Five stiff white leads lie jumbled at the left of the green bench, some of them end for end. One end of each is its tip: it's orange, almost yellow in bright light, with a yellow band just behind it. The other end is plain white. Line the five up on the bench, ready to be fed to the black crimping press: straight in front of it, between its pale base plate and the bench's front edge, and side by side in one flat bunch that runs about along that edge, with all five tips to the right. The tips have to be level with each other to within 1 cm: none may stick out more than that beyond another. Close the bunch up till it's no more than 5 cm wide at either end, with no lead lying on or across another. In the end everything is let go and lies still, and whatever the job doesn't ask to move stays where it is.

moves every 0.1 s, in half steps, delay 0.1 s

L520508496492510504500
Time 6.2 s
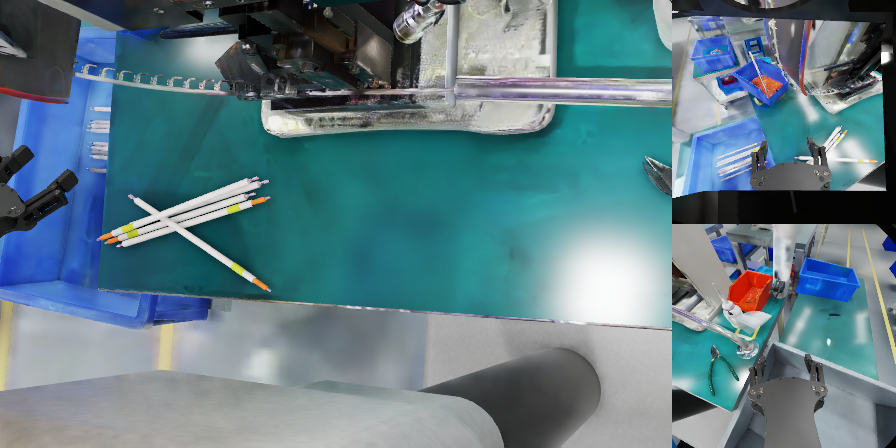C562 R554637276474557578595499533072e527600158 L338641287536557573590497458072e357612172

L541518490486520510500
L586534482474540521500e423434491
L620548475463554530500e385412510
L633552468459562535500
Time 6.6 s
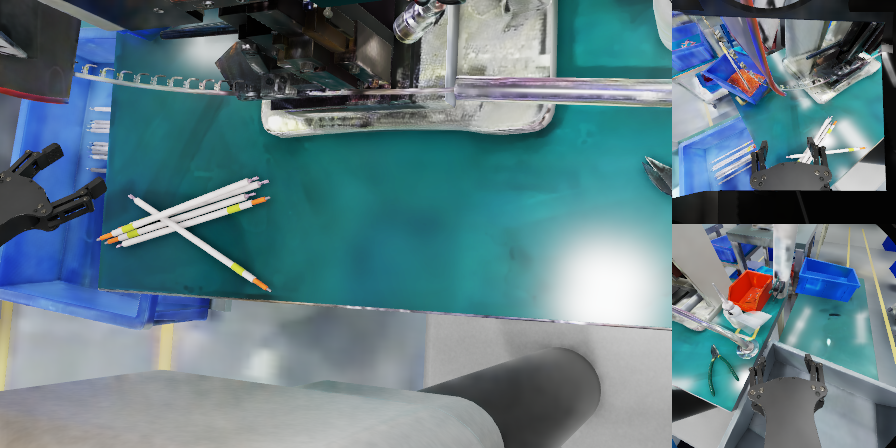C562 R554637276474557578595499533072e527600158 L350646285542571557581500441072e347605173

L628546469463562536500
L612536474469556536500
L598528478473552535500e394426667
L575518483479548533500e415414685
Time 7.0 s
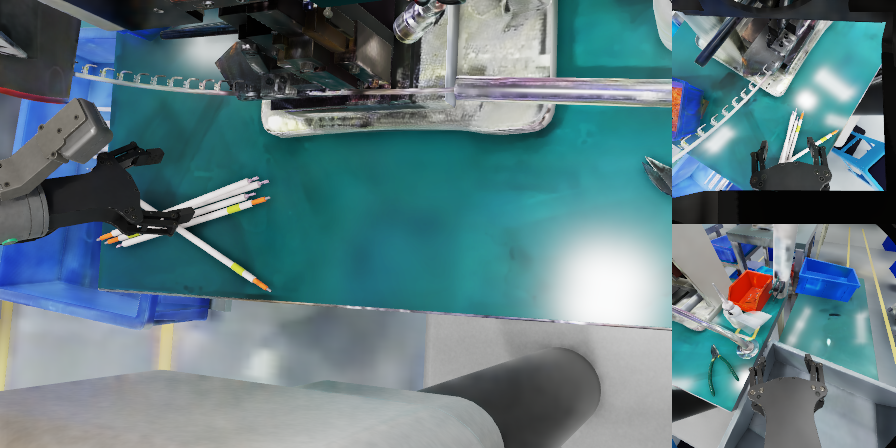C562 R554637276474557578595499533072e527600158 L374655279536591519552498414072e324592192

L554512484482548534500
L529504489489542534500
L514500490489544539500e513514626
L496494492493544540500e516508611
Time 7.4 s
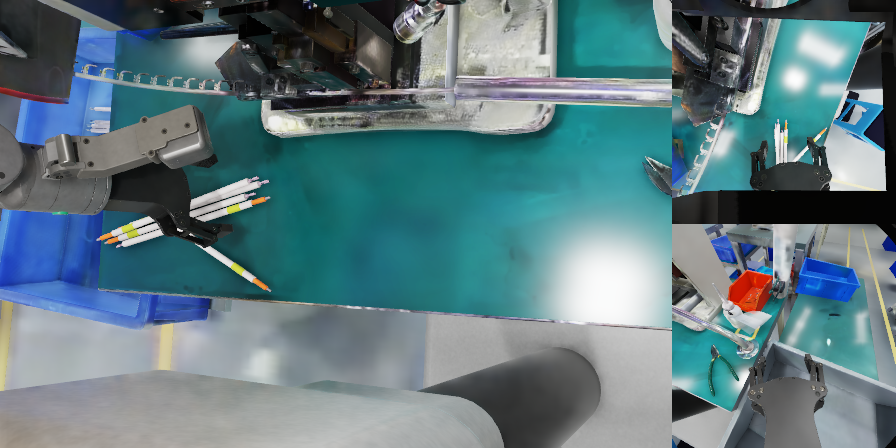C562 R554637276474557578595499533072e527600158 L383658276520598501527495404072e315581221

L484488497495546540500e514474610
L454484498496542537500e503436581
L424484500496538537500e494414549
L399486505498528531500e489418509
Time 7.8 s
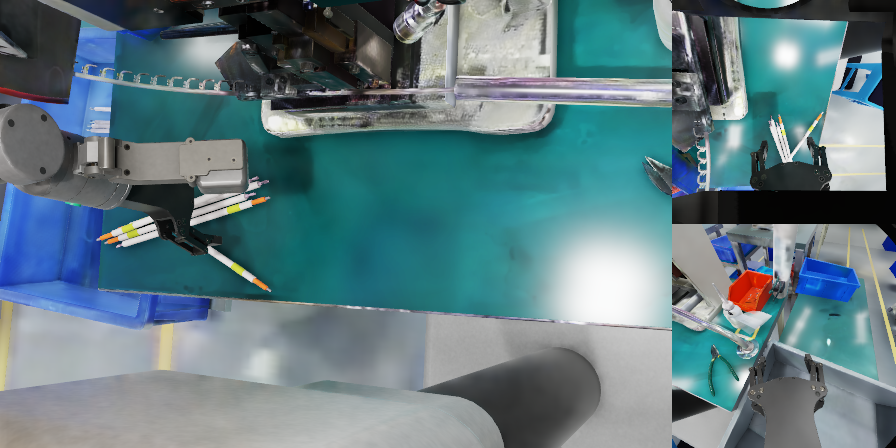C562 R554637276474557578595499533072e527600158 L381657274500600494504494400072e316578234

L393490505496520524500e487430477
L425494504498506512500
L456498504498502506500
L478500501
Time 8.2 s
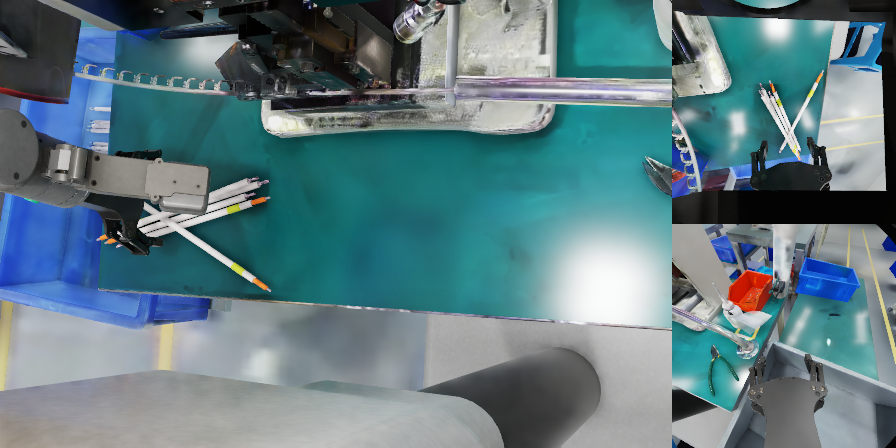C562 R554637276474557578595499533072e527600158 L364656274486599493492492401072e314567233

L491500501
hold
hold
hold
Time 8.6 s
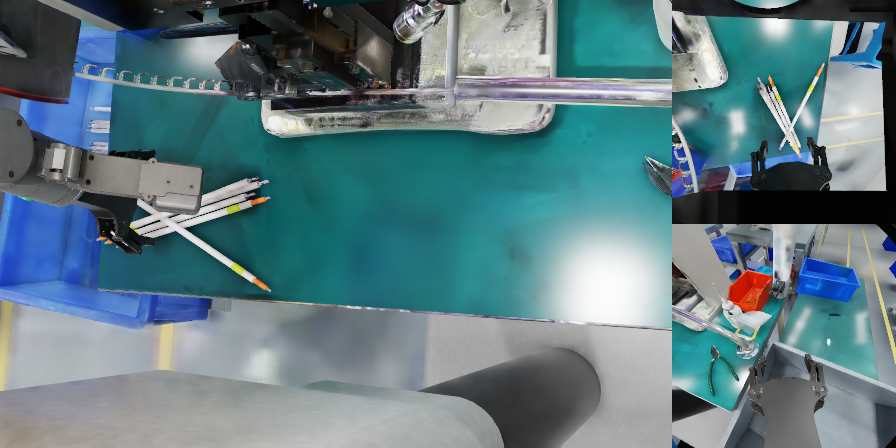C562 R554637276474557578595499533072e527600158 L362656274485599492492491401072e314566232

L499506502503488499490
L501510504506478496490
L498518506508464494460
L497524508512452496460
L496520507509464497465
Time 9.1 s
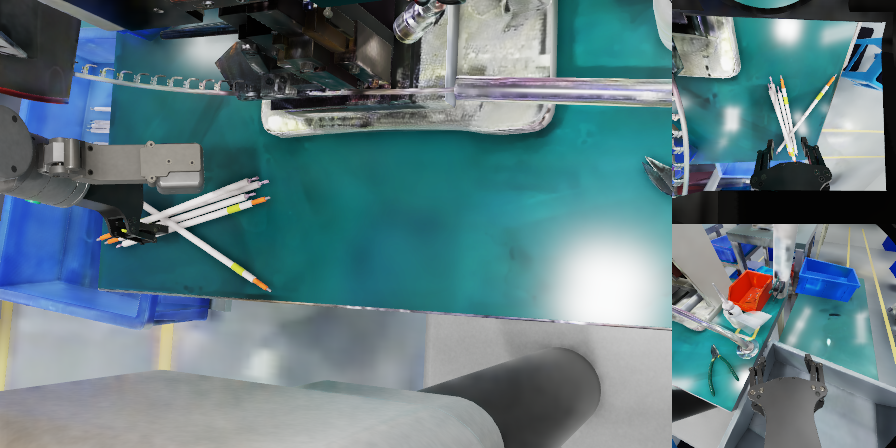C562 R554637276474557578595499533072e527600158 L363660275491600496518497402032e314566231

L497512503506480500483
L497504503504490501494
hold
hold
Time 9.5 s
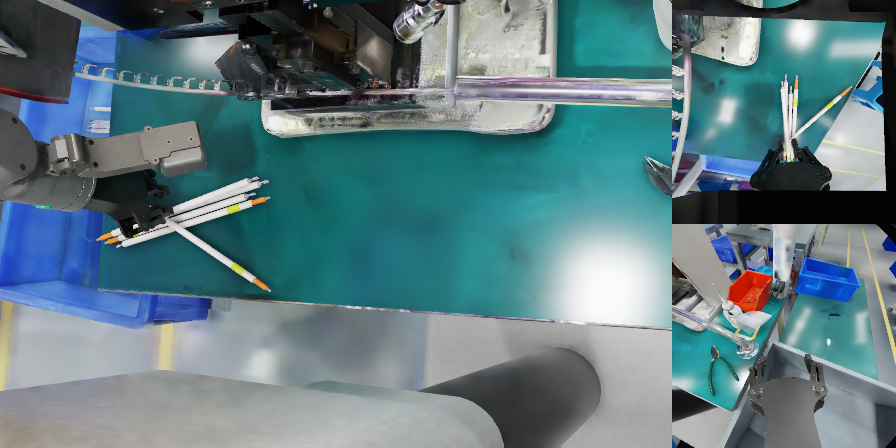C562 R554637276474557578595499533072e527600158 L362661276491600498527500404016e313567230

hold
L502514501
L502528501
L501538498
L499542496
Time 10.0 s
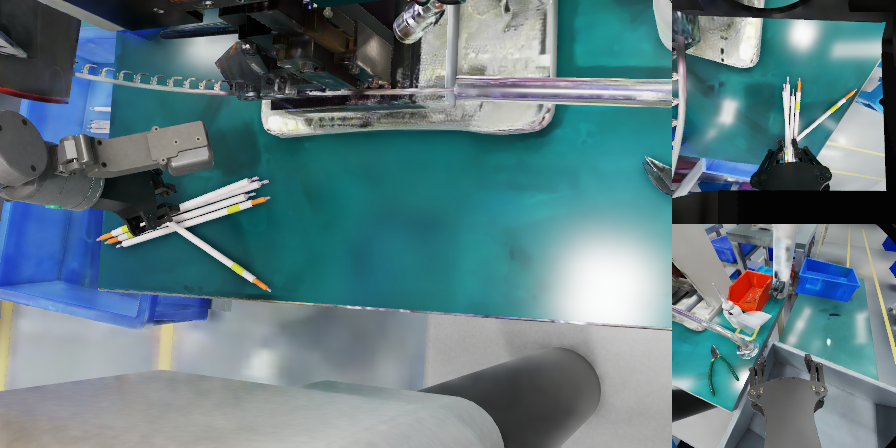C562 R554637276474557578595499533072e527600158 L363664277492600499527501404016e314567231

L499532496
L499520496
L499512496
L499506496
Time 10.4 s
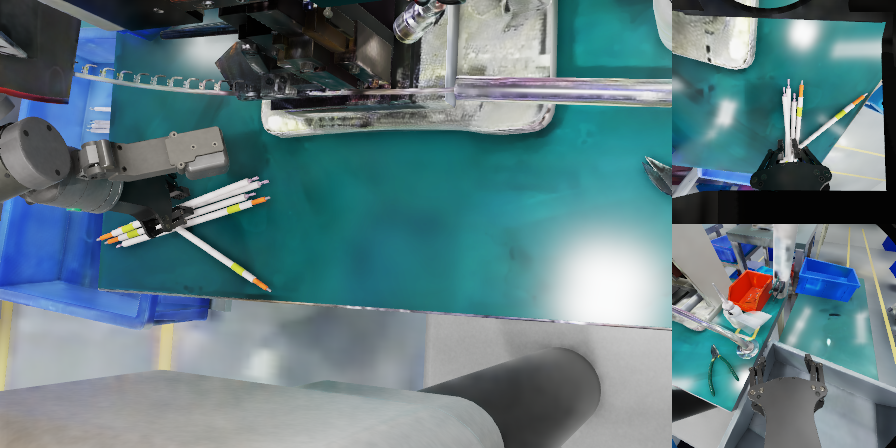C562 R554637276474557578595499533072e527600158 L363670276491600498527501404016e314569233

L499504497498500499494
L500504500500500500494
L500504500500500500486
L501502496498500499489
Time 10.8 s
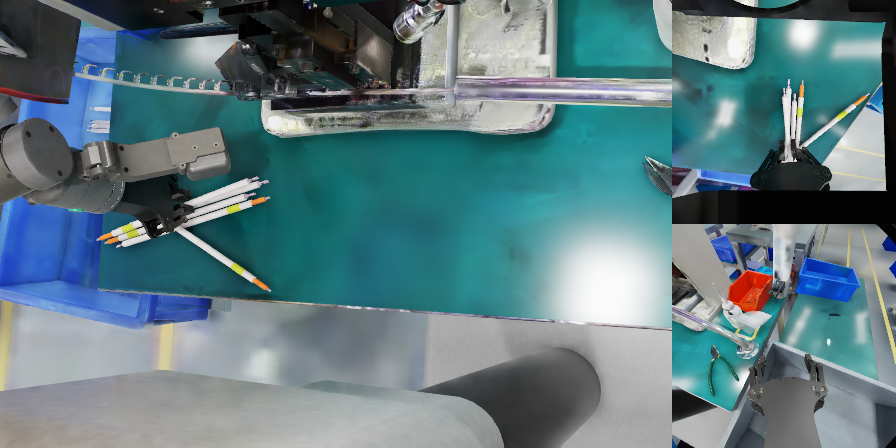C562 R554637276474557578595499533072e527600158 L362670276492600498527501404009e314569233

L499502497498500499494
L501502498500500500495
L498502499500500500495
L501500498
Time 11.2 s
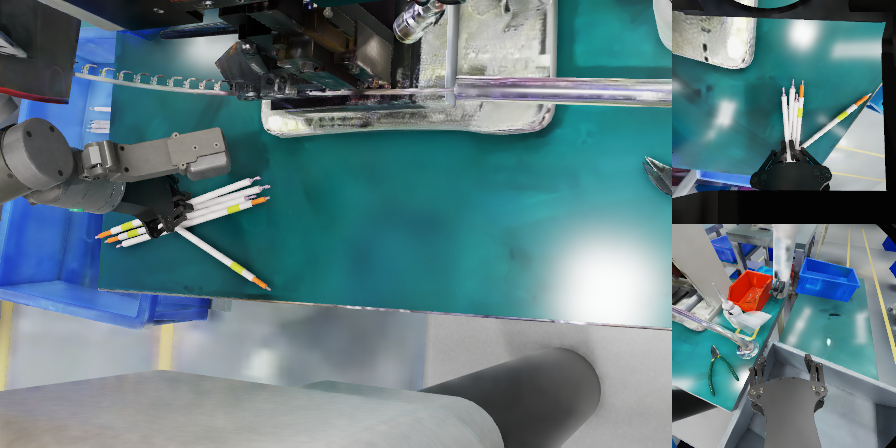C562 R554637276474557578595499533072e527600158 L363671276492600498527500404006e314569234

hold
hold
hold
L498490499
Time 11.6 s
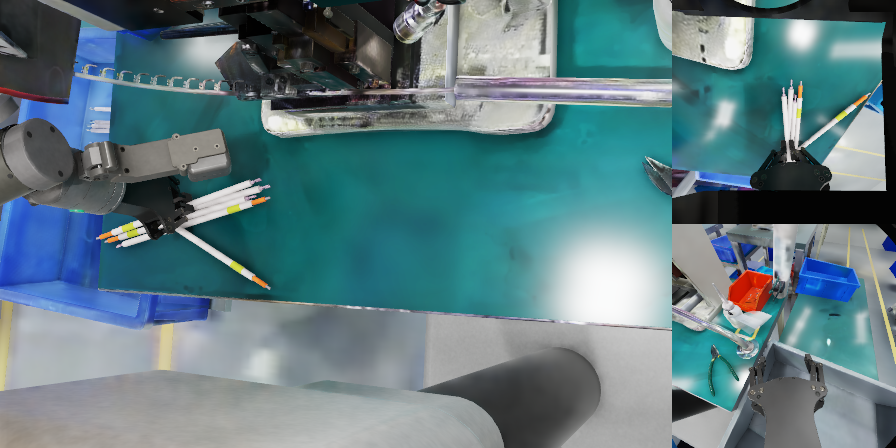C562 R554637276474557578595499533072e527600158 L363671276492600497527500404006e314569233

L500478500
L506470500503518497495
L512466502507536492495
L522474490505560485495
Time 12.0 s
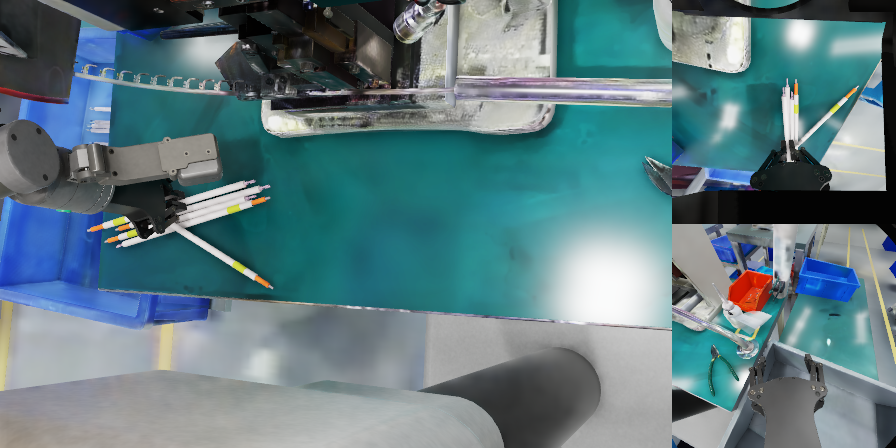C562 R554637276474557578595499533072e527600158 L363666276493600500517501402006e314567230

L528482484506580481495
L530488474504586480495
L532488468502588482495
L533488465499590485495
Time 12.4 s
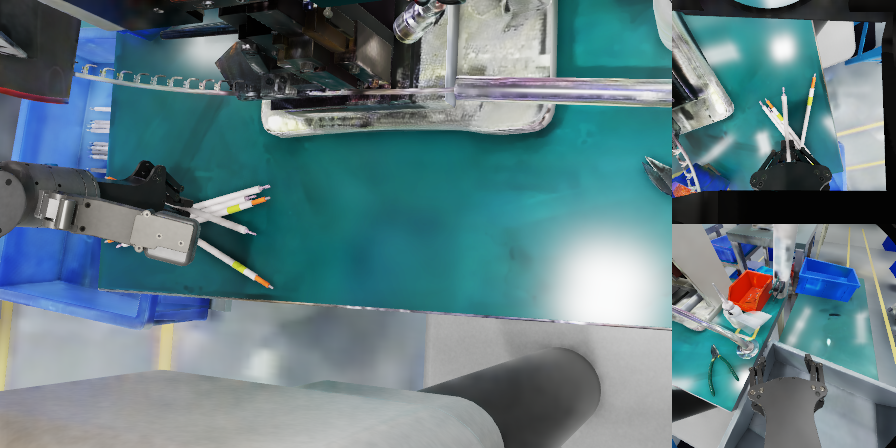C562 R554637276474557578595499533072e527600158 L371662272511599503451508413005e312563220

L535488465498588487495
L538488468498588487495
L538488468497590489496
L544490470499592491496
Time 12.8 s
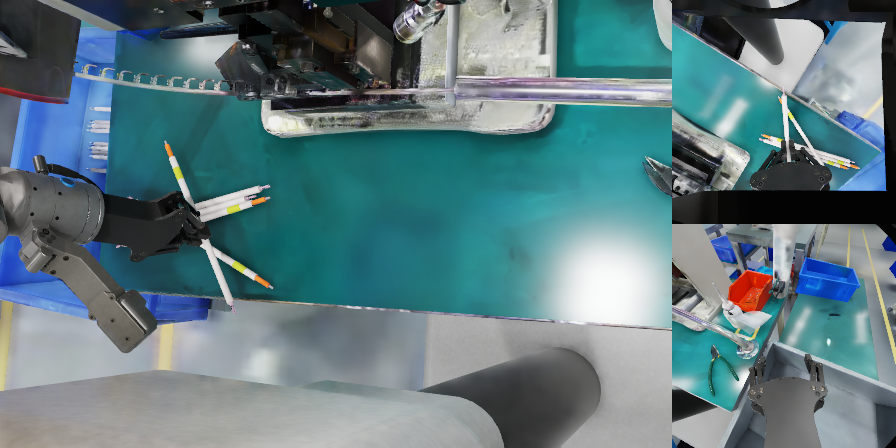C562 R554637276474557578595499533072e527600158 L378660265518598492411513455005e312563219

L547492473500590494496
L552494475500590494496
L556498477502592494496
L561504482504592495496e528564587
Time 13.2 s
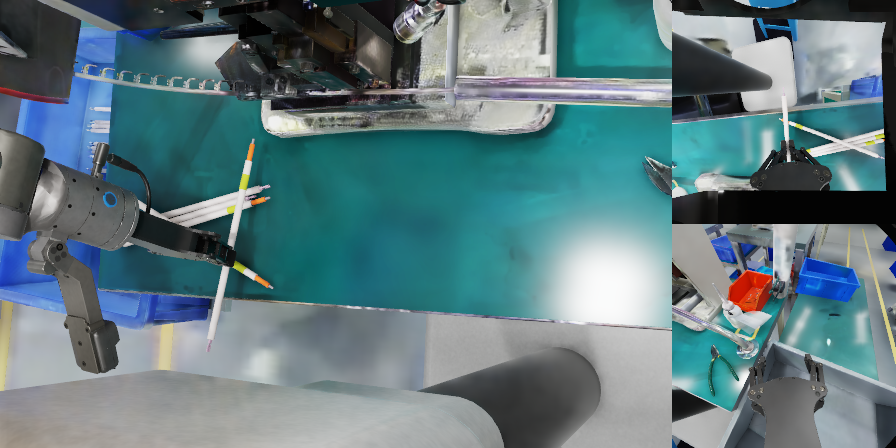C562 R554637276474557578595499533072e527600158 L387659258513597480404517521005e314568232

L564508485504592495496e541572592
L575516491504590493496
L574522499508588494496
L575528510509586492496
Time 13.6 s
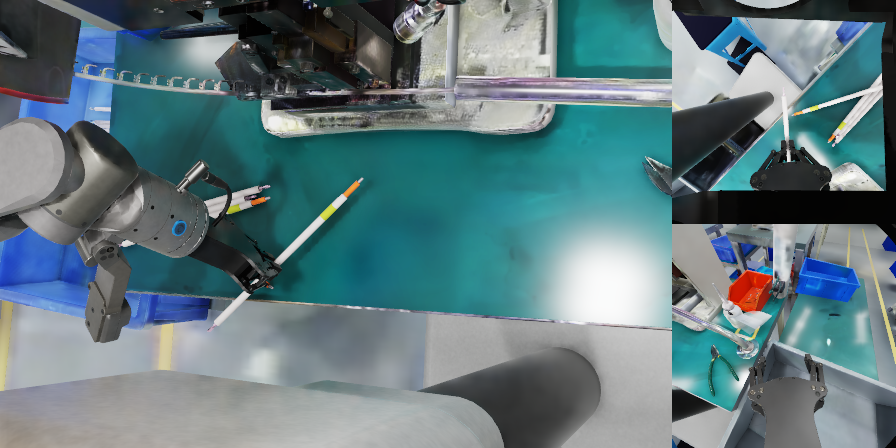C562 R554637276474557578595499533072e527600158 L400662256502598479439517577005e324578252

L570530519511586493496e607426641
L556532529513578494496e604434612
L549530529510570495496e590460578
L531522521508546496496e564472549
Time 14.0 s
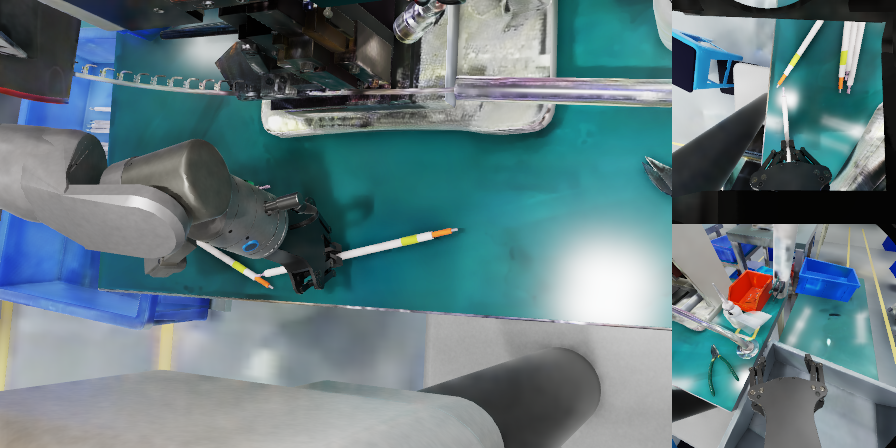C562 R554637276474557578595499533072e527600158 L414668260499599487489513599005e340571274

L520514511503524497496
L506506506502510501496
Le512490508
Le505490504
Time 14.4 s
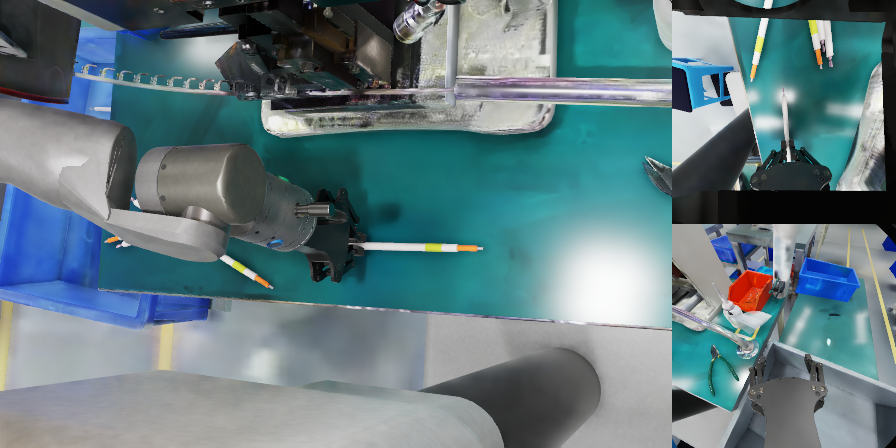C562 R554637276474557578595499533072e527600158 L418670262499599490506510599005e348568280

hold
hold
hold
L500506500
L500512500
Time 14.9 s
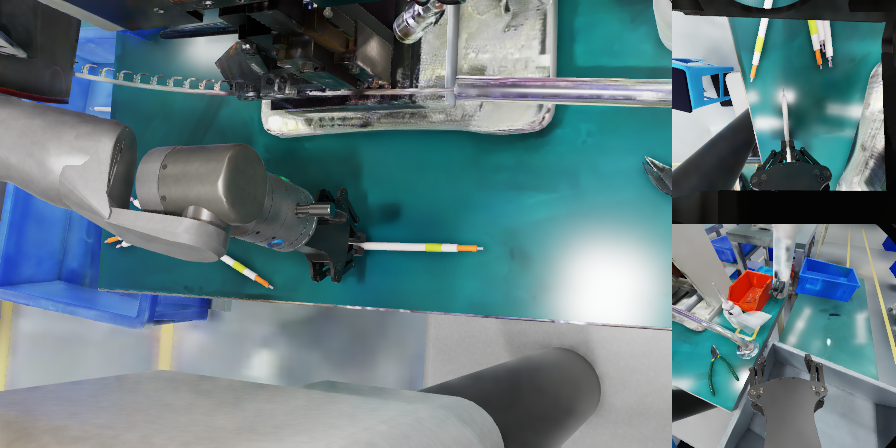C562 R554637276474557578595499533072e527600158 L418671262499599490506510599005e350566281

L498514499e522476511
L498512499e527466515
L494506504502502501514
L497502503500502500508
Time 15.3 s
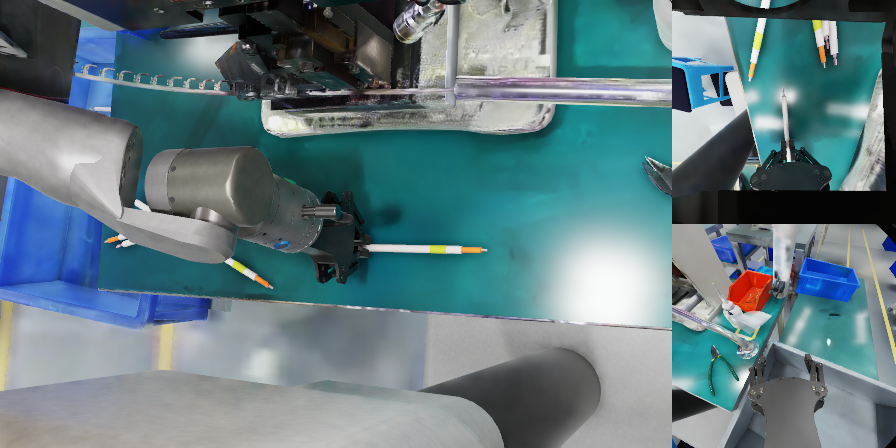C562 R554637276474557578595499533072e527600158 L418673262499599490506510599006e352563282

L497500501500500500505
hold
hold
hold
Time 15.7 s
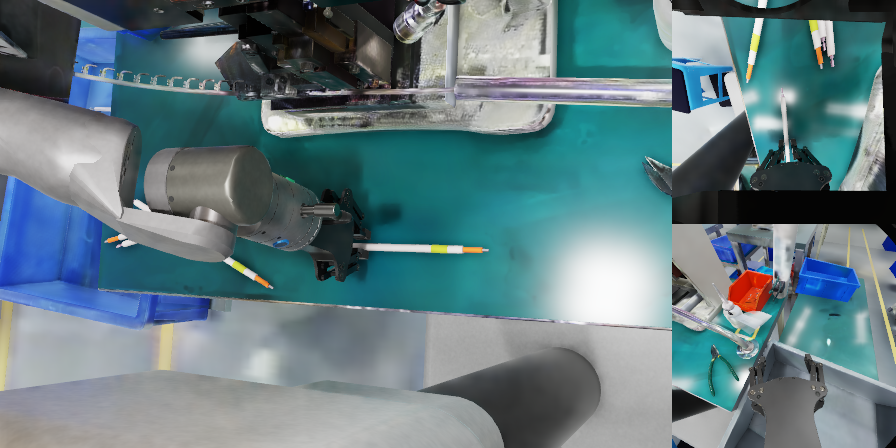C562 R554637276474557578595499533072e527600158 L418673263499599490506510599013e352563282

L494488498499494502500
L490478499499486502500
L475470504503458503500
L458468507504434506500e444472465
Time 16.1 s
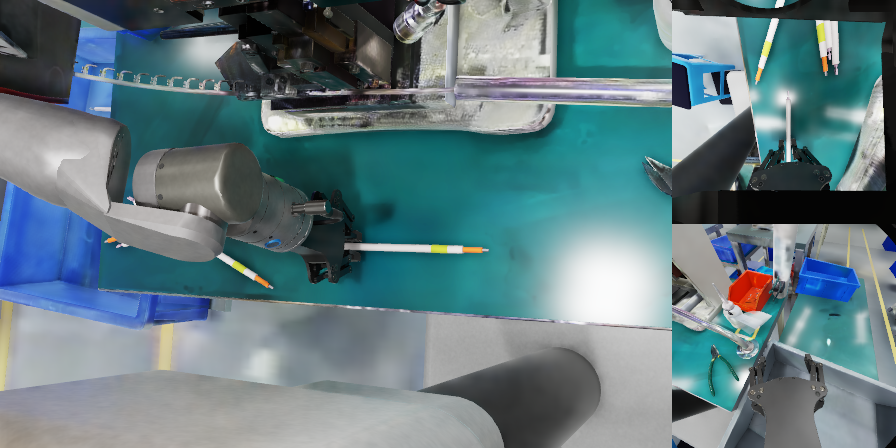C562 R554637276474557578595499533072e527600158 L414669262498599490489510599013e347561279

L448474504502422507500e441466457
L435478510501414509500
L435486506499412508500
L435488506499412510500
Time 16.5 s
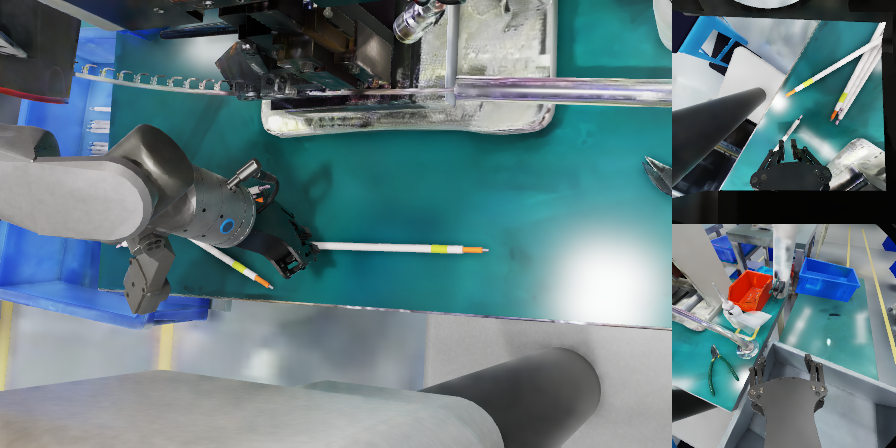C562 R554637276474557578595499533072e527600158 L404665263499599489439508579013e335559270

L435492504495410509500e423528407
L437494504496410507500e425538395
L441496501492408504500
L440496503492410504500
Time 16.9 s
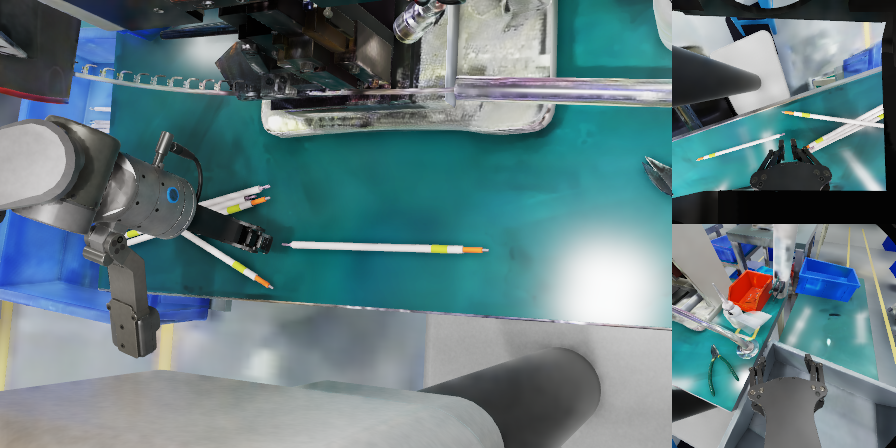C562 R554637276474557578595499533072e527600158 L391664263502599485403505523013e321562252

L436498508492410504500
L437500506491410501500
L435500506492408499500
L435500506492408499500
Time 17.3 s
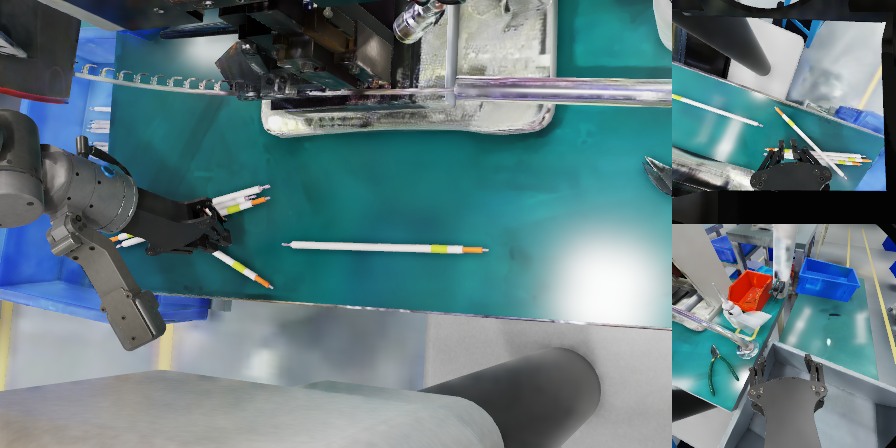C562 R554637276474557578595499533072e527600158 L378663264511598482410503457013e314564231

L445500507494422500500
L453498508496436499500
L468498506497458497500e501490458
L479498506498474499500e500484481
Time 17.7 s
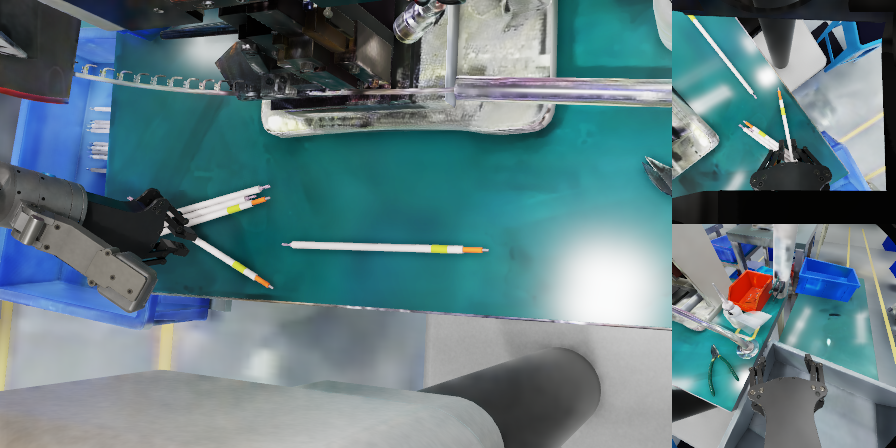C562 R554637276474557578595499533072e527600158 L368663265522597487447501415013e312566213

L487500500499488502500
L496500499
hold
hold
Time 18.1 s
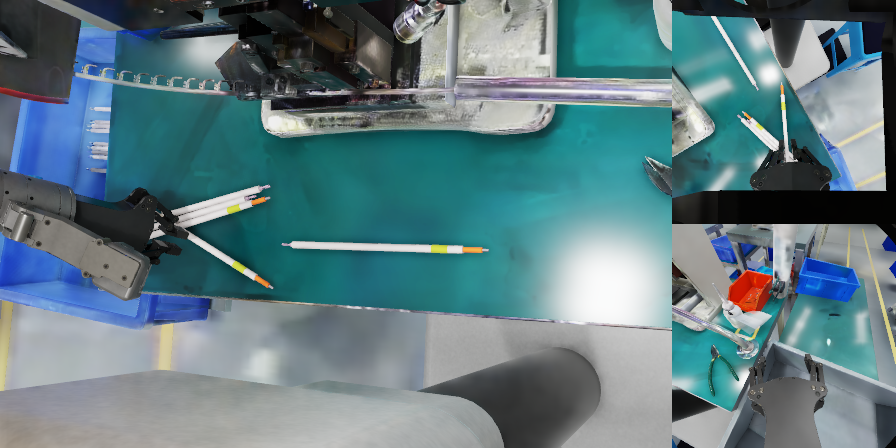C562 R554637276474557578595499533072e527600158 L366663265522597487451500413013e313564211

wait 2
L501512503
L501526503
L501534496498502499500
L501538496
L499528496
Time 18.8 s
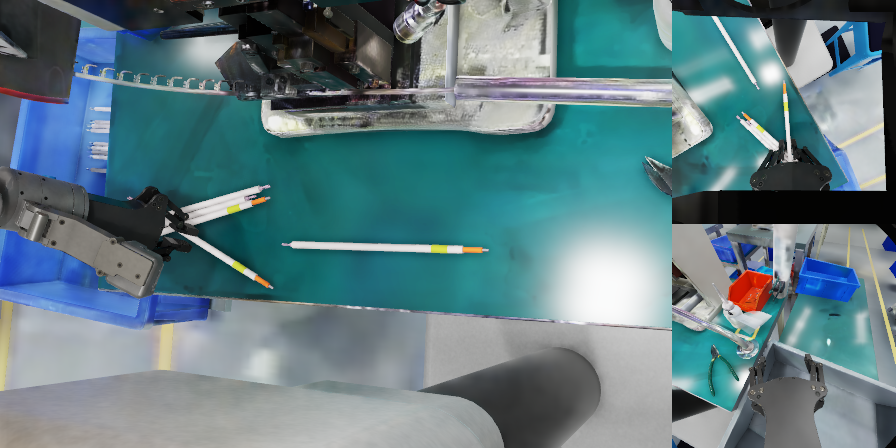C562 R554637276474557578595499533072e527600158 L367668266523597488451501413013e312564214

L497518495
L497514495
L497512495
L498510493
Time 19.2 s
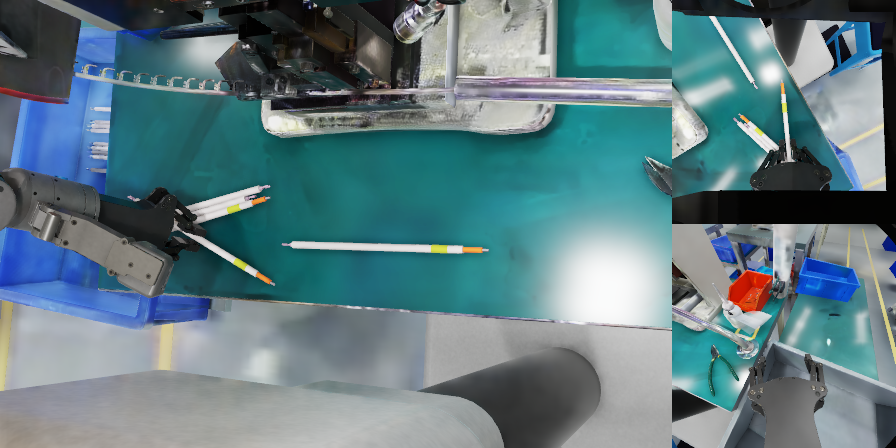C562 R554637276474557578595499533072e527600158 L367671265523597488451501413012e312564217

L501504498
L499504497499502502488
L499502497500500500488
L501502498498500499494
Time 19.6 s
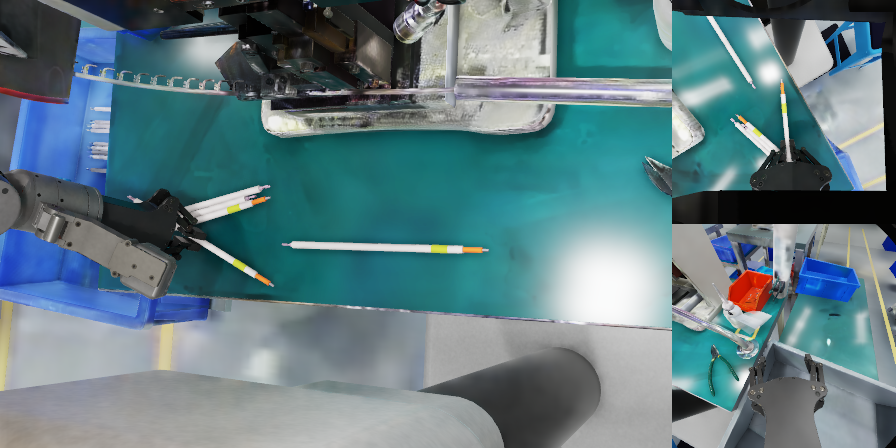C562 R554637276474557578595499533072e527600158 L367672265522597488450501413007e312564217

L501502498498500499494
L501502498500500500495
hold
hold
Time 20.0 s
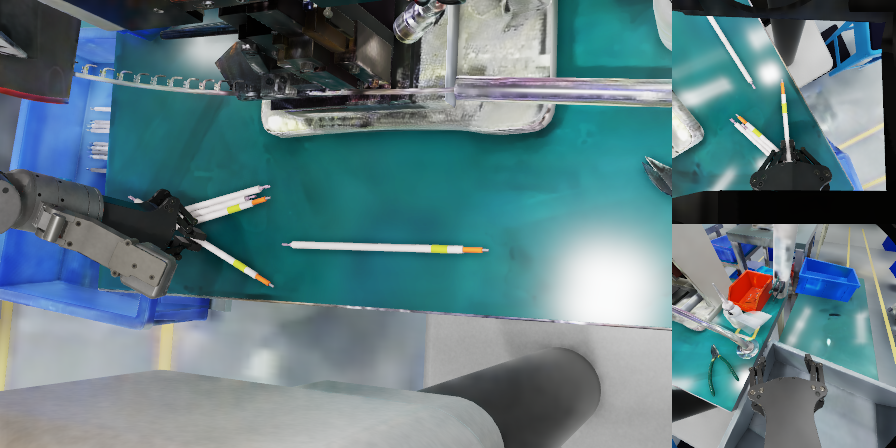C562 R554637276474557578595499533072e527600158 L367672265523597488451501413006e312564217

hold
hold
L501490498
L501478498
L526468504500494500495
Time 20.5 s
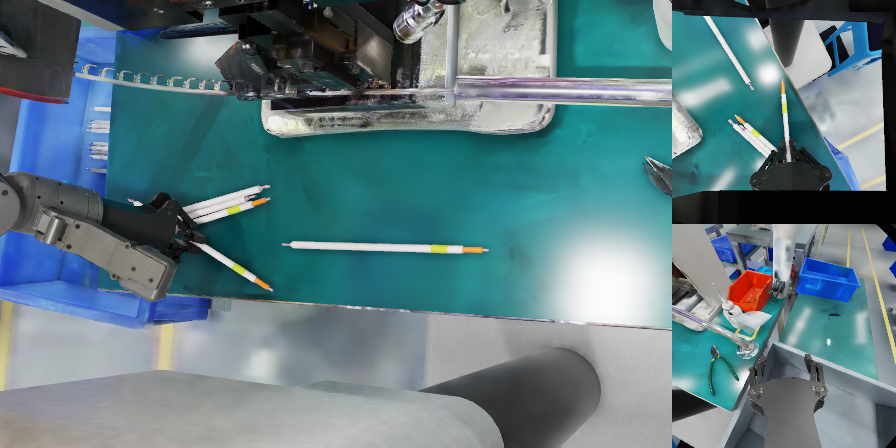C562 R554637276474557578595499533072e527600158 L367671264522597487450499413006e312564218

L551464511500490500495
L587478510496484499495
L613492510496478499495
L625500504494478498495
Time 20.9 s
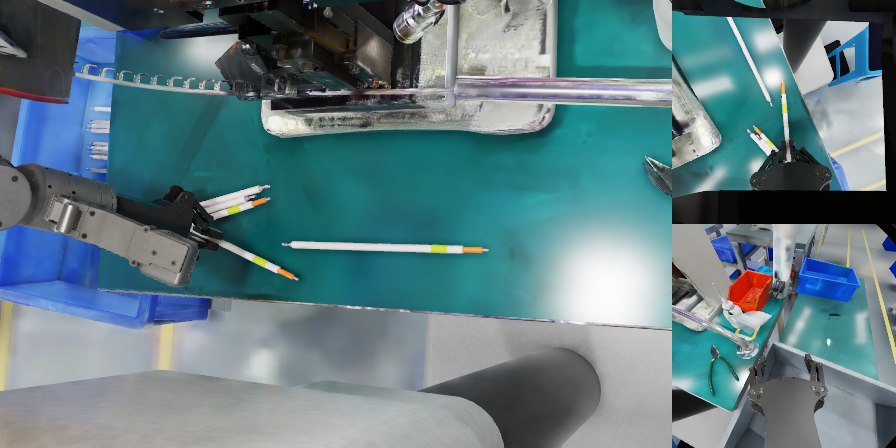C562 R554637276474557578595499533072e527600158 L383667266525596487464497407006e314566228

L626504500492476497495
L626506502494478500495e544546616
L627504504496478499495e554568602
L618502499496480494495
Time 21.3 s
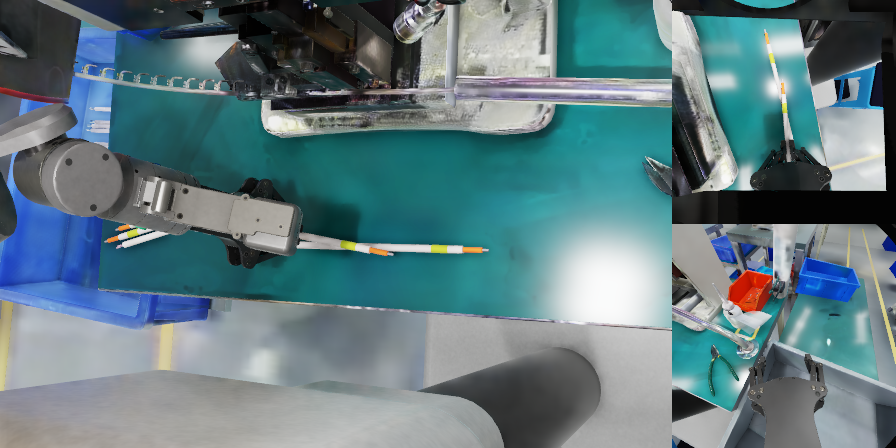C562 R554637276474557578595499533072e527600158 L409668265528595487483492402006e321572250

L596502502497484497495
L566500505499488497495
L542498506499492497495
L519498506
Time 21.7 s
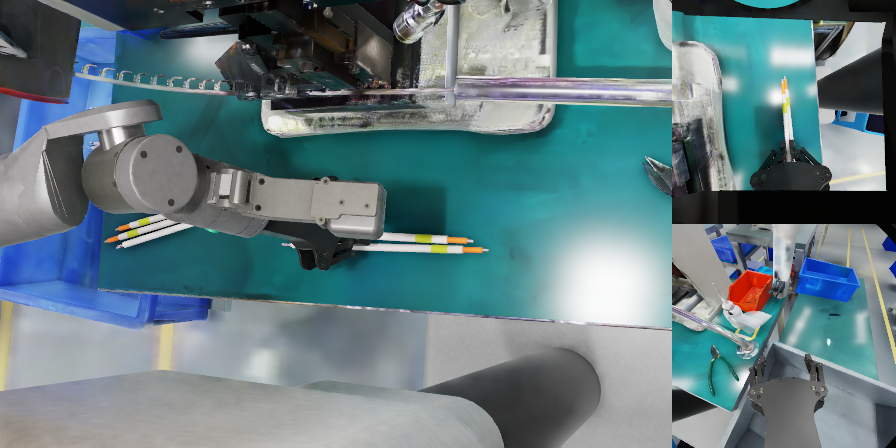C562 R554637276474557578595499533072e527600158 L422669265530595487492489401006e329581260

L508498507
L502498507
L502496507
L503496505
L502496507
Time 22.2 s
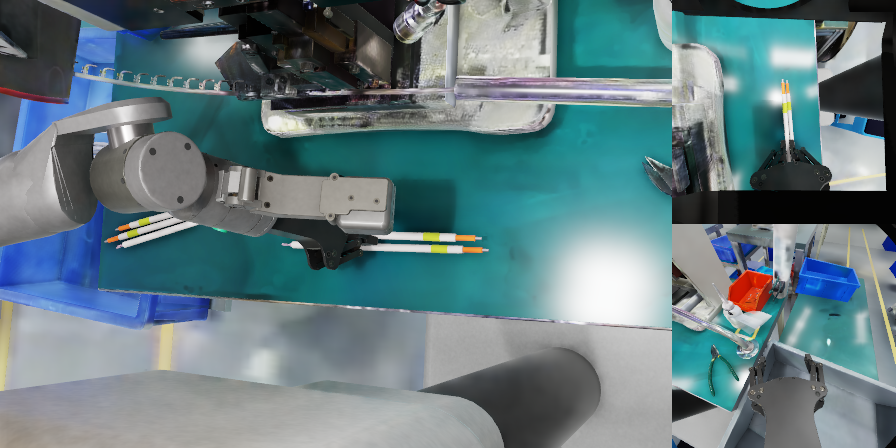C562 R554637276474557578595499533072e527600158 L423669265530595487493489401006e330582261

L503498505
hold
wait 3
L499506496
L501512490500498500495
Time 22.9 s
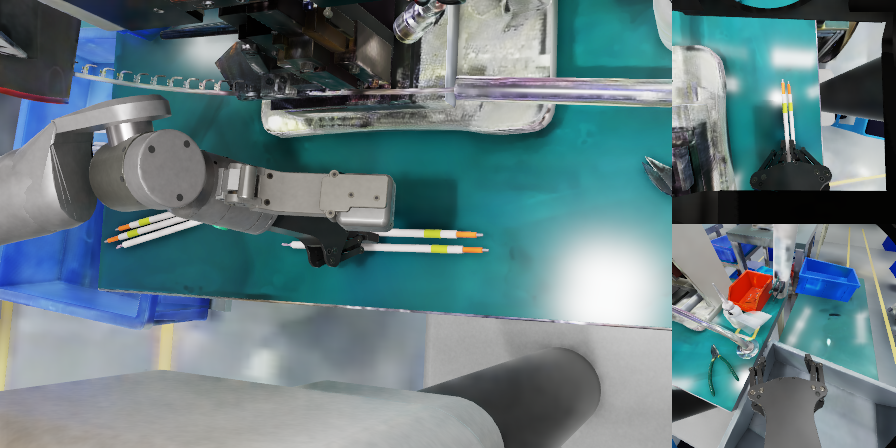C562 R554637276474557578595499533072e527600158 L424668265530594488493490401006e330583261

L501514490
L501512492
L501506498500500500514
L499504497500500500507e501492504
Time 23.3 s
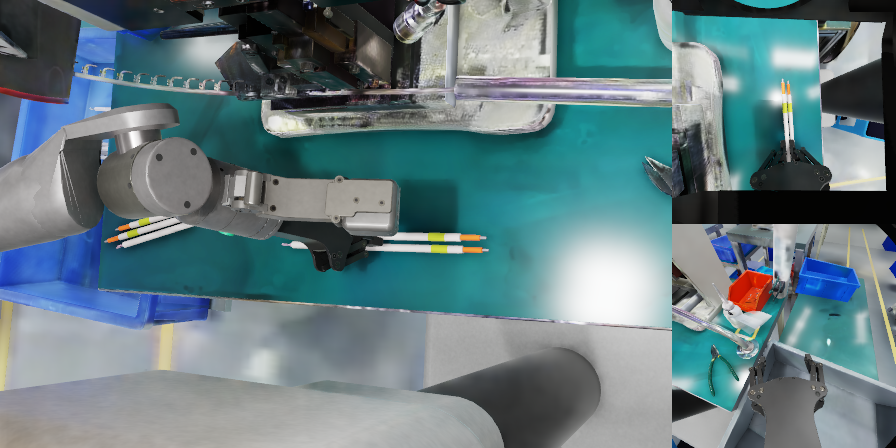C562 R554637276474557578595499533072e527600158 L424670265531594489494490401008e330584261

Le501492504
hold
hold
hold
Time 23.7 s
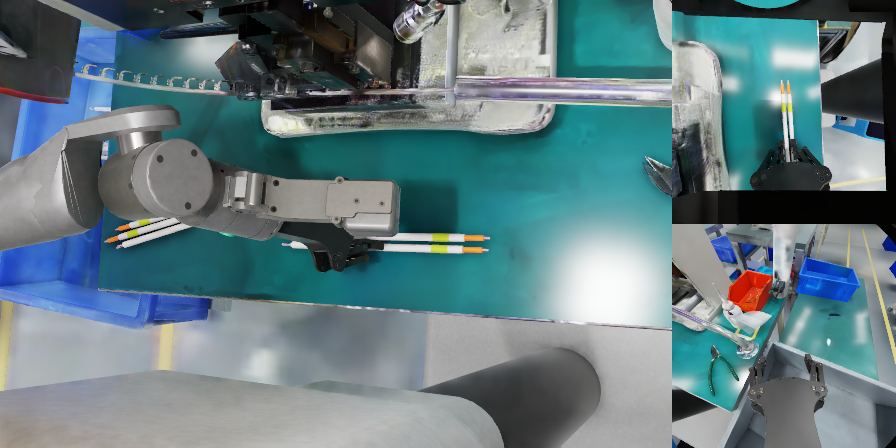C562 R554637276474557578595499533072e527600158 L424671264531594488495490401013e330582260

hold
L490490499
L478480501499498502500
L435478504502496507500
L399482505503494509500
L372488504503490511500
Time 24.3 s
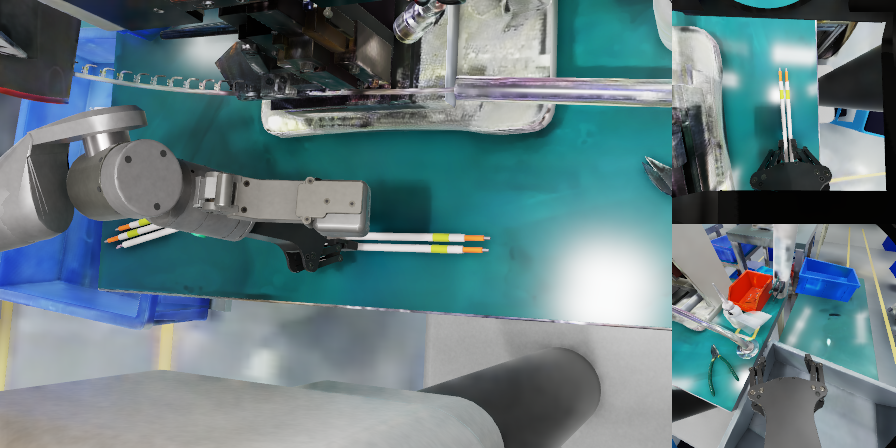C562 R554637276474557578595499533072e527600158 L415668265528595489496490401013e325577255

L365494501503490511500
L361498500503490511500
L363498499503488511500
L363498499502488513500
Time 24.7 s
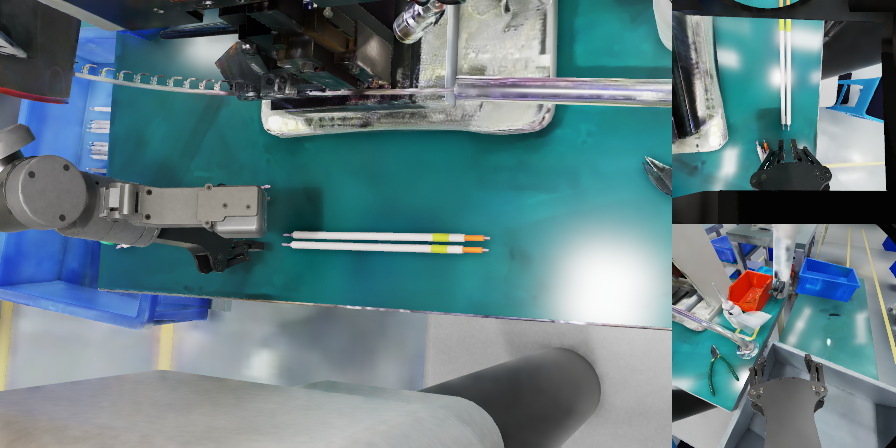C562 R554637276474557578595499533072e527600158 L387667265520598493502492400013e314567232

L361498498502488513500
L360498498502486513500
L359496499504486514500
L360496498504486514500e513454437
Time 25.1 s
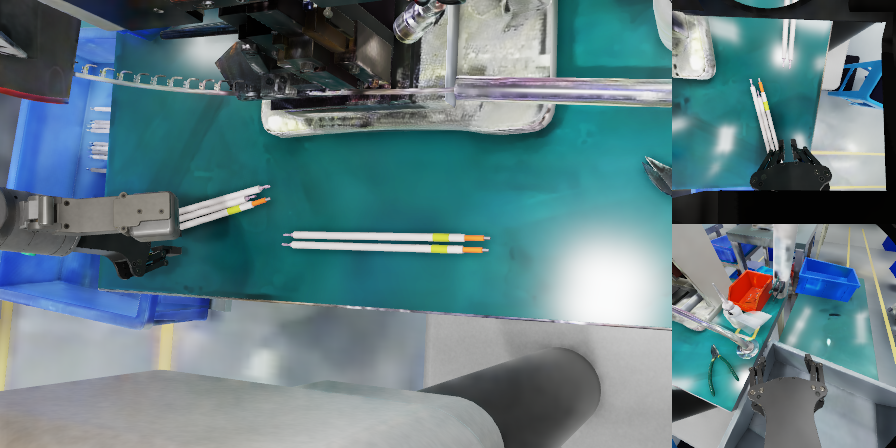C562 R554637276474557578595499533072e527600158 L359666265512599496509495401013e313561210

L360496496504486514500e513450454
L376496493504490514500
L395494492503490511500
L429494498502494507500
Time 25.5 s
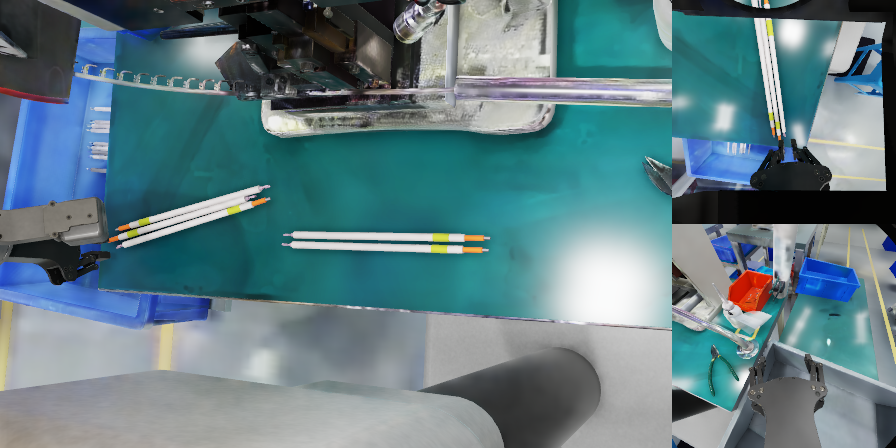C562 R554637276474557578595499533072e527600158 L331665264502600499518499402013e315554200

L454496499503496505500
L479498499
L492500499e500490506
Le499492508
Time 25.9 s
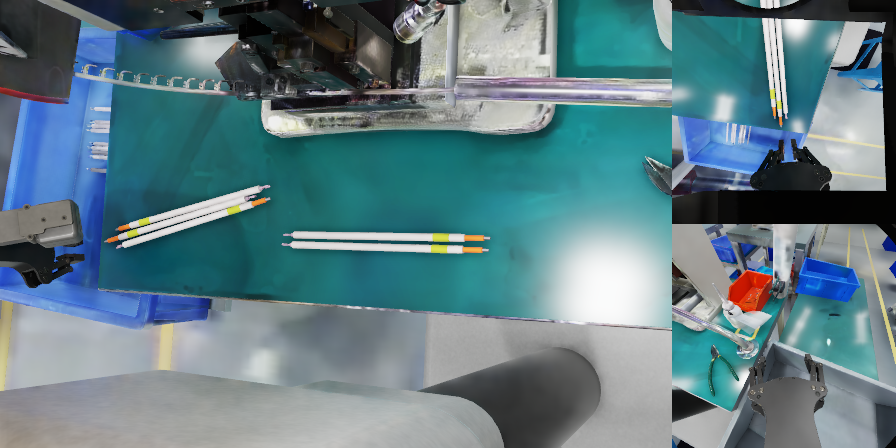C562 R554637276474557578595499533072e527600158 L325665264500600500520500402013e316553198

hold
hold
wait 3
L500512500
L501524498
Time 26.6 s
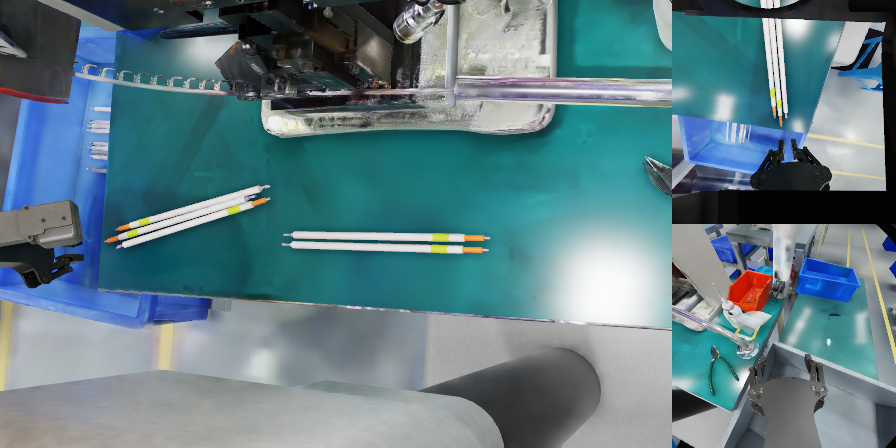C562 R554637276474557578595499533072e527600158 L325665264500600501519501402013e316552199

L503534492
L503536492
L502526494
L500518494
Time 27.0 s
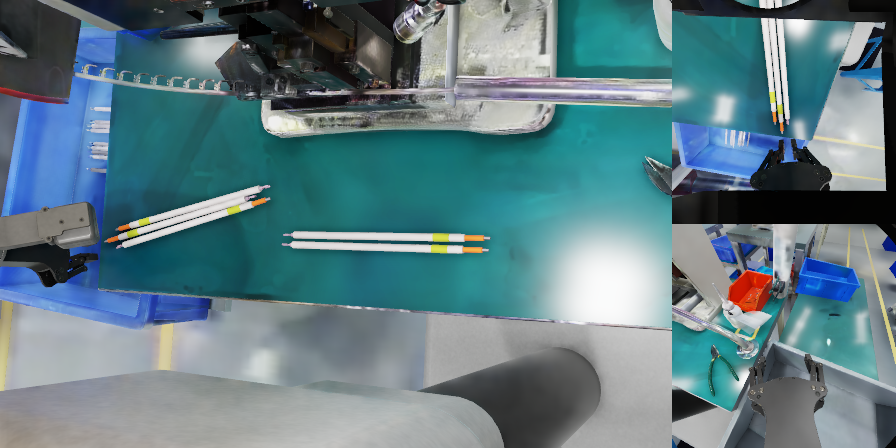C562 R554637276474557578595499533072e527600158 L325672264500600501519501402013e315553202

L505510497
L513504498
L525502502
L535502503
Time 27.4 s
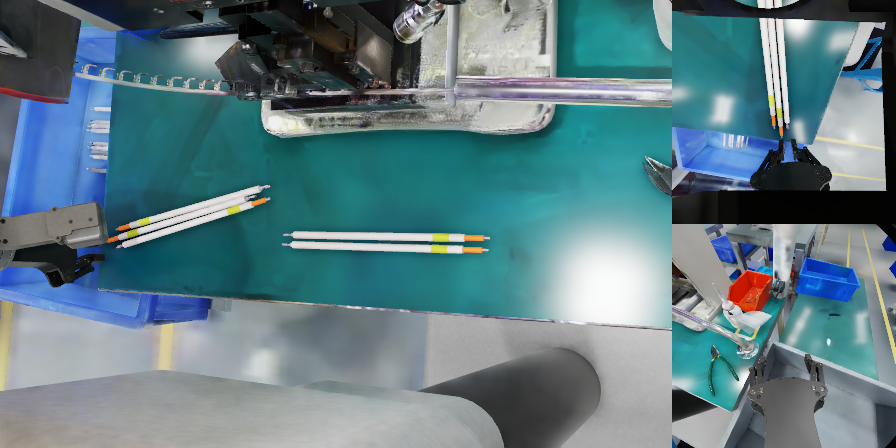C562 R554637276474557578595499533072e527600158 L327673264500600500520501402013e314554204

L537502504
L537500504
L534500505
L534502505e497502522
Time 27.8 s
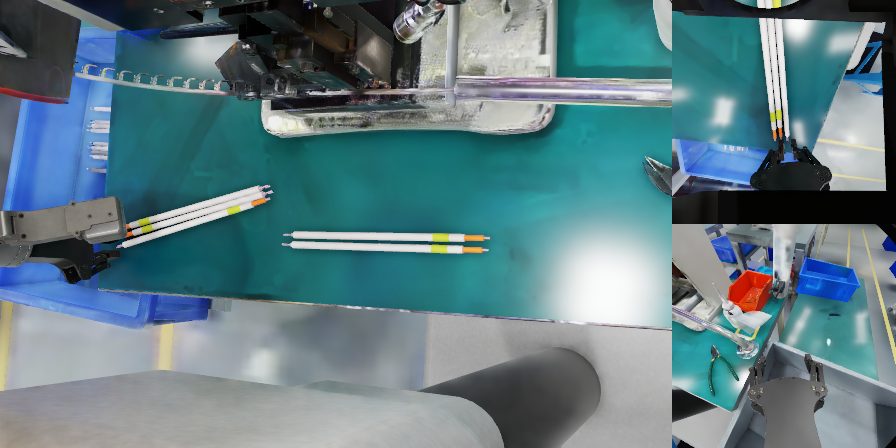C562 R554637276474557578595499533072e527600158 L334673265500600500520500402013e314555206

L526502504e497500520
L517500499
L509502499
L504502499
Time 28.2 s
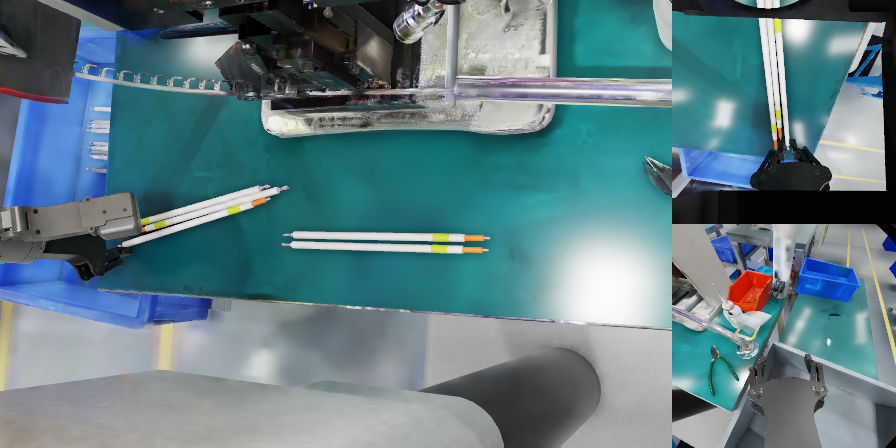C562 R554637276474557578595499533072e527600158 L337673266500600500520500402013e313556209

L502504501
L502504501
L502504501500500500488
L502504501500502500488
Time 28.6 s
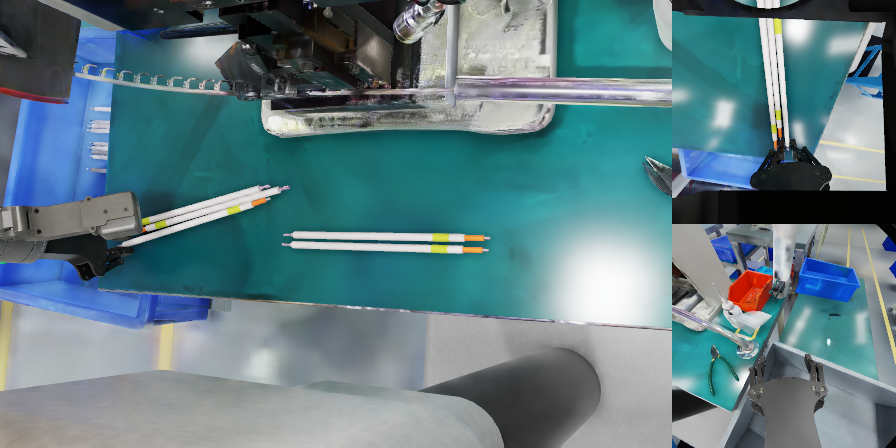C562 R554637276474557578595499533072e527600158 L338673266500600501520501402009e313556209

L501502496498500499495
L499502496498500499495
L499502496498500499495
hold
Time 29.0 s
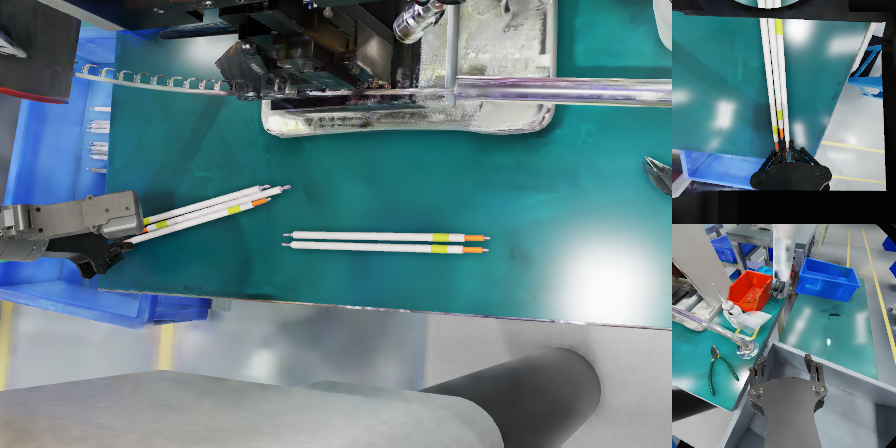C562 R554637276474557578595499533072e527600158 L338673266500600501519500402005e313556209

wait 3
L501490498
L501478498
L528468505502502501496
L556466514502504501496
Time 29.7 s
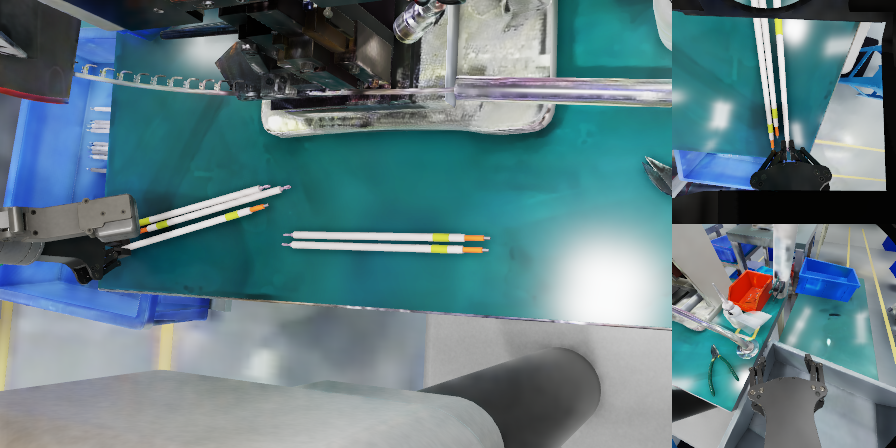C562 R554637276474557578595499533072e527600158 L339671264500600498520498402005e313556209

L600478516501508498496
L625488518499512497496
L640496515497514497496
L644500516499514497496
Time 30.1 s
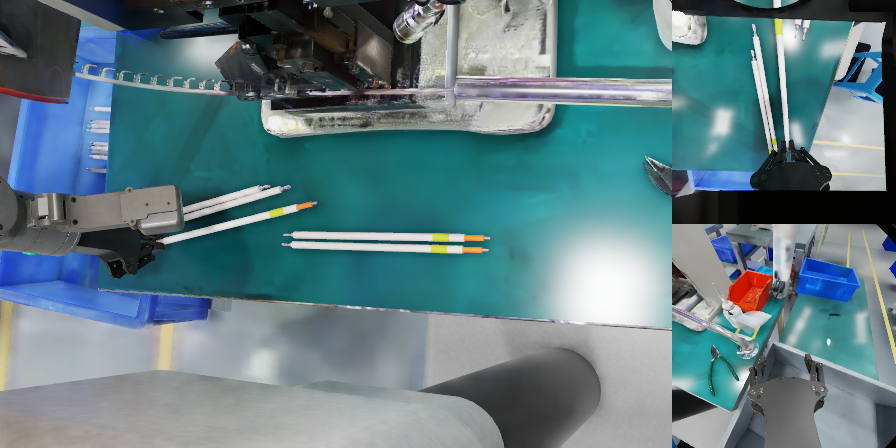C562 R554637276474557578595499533072e527600158 L358668265500600495516495401005e313562219

L644500516497518497496
L642500518497520497496
L622500520499520497496e551568607
L604500518499520497496e561504621
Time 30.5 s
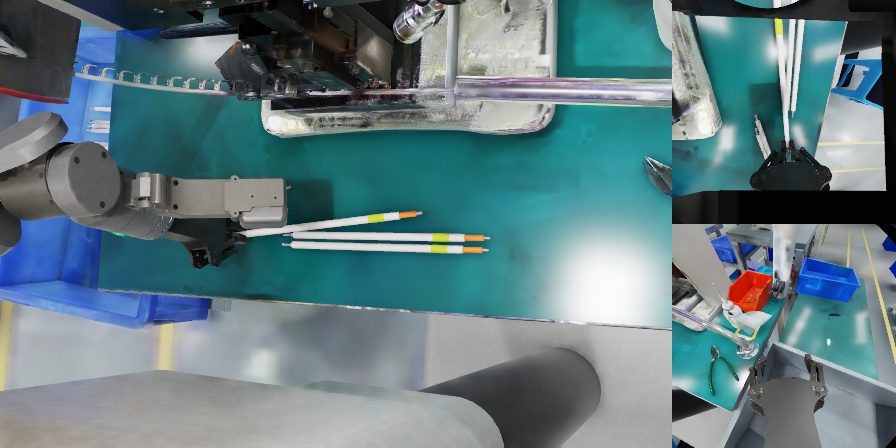C562 R554637276474557578595499533072e527600158 L386669267500600491504491401005e319575244

L568498516500514500496
L536496525504514508496e553454589
L513496523505508504496
L502498513
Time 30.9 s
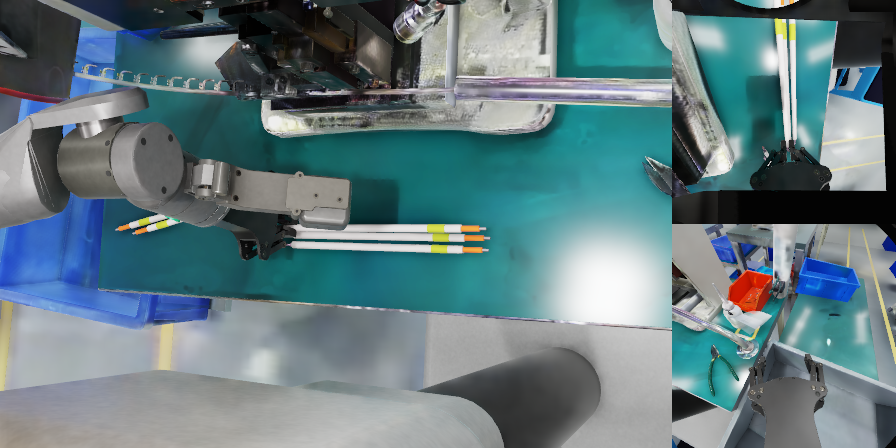C562 R554637276474557578595499533072e527600158 L399669268499599489494489401005e329572263

L499498508
L500498506
L500498506
L500498506
L501498504
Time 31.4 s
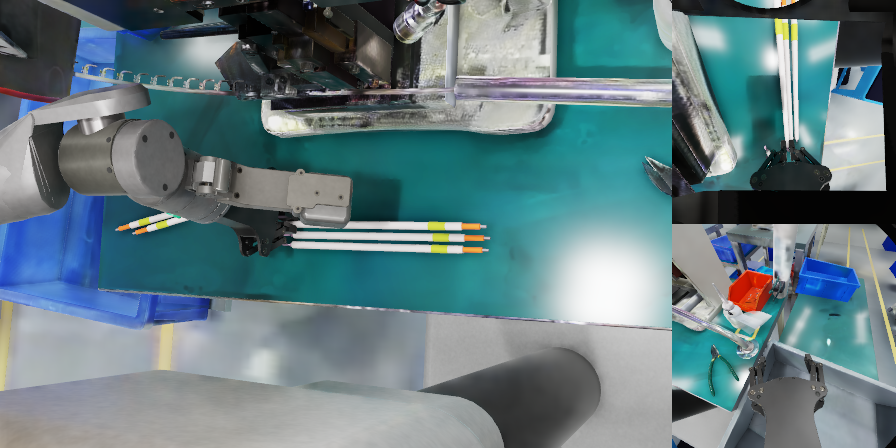C562 R554637276474557578595499533072e527600158 L399669269499599489494489401005e329571264

hold
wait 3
L501506496
L501512492
L501512492
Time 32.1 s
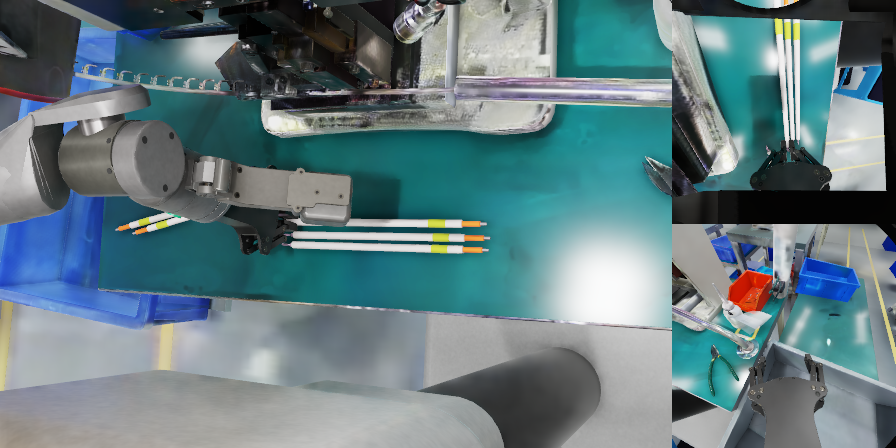C562 R554637276474557578595499533072e527600158 L399670269499599490494490401005e330572264

L501510496
L501506498500500500514e508492509
L501504498500500500508e508490509
L497502501499500502505
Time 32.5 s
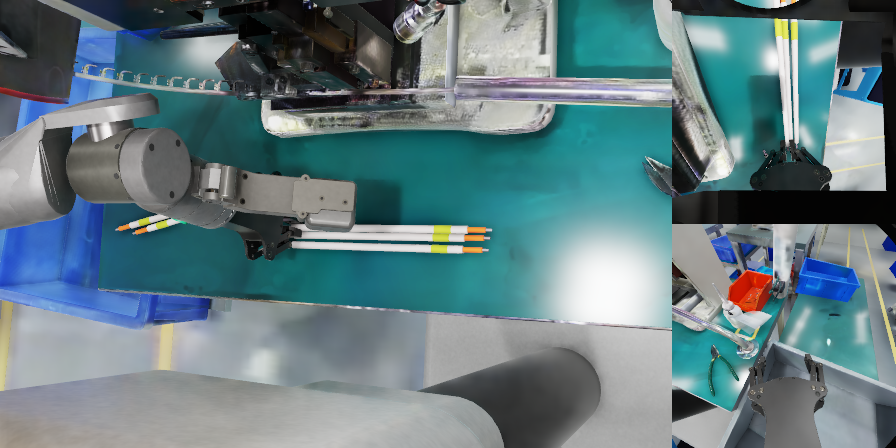C562 R554637276474557578595499533072e527600158 L399671268500599490494490401010e330572264

hold
hold
hold
L500490500500510500500
L499478502500518500500
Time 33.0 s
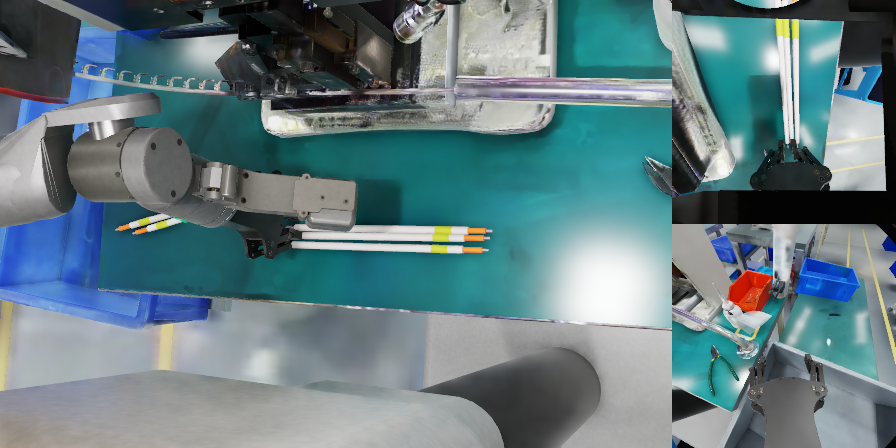C562 R554637276474557578595499533072e527600158 L399671268499599489492489401013e331569266

L497476508502548501500
L494482511504574499500
L487488513506588502500
L485492512504594501500
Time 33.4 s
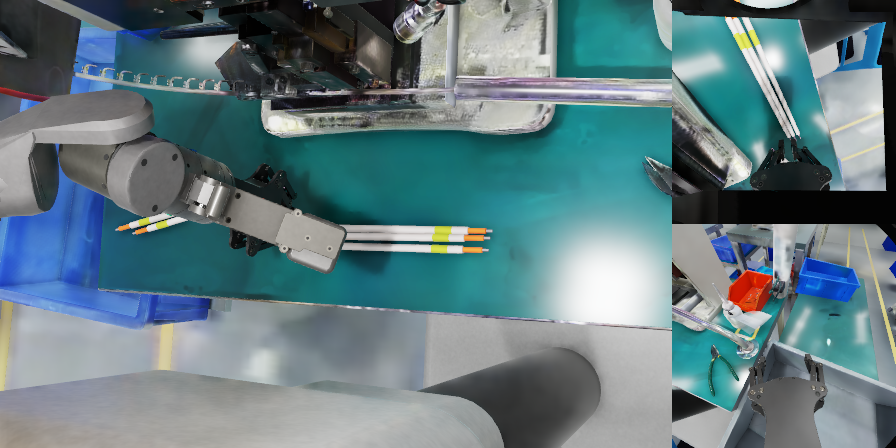C562 R554637276474557578595499533072e527600158 L399668270497600492454492412013e335559270

L488494511504596501500e509470503
L487498513504596501500e491494491
L492502504499594497500
L490500505501594498500
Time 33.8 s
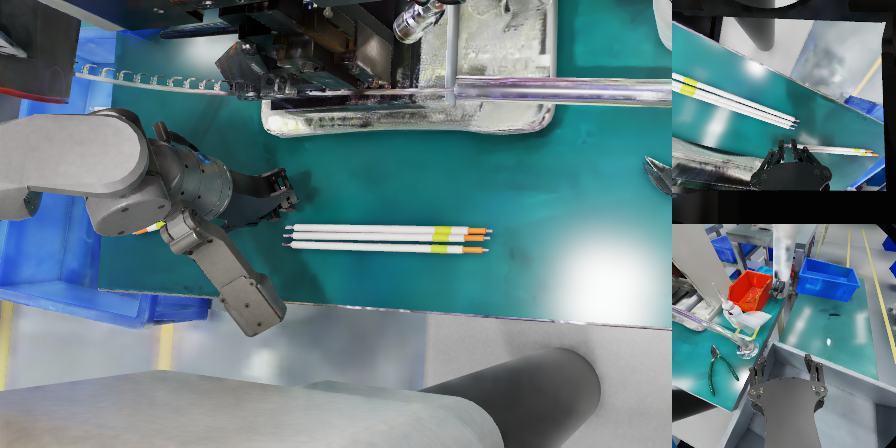C562 R554637276474557578595499533072e527600158 L397667273494600499406494466013e337552271

L490498511501594498500e474504477
L491500509499596497500e460522468
L494500511499592496500
L494498511499592497500
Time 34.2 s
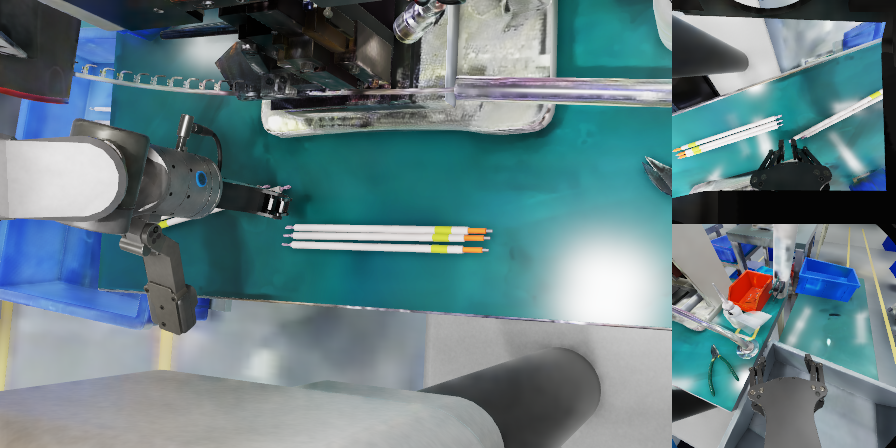C562 R554637276474557578595499533072e527600158 L396667275498600504412497547013e332552266

L490496511496592499500e470524471
L487494513496592501500e463542467
L495494509496576499500
L497492508496566501500
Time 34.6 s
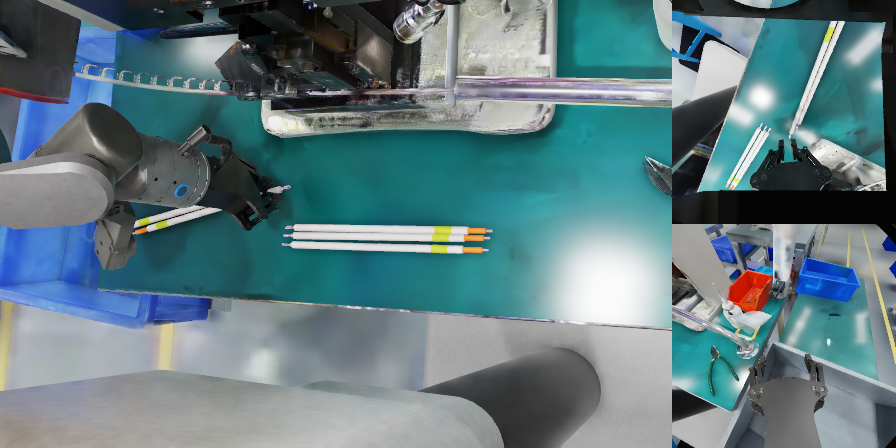C562 R554637276474557578595499533072e527600158 L394666277501600502454498589013e329554263

L496492505497542501500
L494496504499524502500e498502499
L497498501499512502500e495510496
hold
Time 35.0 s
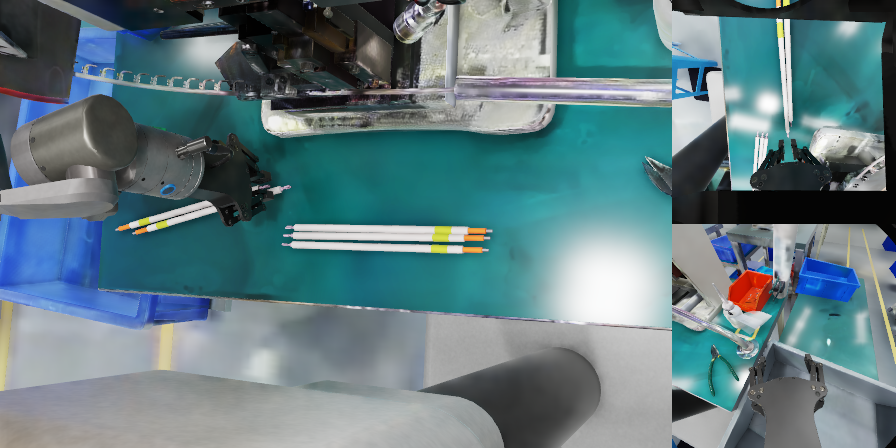C562 R554637276474557578595499533072e527600158 L393665278500600501482499598013e329552263

hold
hold
hold
L501514504
L500526506
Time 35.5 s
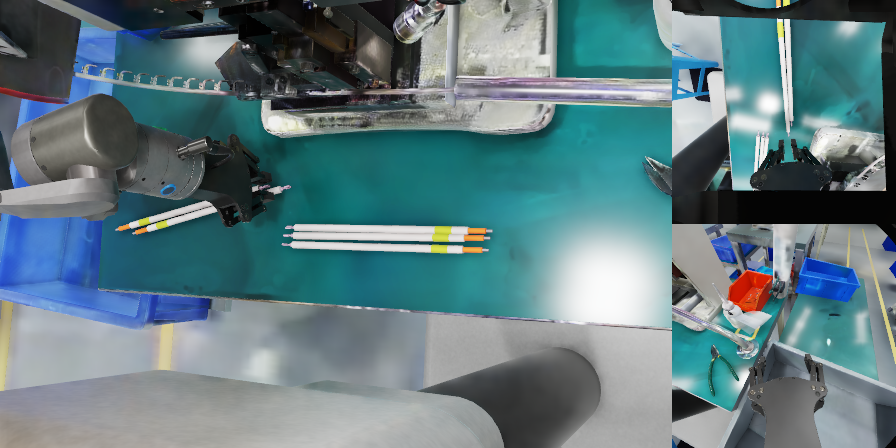C562 R554637276474557578595499533072e527600158 L393666279500600500482500598013e329554263

L499534504
L497538501e501532504
L497530497e496532499
L499518496
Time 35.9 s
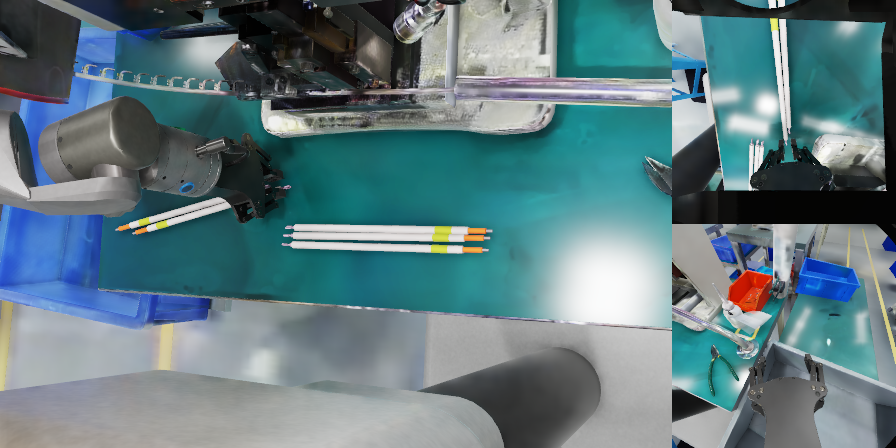C562 R554637276474557578595499533072e527600158 L393672280500600501483499598013e330557265

L500508500
hold
L500504500
L501504498
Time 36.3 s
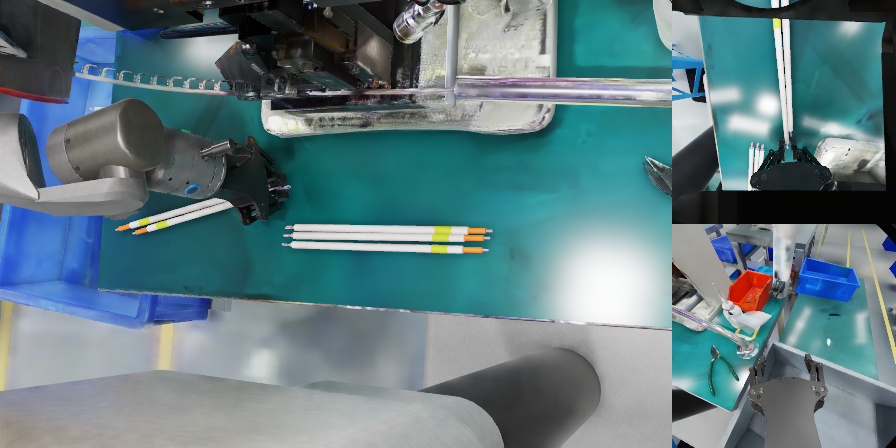C562 R554637276474557578595499533072e527600158 L393673279500600500482500598012e330559265

L501504498500500500488e495512496
L501504498498500499489e495510496
L501502498498500499494
L501502498500500500495
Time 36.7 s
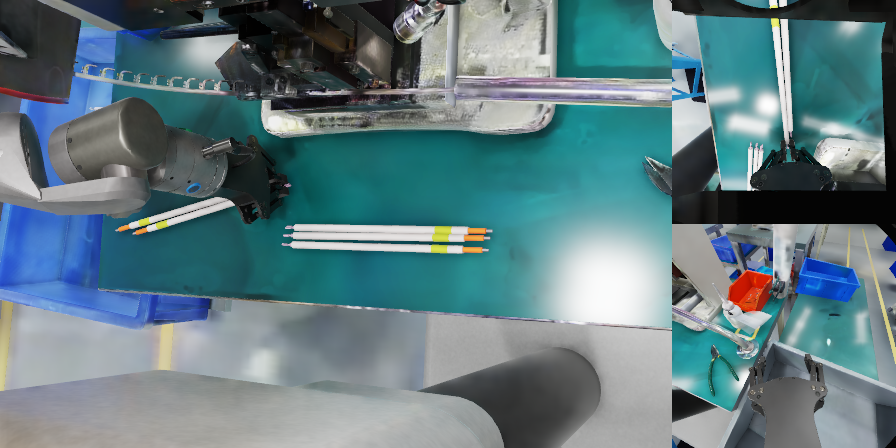C562 R554637276474557578595499533072e527600158 L393674280500600500482500598006e330560265

L499502496500500500495
hold
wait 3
L501490498
L501478498
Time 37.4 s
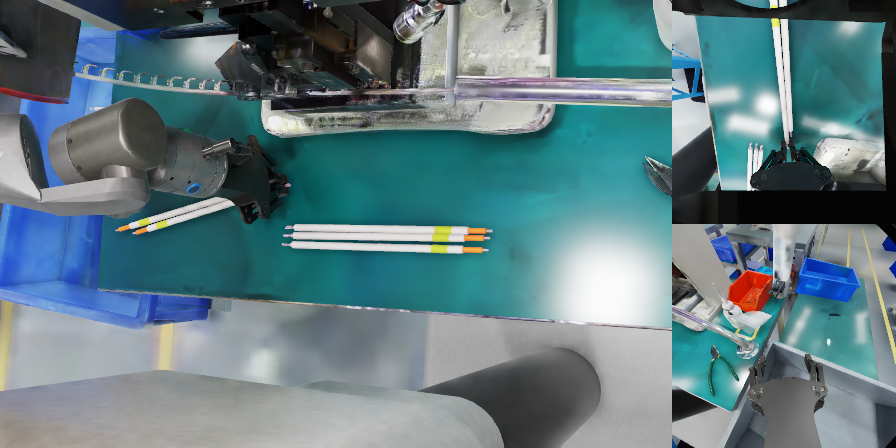C562 R554637276474557578595499533072e527600158 L393673279500600500482500598006e329560264

L486470510499480496495
L473466518500458494495
L454470531503432492495
L448476537505416491495
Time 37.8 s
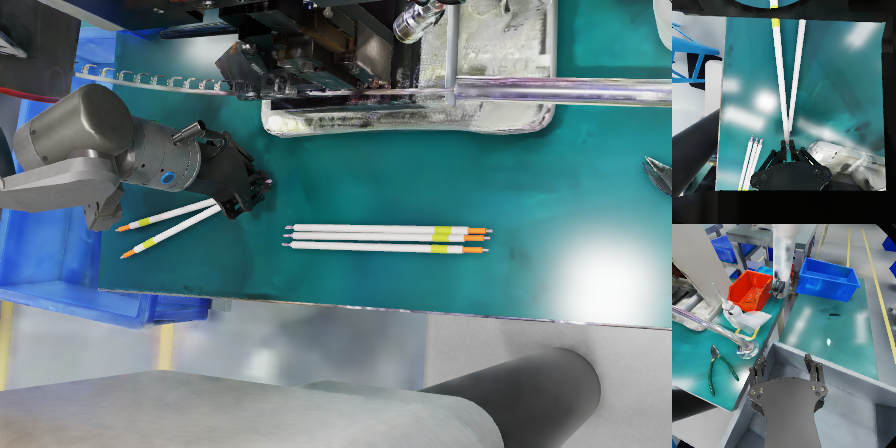C562 R554637276474557578595499533072e527600158 L389668281503600499461502592006e324560256

L441484537504406493495
L444486536504402493495
L448488531505402497495
L453490527504402499495
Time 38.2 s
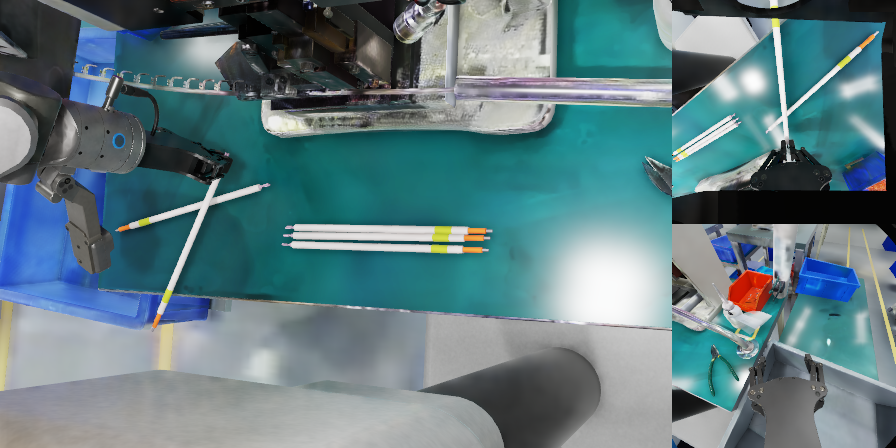C562 R554637276474557578595499533072e527600158 L378665287507600505410504544006e316563241

L467492516503402499495
L475494506503400499495
L494498494500402500495e501514498
L508502484497402501495e505518516
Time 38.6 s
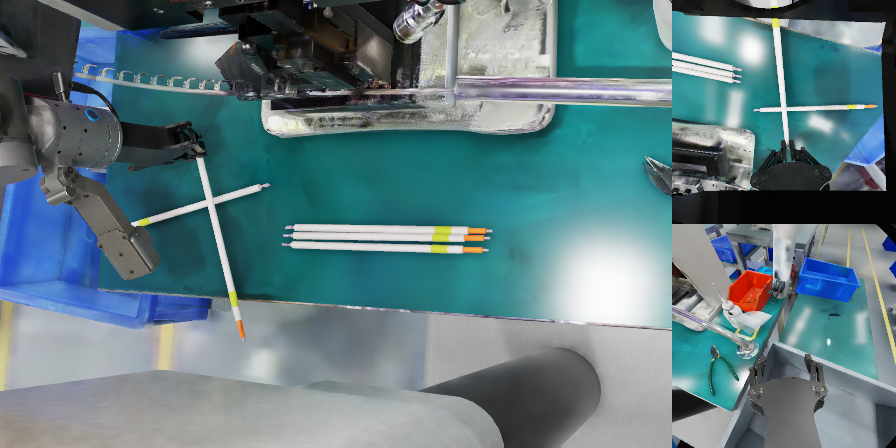C562 R554637276474557578595499533072e527600158 L371664290500600510408504460006e315564238

L534508467493406502495
L552512458491410501495
L573514451490418499495
L588516445488424498495
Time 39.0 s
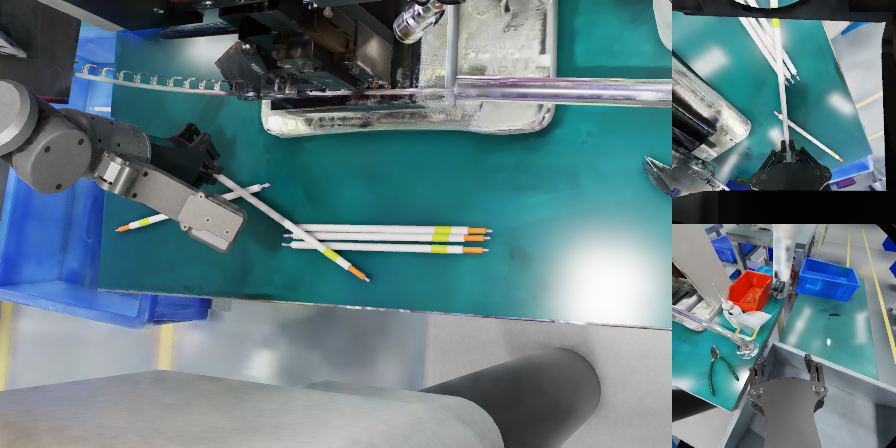C562 R554637276474557578595499533072e527600158 L380666281495600500457498410006e319569247

L587514453489444496495
L580514463489460494495
L556510477493474496495
L537506489497486497495
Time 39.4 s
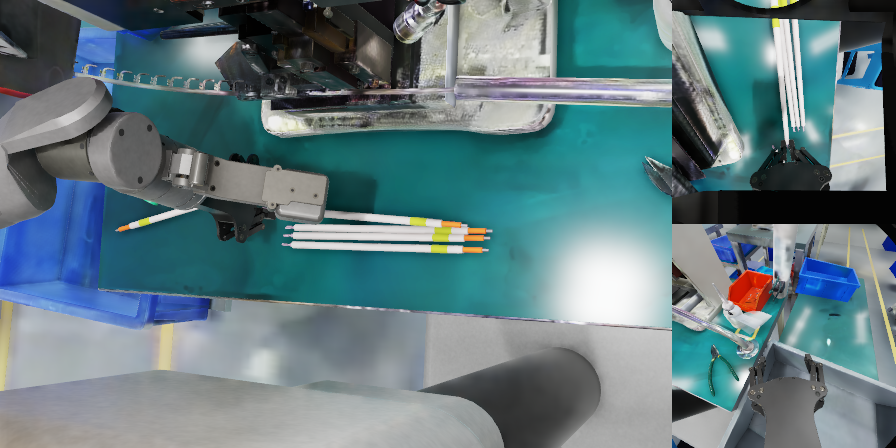C562 R554637276474557578595499533072e527600158 L394668272498600491488491401006e325576257

L518502497501492498495
L504500506
L498500506
L501498504e499510496
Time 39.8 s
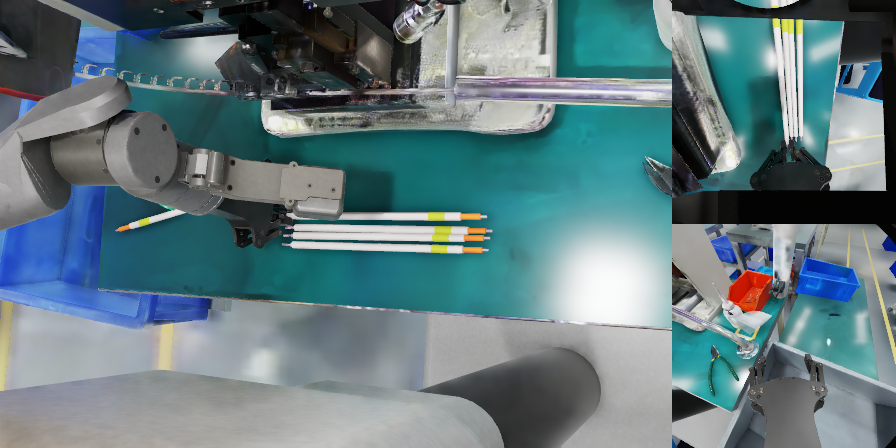C562 R554637276474557578595499533072e527600158 L398669271500599490493490401006e327577259

L501498504e498514493
L503498503e498514493
hold
hold
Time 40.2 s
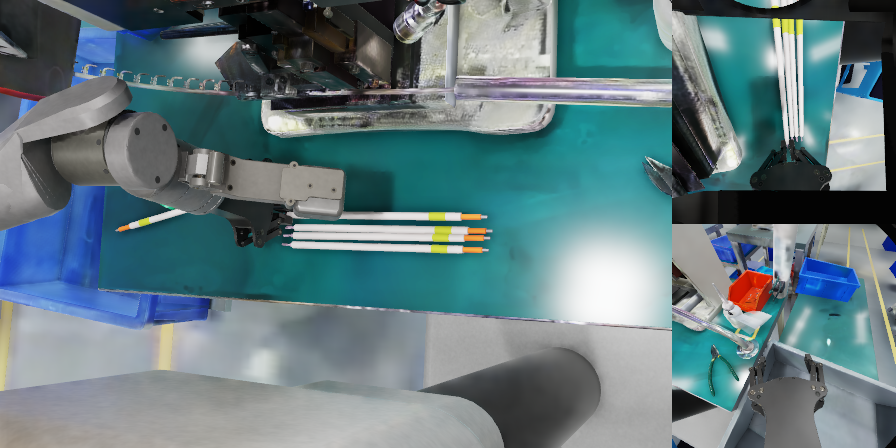C562 R554637276474557578595499533072e527600158 L398669271500600490493490401006e327577259

Le498514493
Le497518491
Le497518491
Le497518491
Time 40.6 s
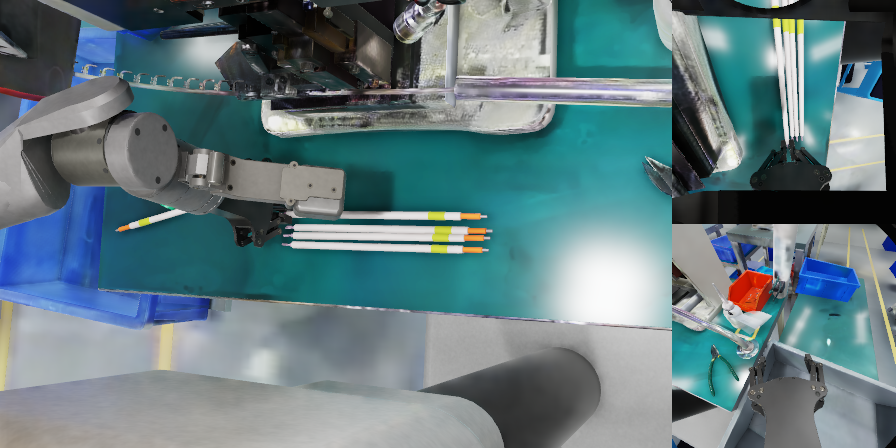C562 R554637276474557578595499533072e527600158 L398669271499600490493490401006e327577260

Le497518491
Le497518489
Le497518489
Le496518488
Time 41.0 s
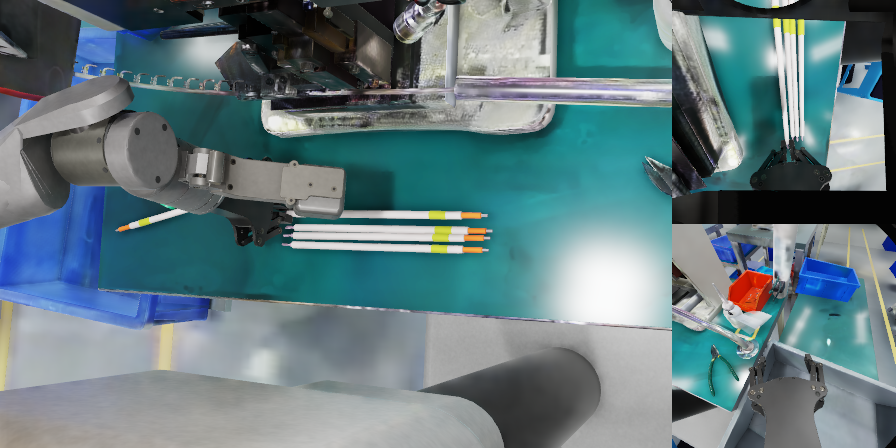C562 R554637276474557578595499533072e527600158 L398669271500600491493491401006e327576260

L499506496
L497512491497500501495
L497514489
L499512496
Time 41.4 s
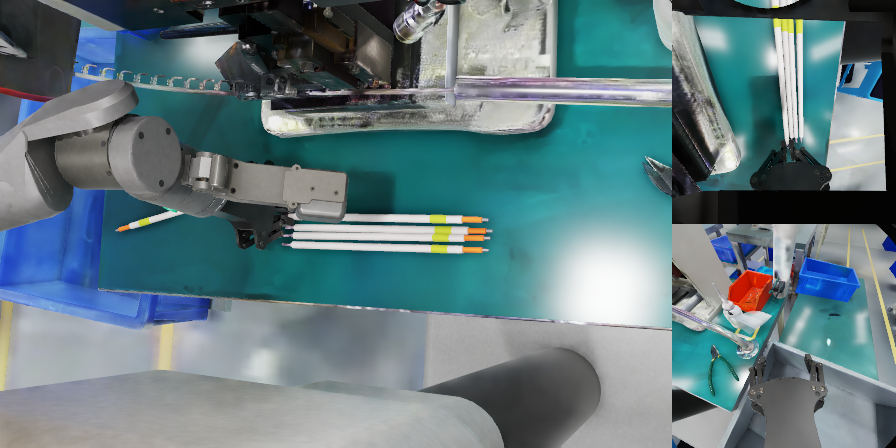C562 R554637276474557578595499533072e527600158 L398670271499600490493490401006e327577260

L500508500500500500514
L500504500500500500508
L498502499500500500505
hold
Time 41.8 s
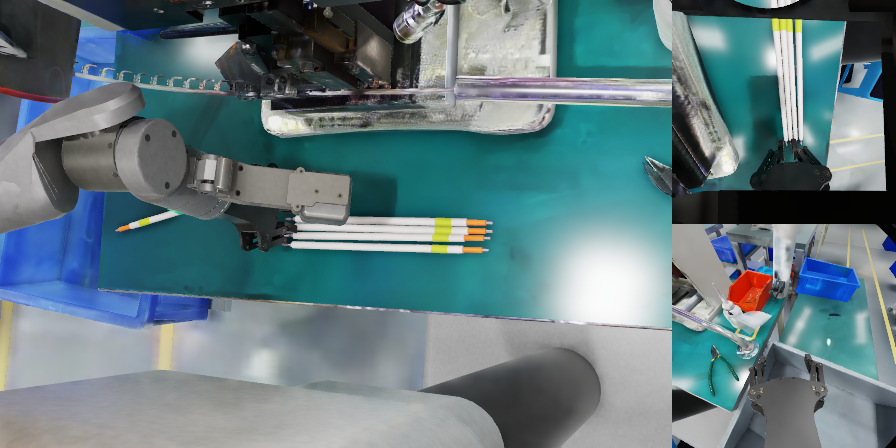C562 R554637276474557578595499533072e527600158 L398671270499599490492490401014e328577260

hold
hold
L495488503
L491476503500498500500
L458472511505490504500
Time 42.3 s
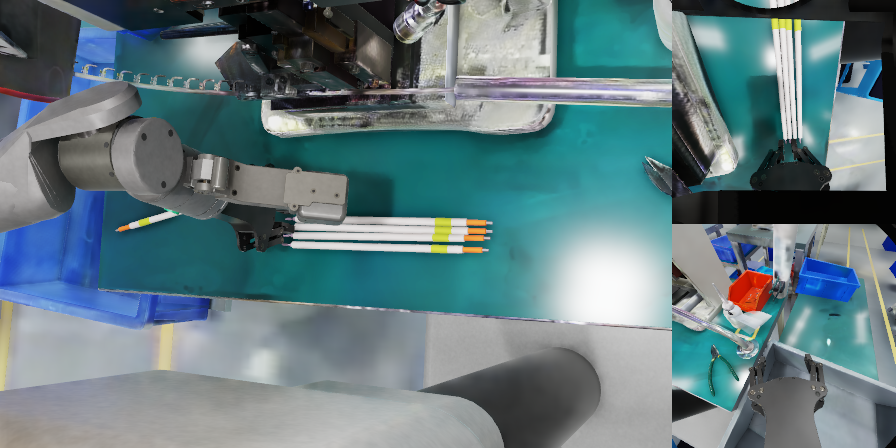C562 R554637276474557578595499533072e527600158 L397670270499599490493489401014e326576258

L427474516509484505500
L405482519508478507500
L398490521509476509500
L410494518508478509500
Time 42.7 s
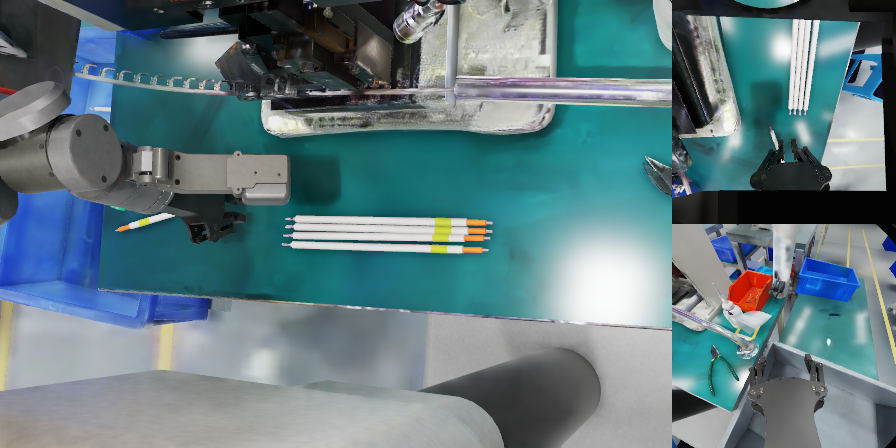C562 R554637276474557578595499533072e527600158 L381666274496600495505495400014e319570248

L424494513506482506500
L448494512505488504500
L466496506501492503500
L486498504
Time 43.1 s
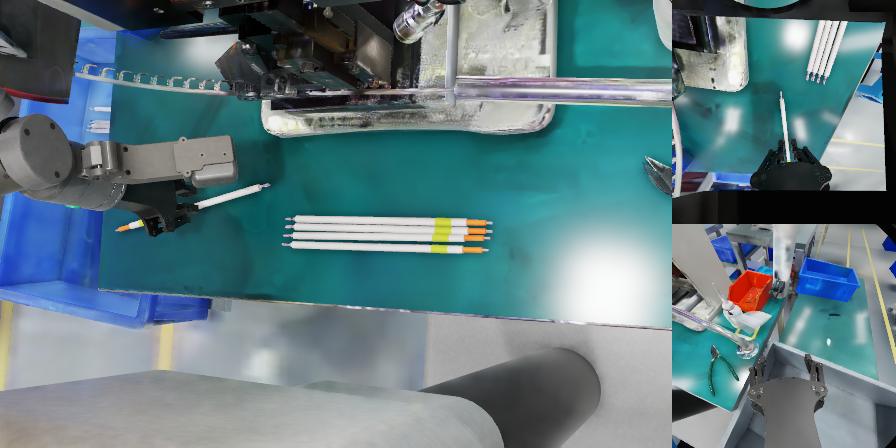C562 R554637276474557578595499533072e527600158 L367665277492600498517500401014e315567237

L496498501
hold
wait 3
L500512500
L500526500
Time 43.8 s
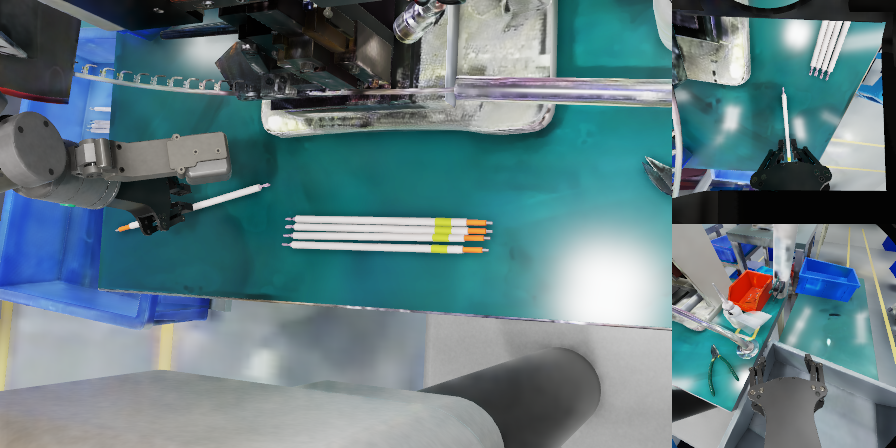C562 R554637276474557578595499533072e527600158 L366665277492600499517500402014e315567237

L499536496
L500538494
L499528496
L499518496
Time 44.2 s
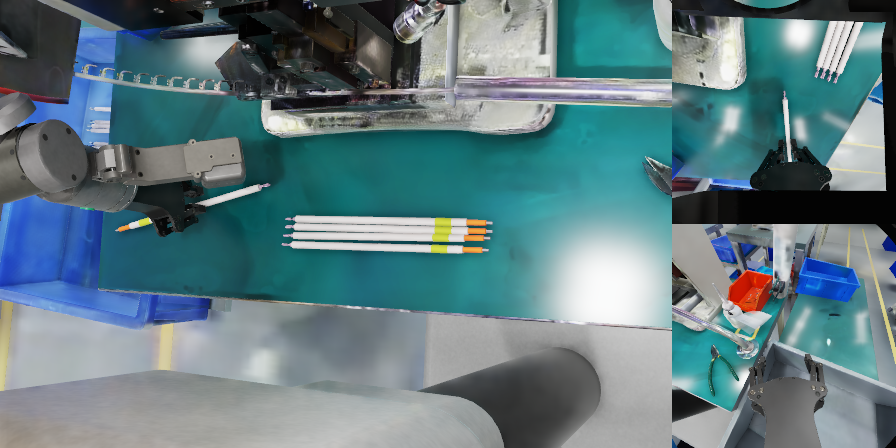C562 R554637276474557578595499533072e527600158 L366671277492600499517500402014e315568238

L501510498
L501506498
L500504500
L500506500
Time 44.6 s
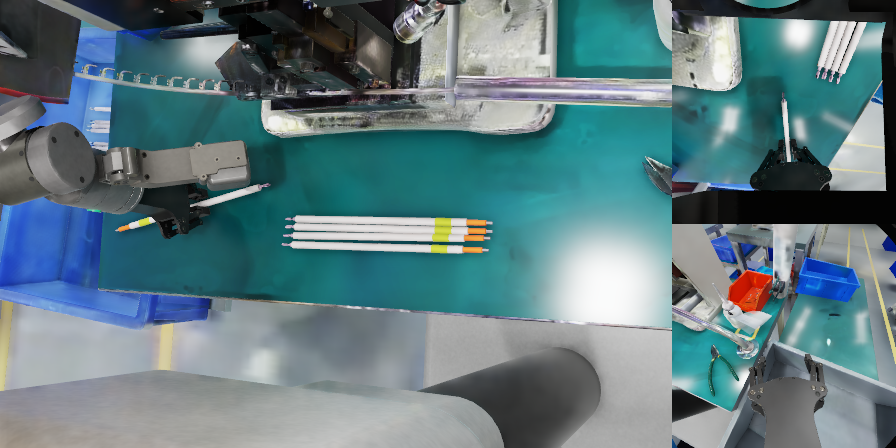C562 R554637276474557578595499533072e527600158 L366673276491600498517500402013e316569239

L500504500500500500487
L502504501500500500488
L500502500500500500495
L499502502500500500495
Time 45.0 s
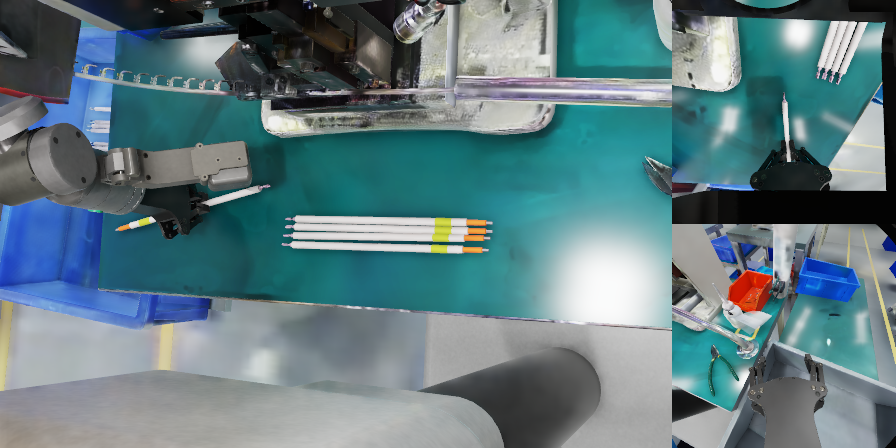C562 R554637276474557578595499533072e527600158 L366673276491600498518500402006e316569239

L502502501500500500495
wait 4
L499490502
L499480502
L499464496502520494496
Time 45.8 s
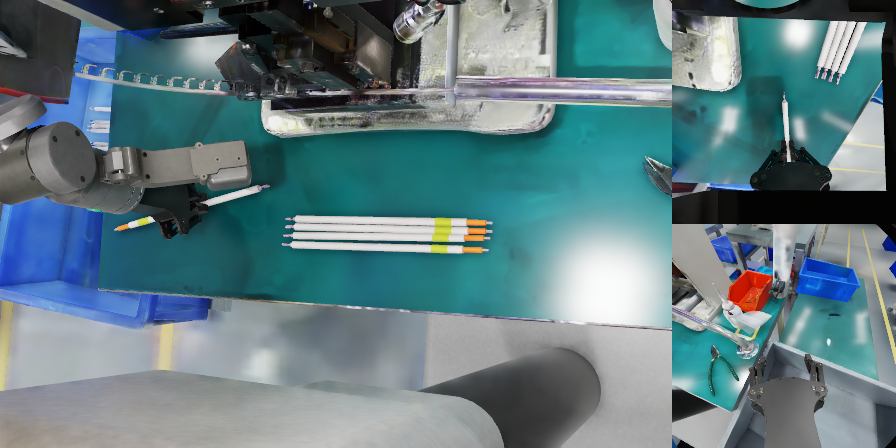C562 R554637276474557578595499533072e527600158 L366672276491600498517499402005e315569238

L499454489503538491496
L501454477501560485496
L505456472500578481496
L505462466496582480496
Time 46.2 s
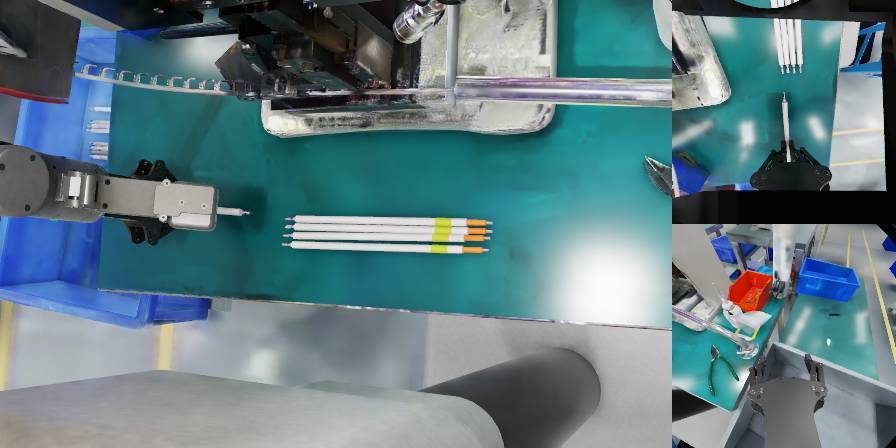C562 R554637276474557578595499533072e527600158 L367663272502600500472500404005e313565224

L507466466496586480496
L511470472496588482496
L515474473492588485496
L522480478491588489496e499494534
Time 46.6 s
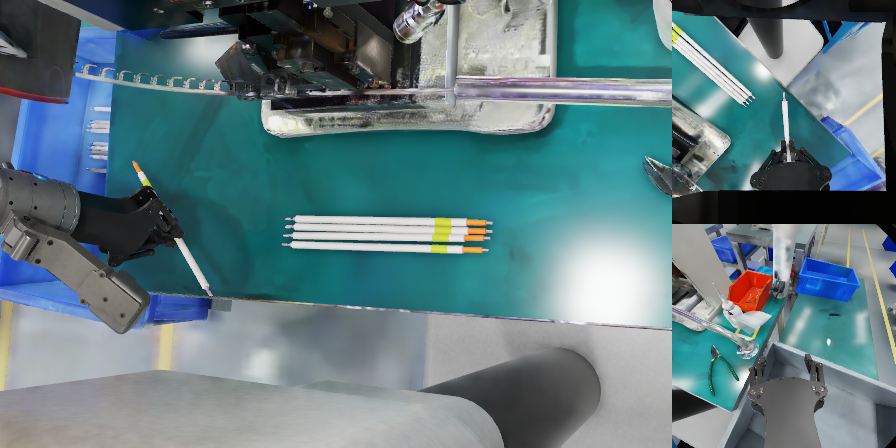C562 R554637276474557578595499533072e527600158 L370658265513599490423503436005e312564214

L530482480493588489496e501498555
L544488483496590492496
L552490488499590496496
L568492497504590495496
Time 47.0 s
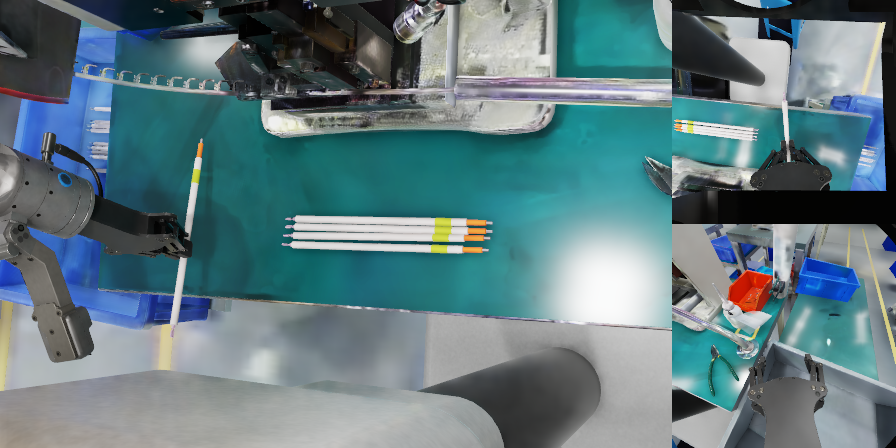C562 R554637276474557578595499533072e527600158 L378655260506597477400508505005e314565228

L578496507508588494496
L585504516513584492496
L589510523516582489496
L591518524515580486496
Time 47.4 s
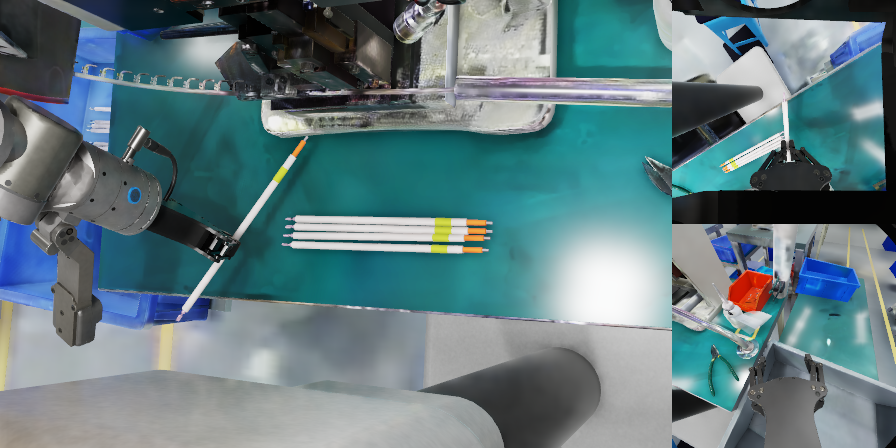C562 R554637276474557578595499533072e527600158 L394656263499599485424509564005e320571249

L588524527514578484496
L582534525510578482496
L573542522508578484496
L557544525506578487496e563458576
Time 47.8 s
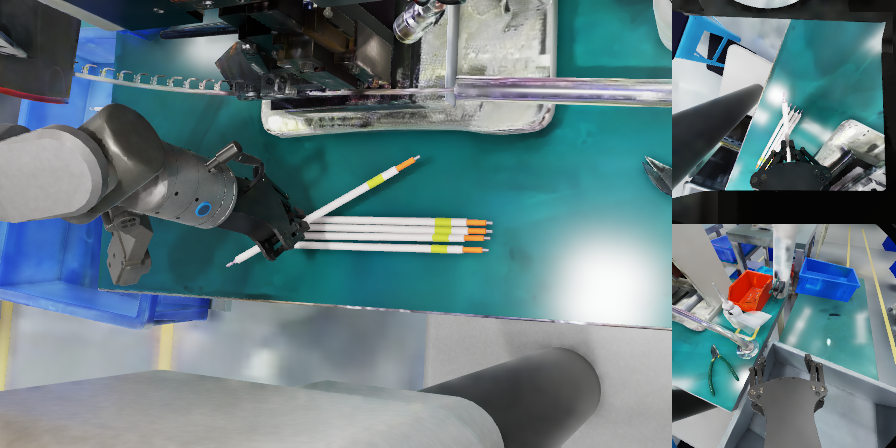C562 R554637276474557578595499533072e527600158 L409660268505600493460509591005e329574263

L552548521504582489496e573452577
L537542515502570494496e570446568
L520534509501556498496e563446557
L503516505499526502496e535468528
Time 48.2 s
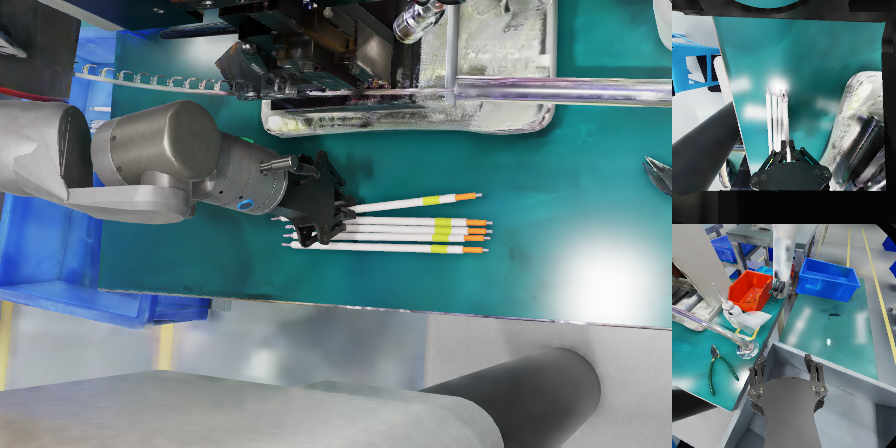C562 R554637276474557578595499533072e527600158 L418668271509599493500508600005e339567273

L496502505
hold
hold
hold
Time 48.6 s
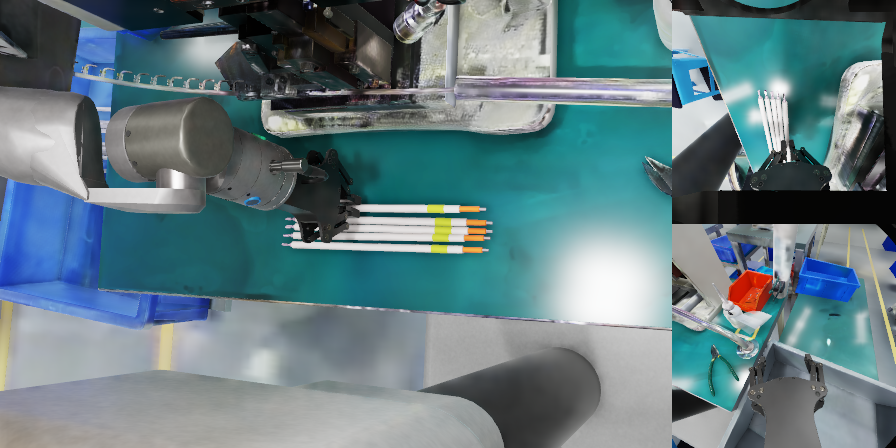C562 R554637276474557578595499533072e527600158 L418669272508599492506508599005e342564276

L501506498
L502512494503502499495
L502514494
L500510494e517482512
L501506498500502500514e517478512
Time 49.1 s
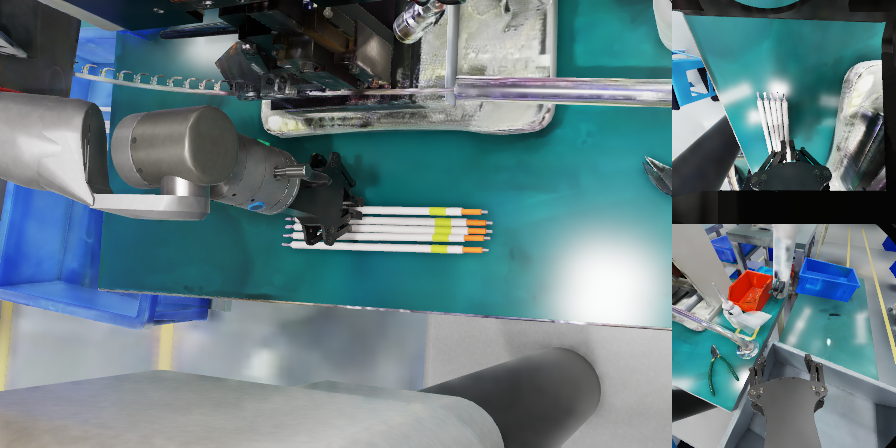C562 R554637276474557578595499533072e527600158 L418671271509599493507507600006e343564277

L498500506501502503508
L499500502500500500505
hold
hold
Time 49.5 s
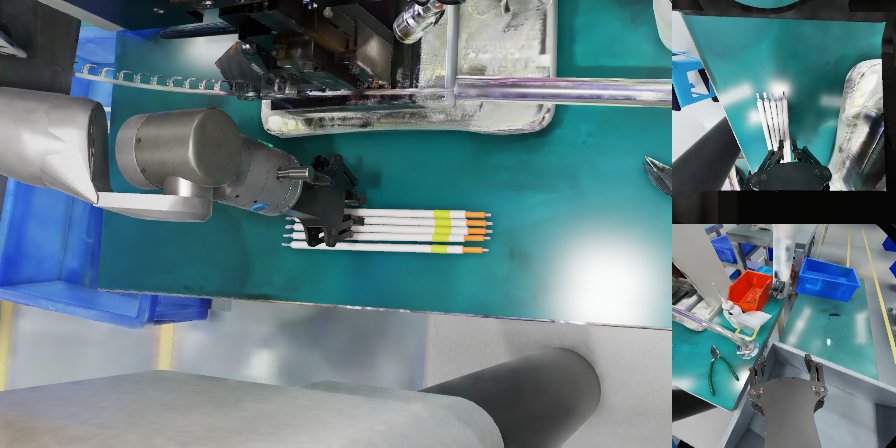C562 R554637276474557578595499533072e527600158 L418671271508599493508507599014e344562278

hold
L496484501
L491468503501500496500
L451456513504498480540
L413452520504498468540
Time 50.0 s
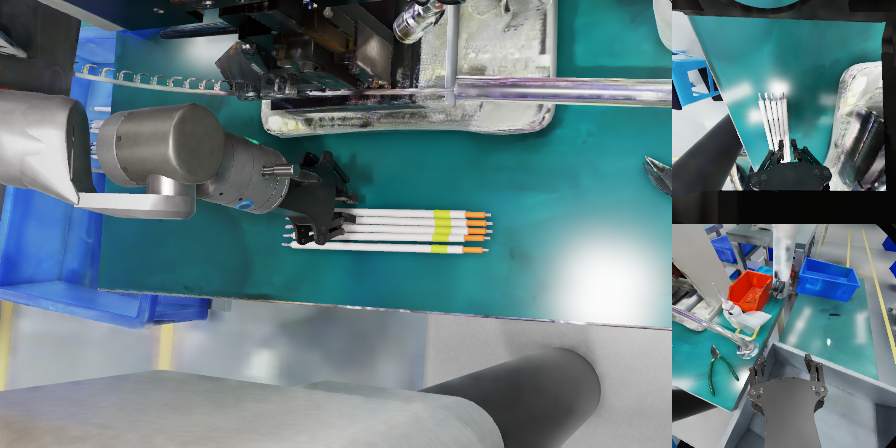C562 R554637276474557578595499533072e527600158 L416667272512599494509505599020e339559272

L399458519502494469540
L409464520504494470527e394532311
L438474515503496478515e435542358
L465486511497492489506
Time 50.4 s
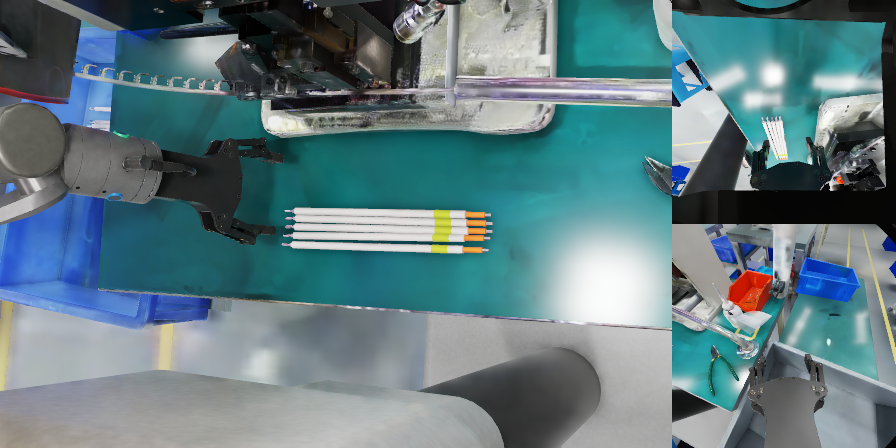C562 R554637276474557578595499533072e527600158 L396659276535594496508501600071e317556242

L486492510
L496498507
hold
hold
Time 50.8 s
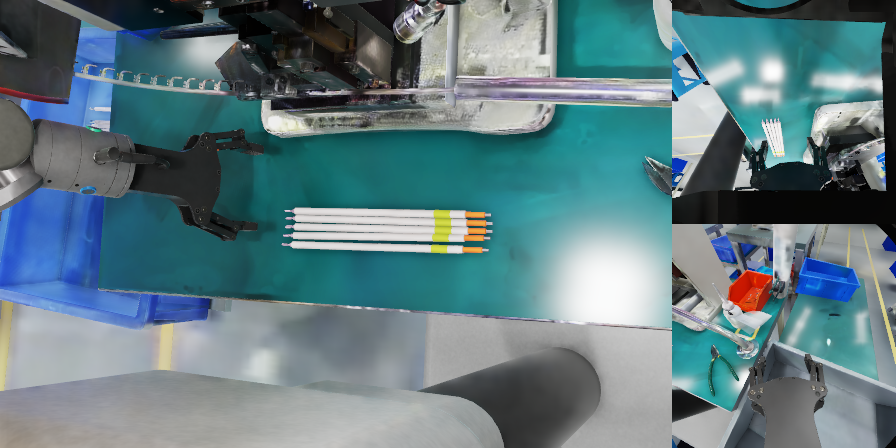C562 R554637276474557578595499533072e527600158 L395658277536593496507502600072e315558236

hold
hold
hold
hold
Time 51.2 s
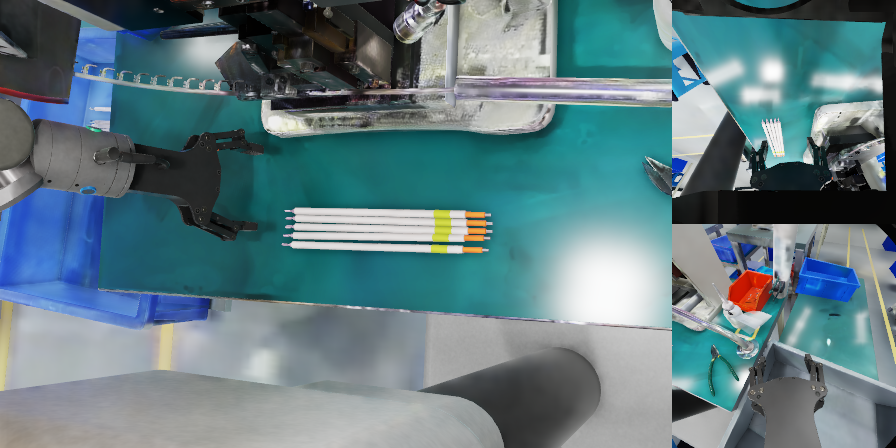C562 R554637276474557578595499533072e527600158 L395658277536593496507502600072e315558236

hold
hold
hold
hold
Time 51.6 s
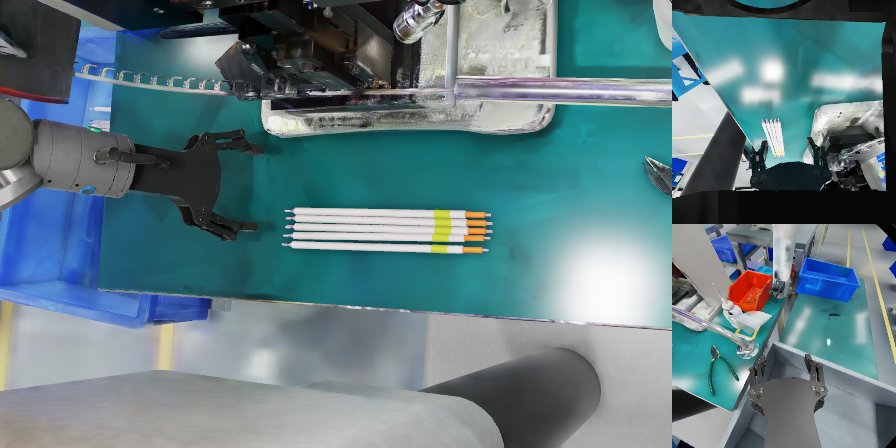C562 R554637276474557578595499533072e527600158 L395658277536593496507502600072e315558236

hold
hold
hold
hold
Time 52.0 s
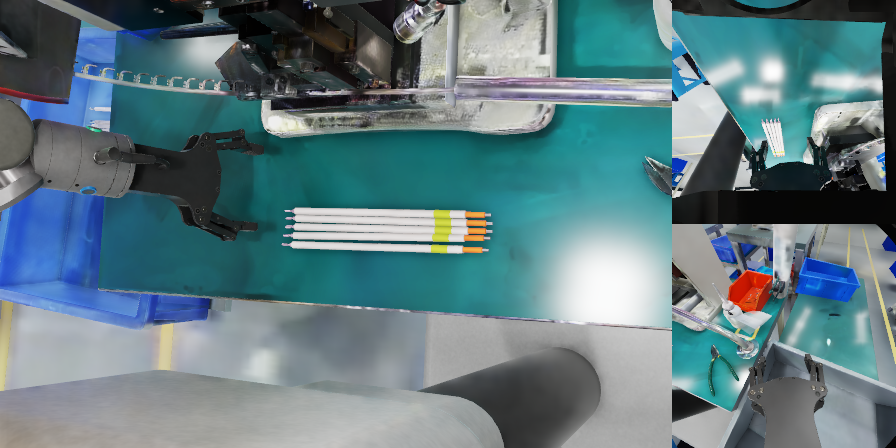C562 R554637276474557578595499533072e527600158 L395658277536593496507502600072e315558236

done
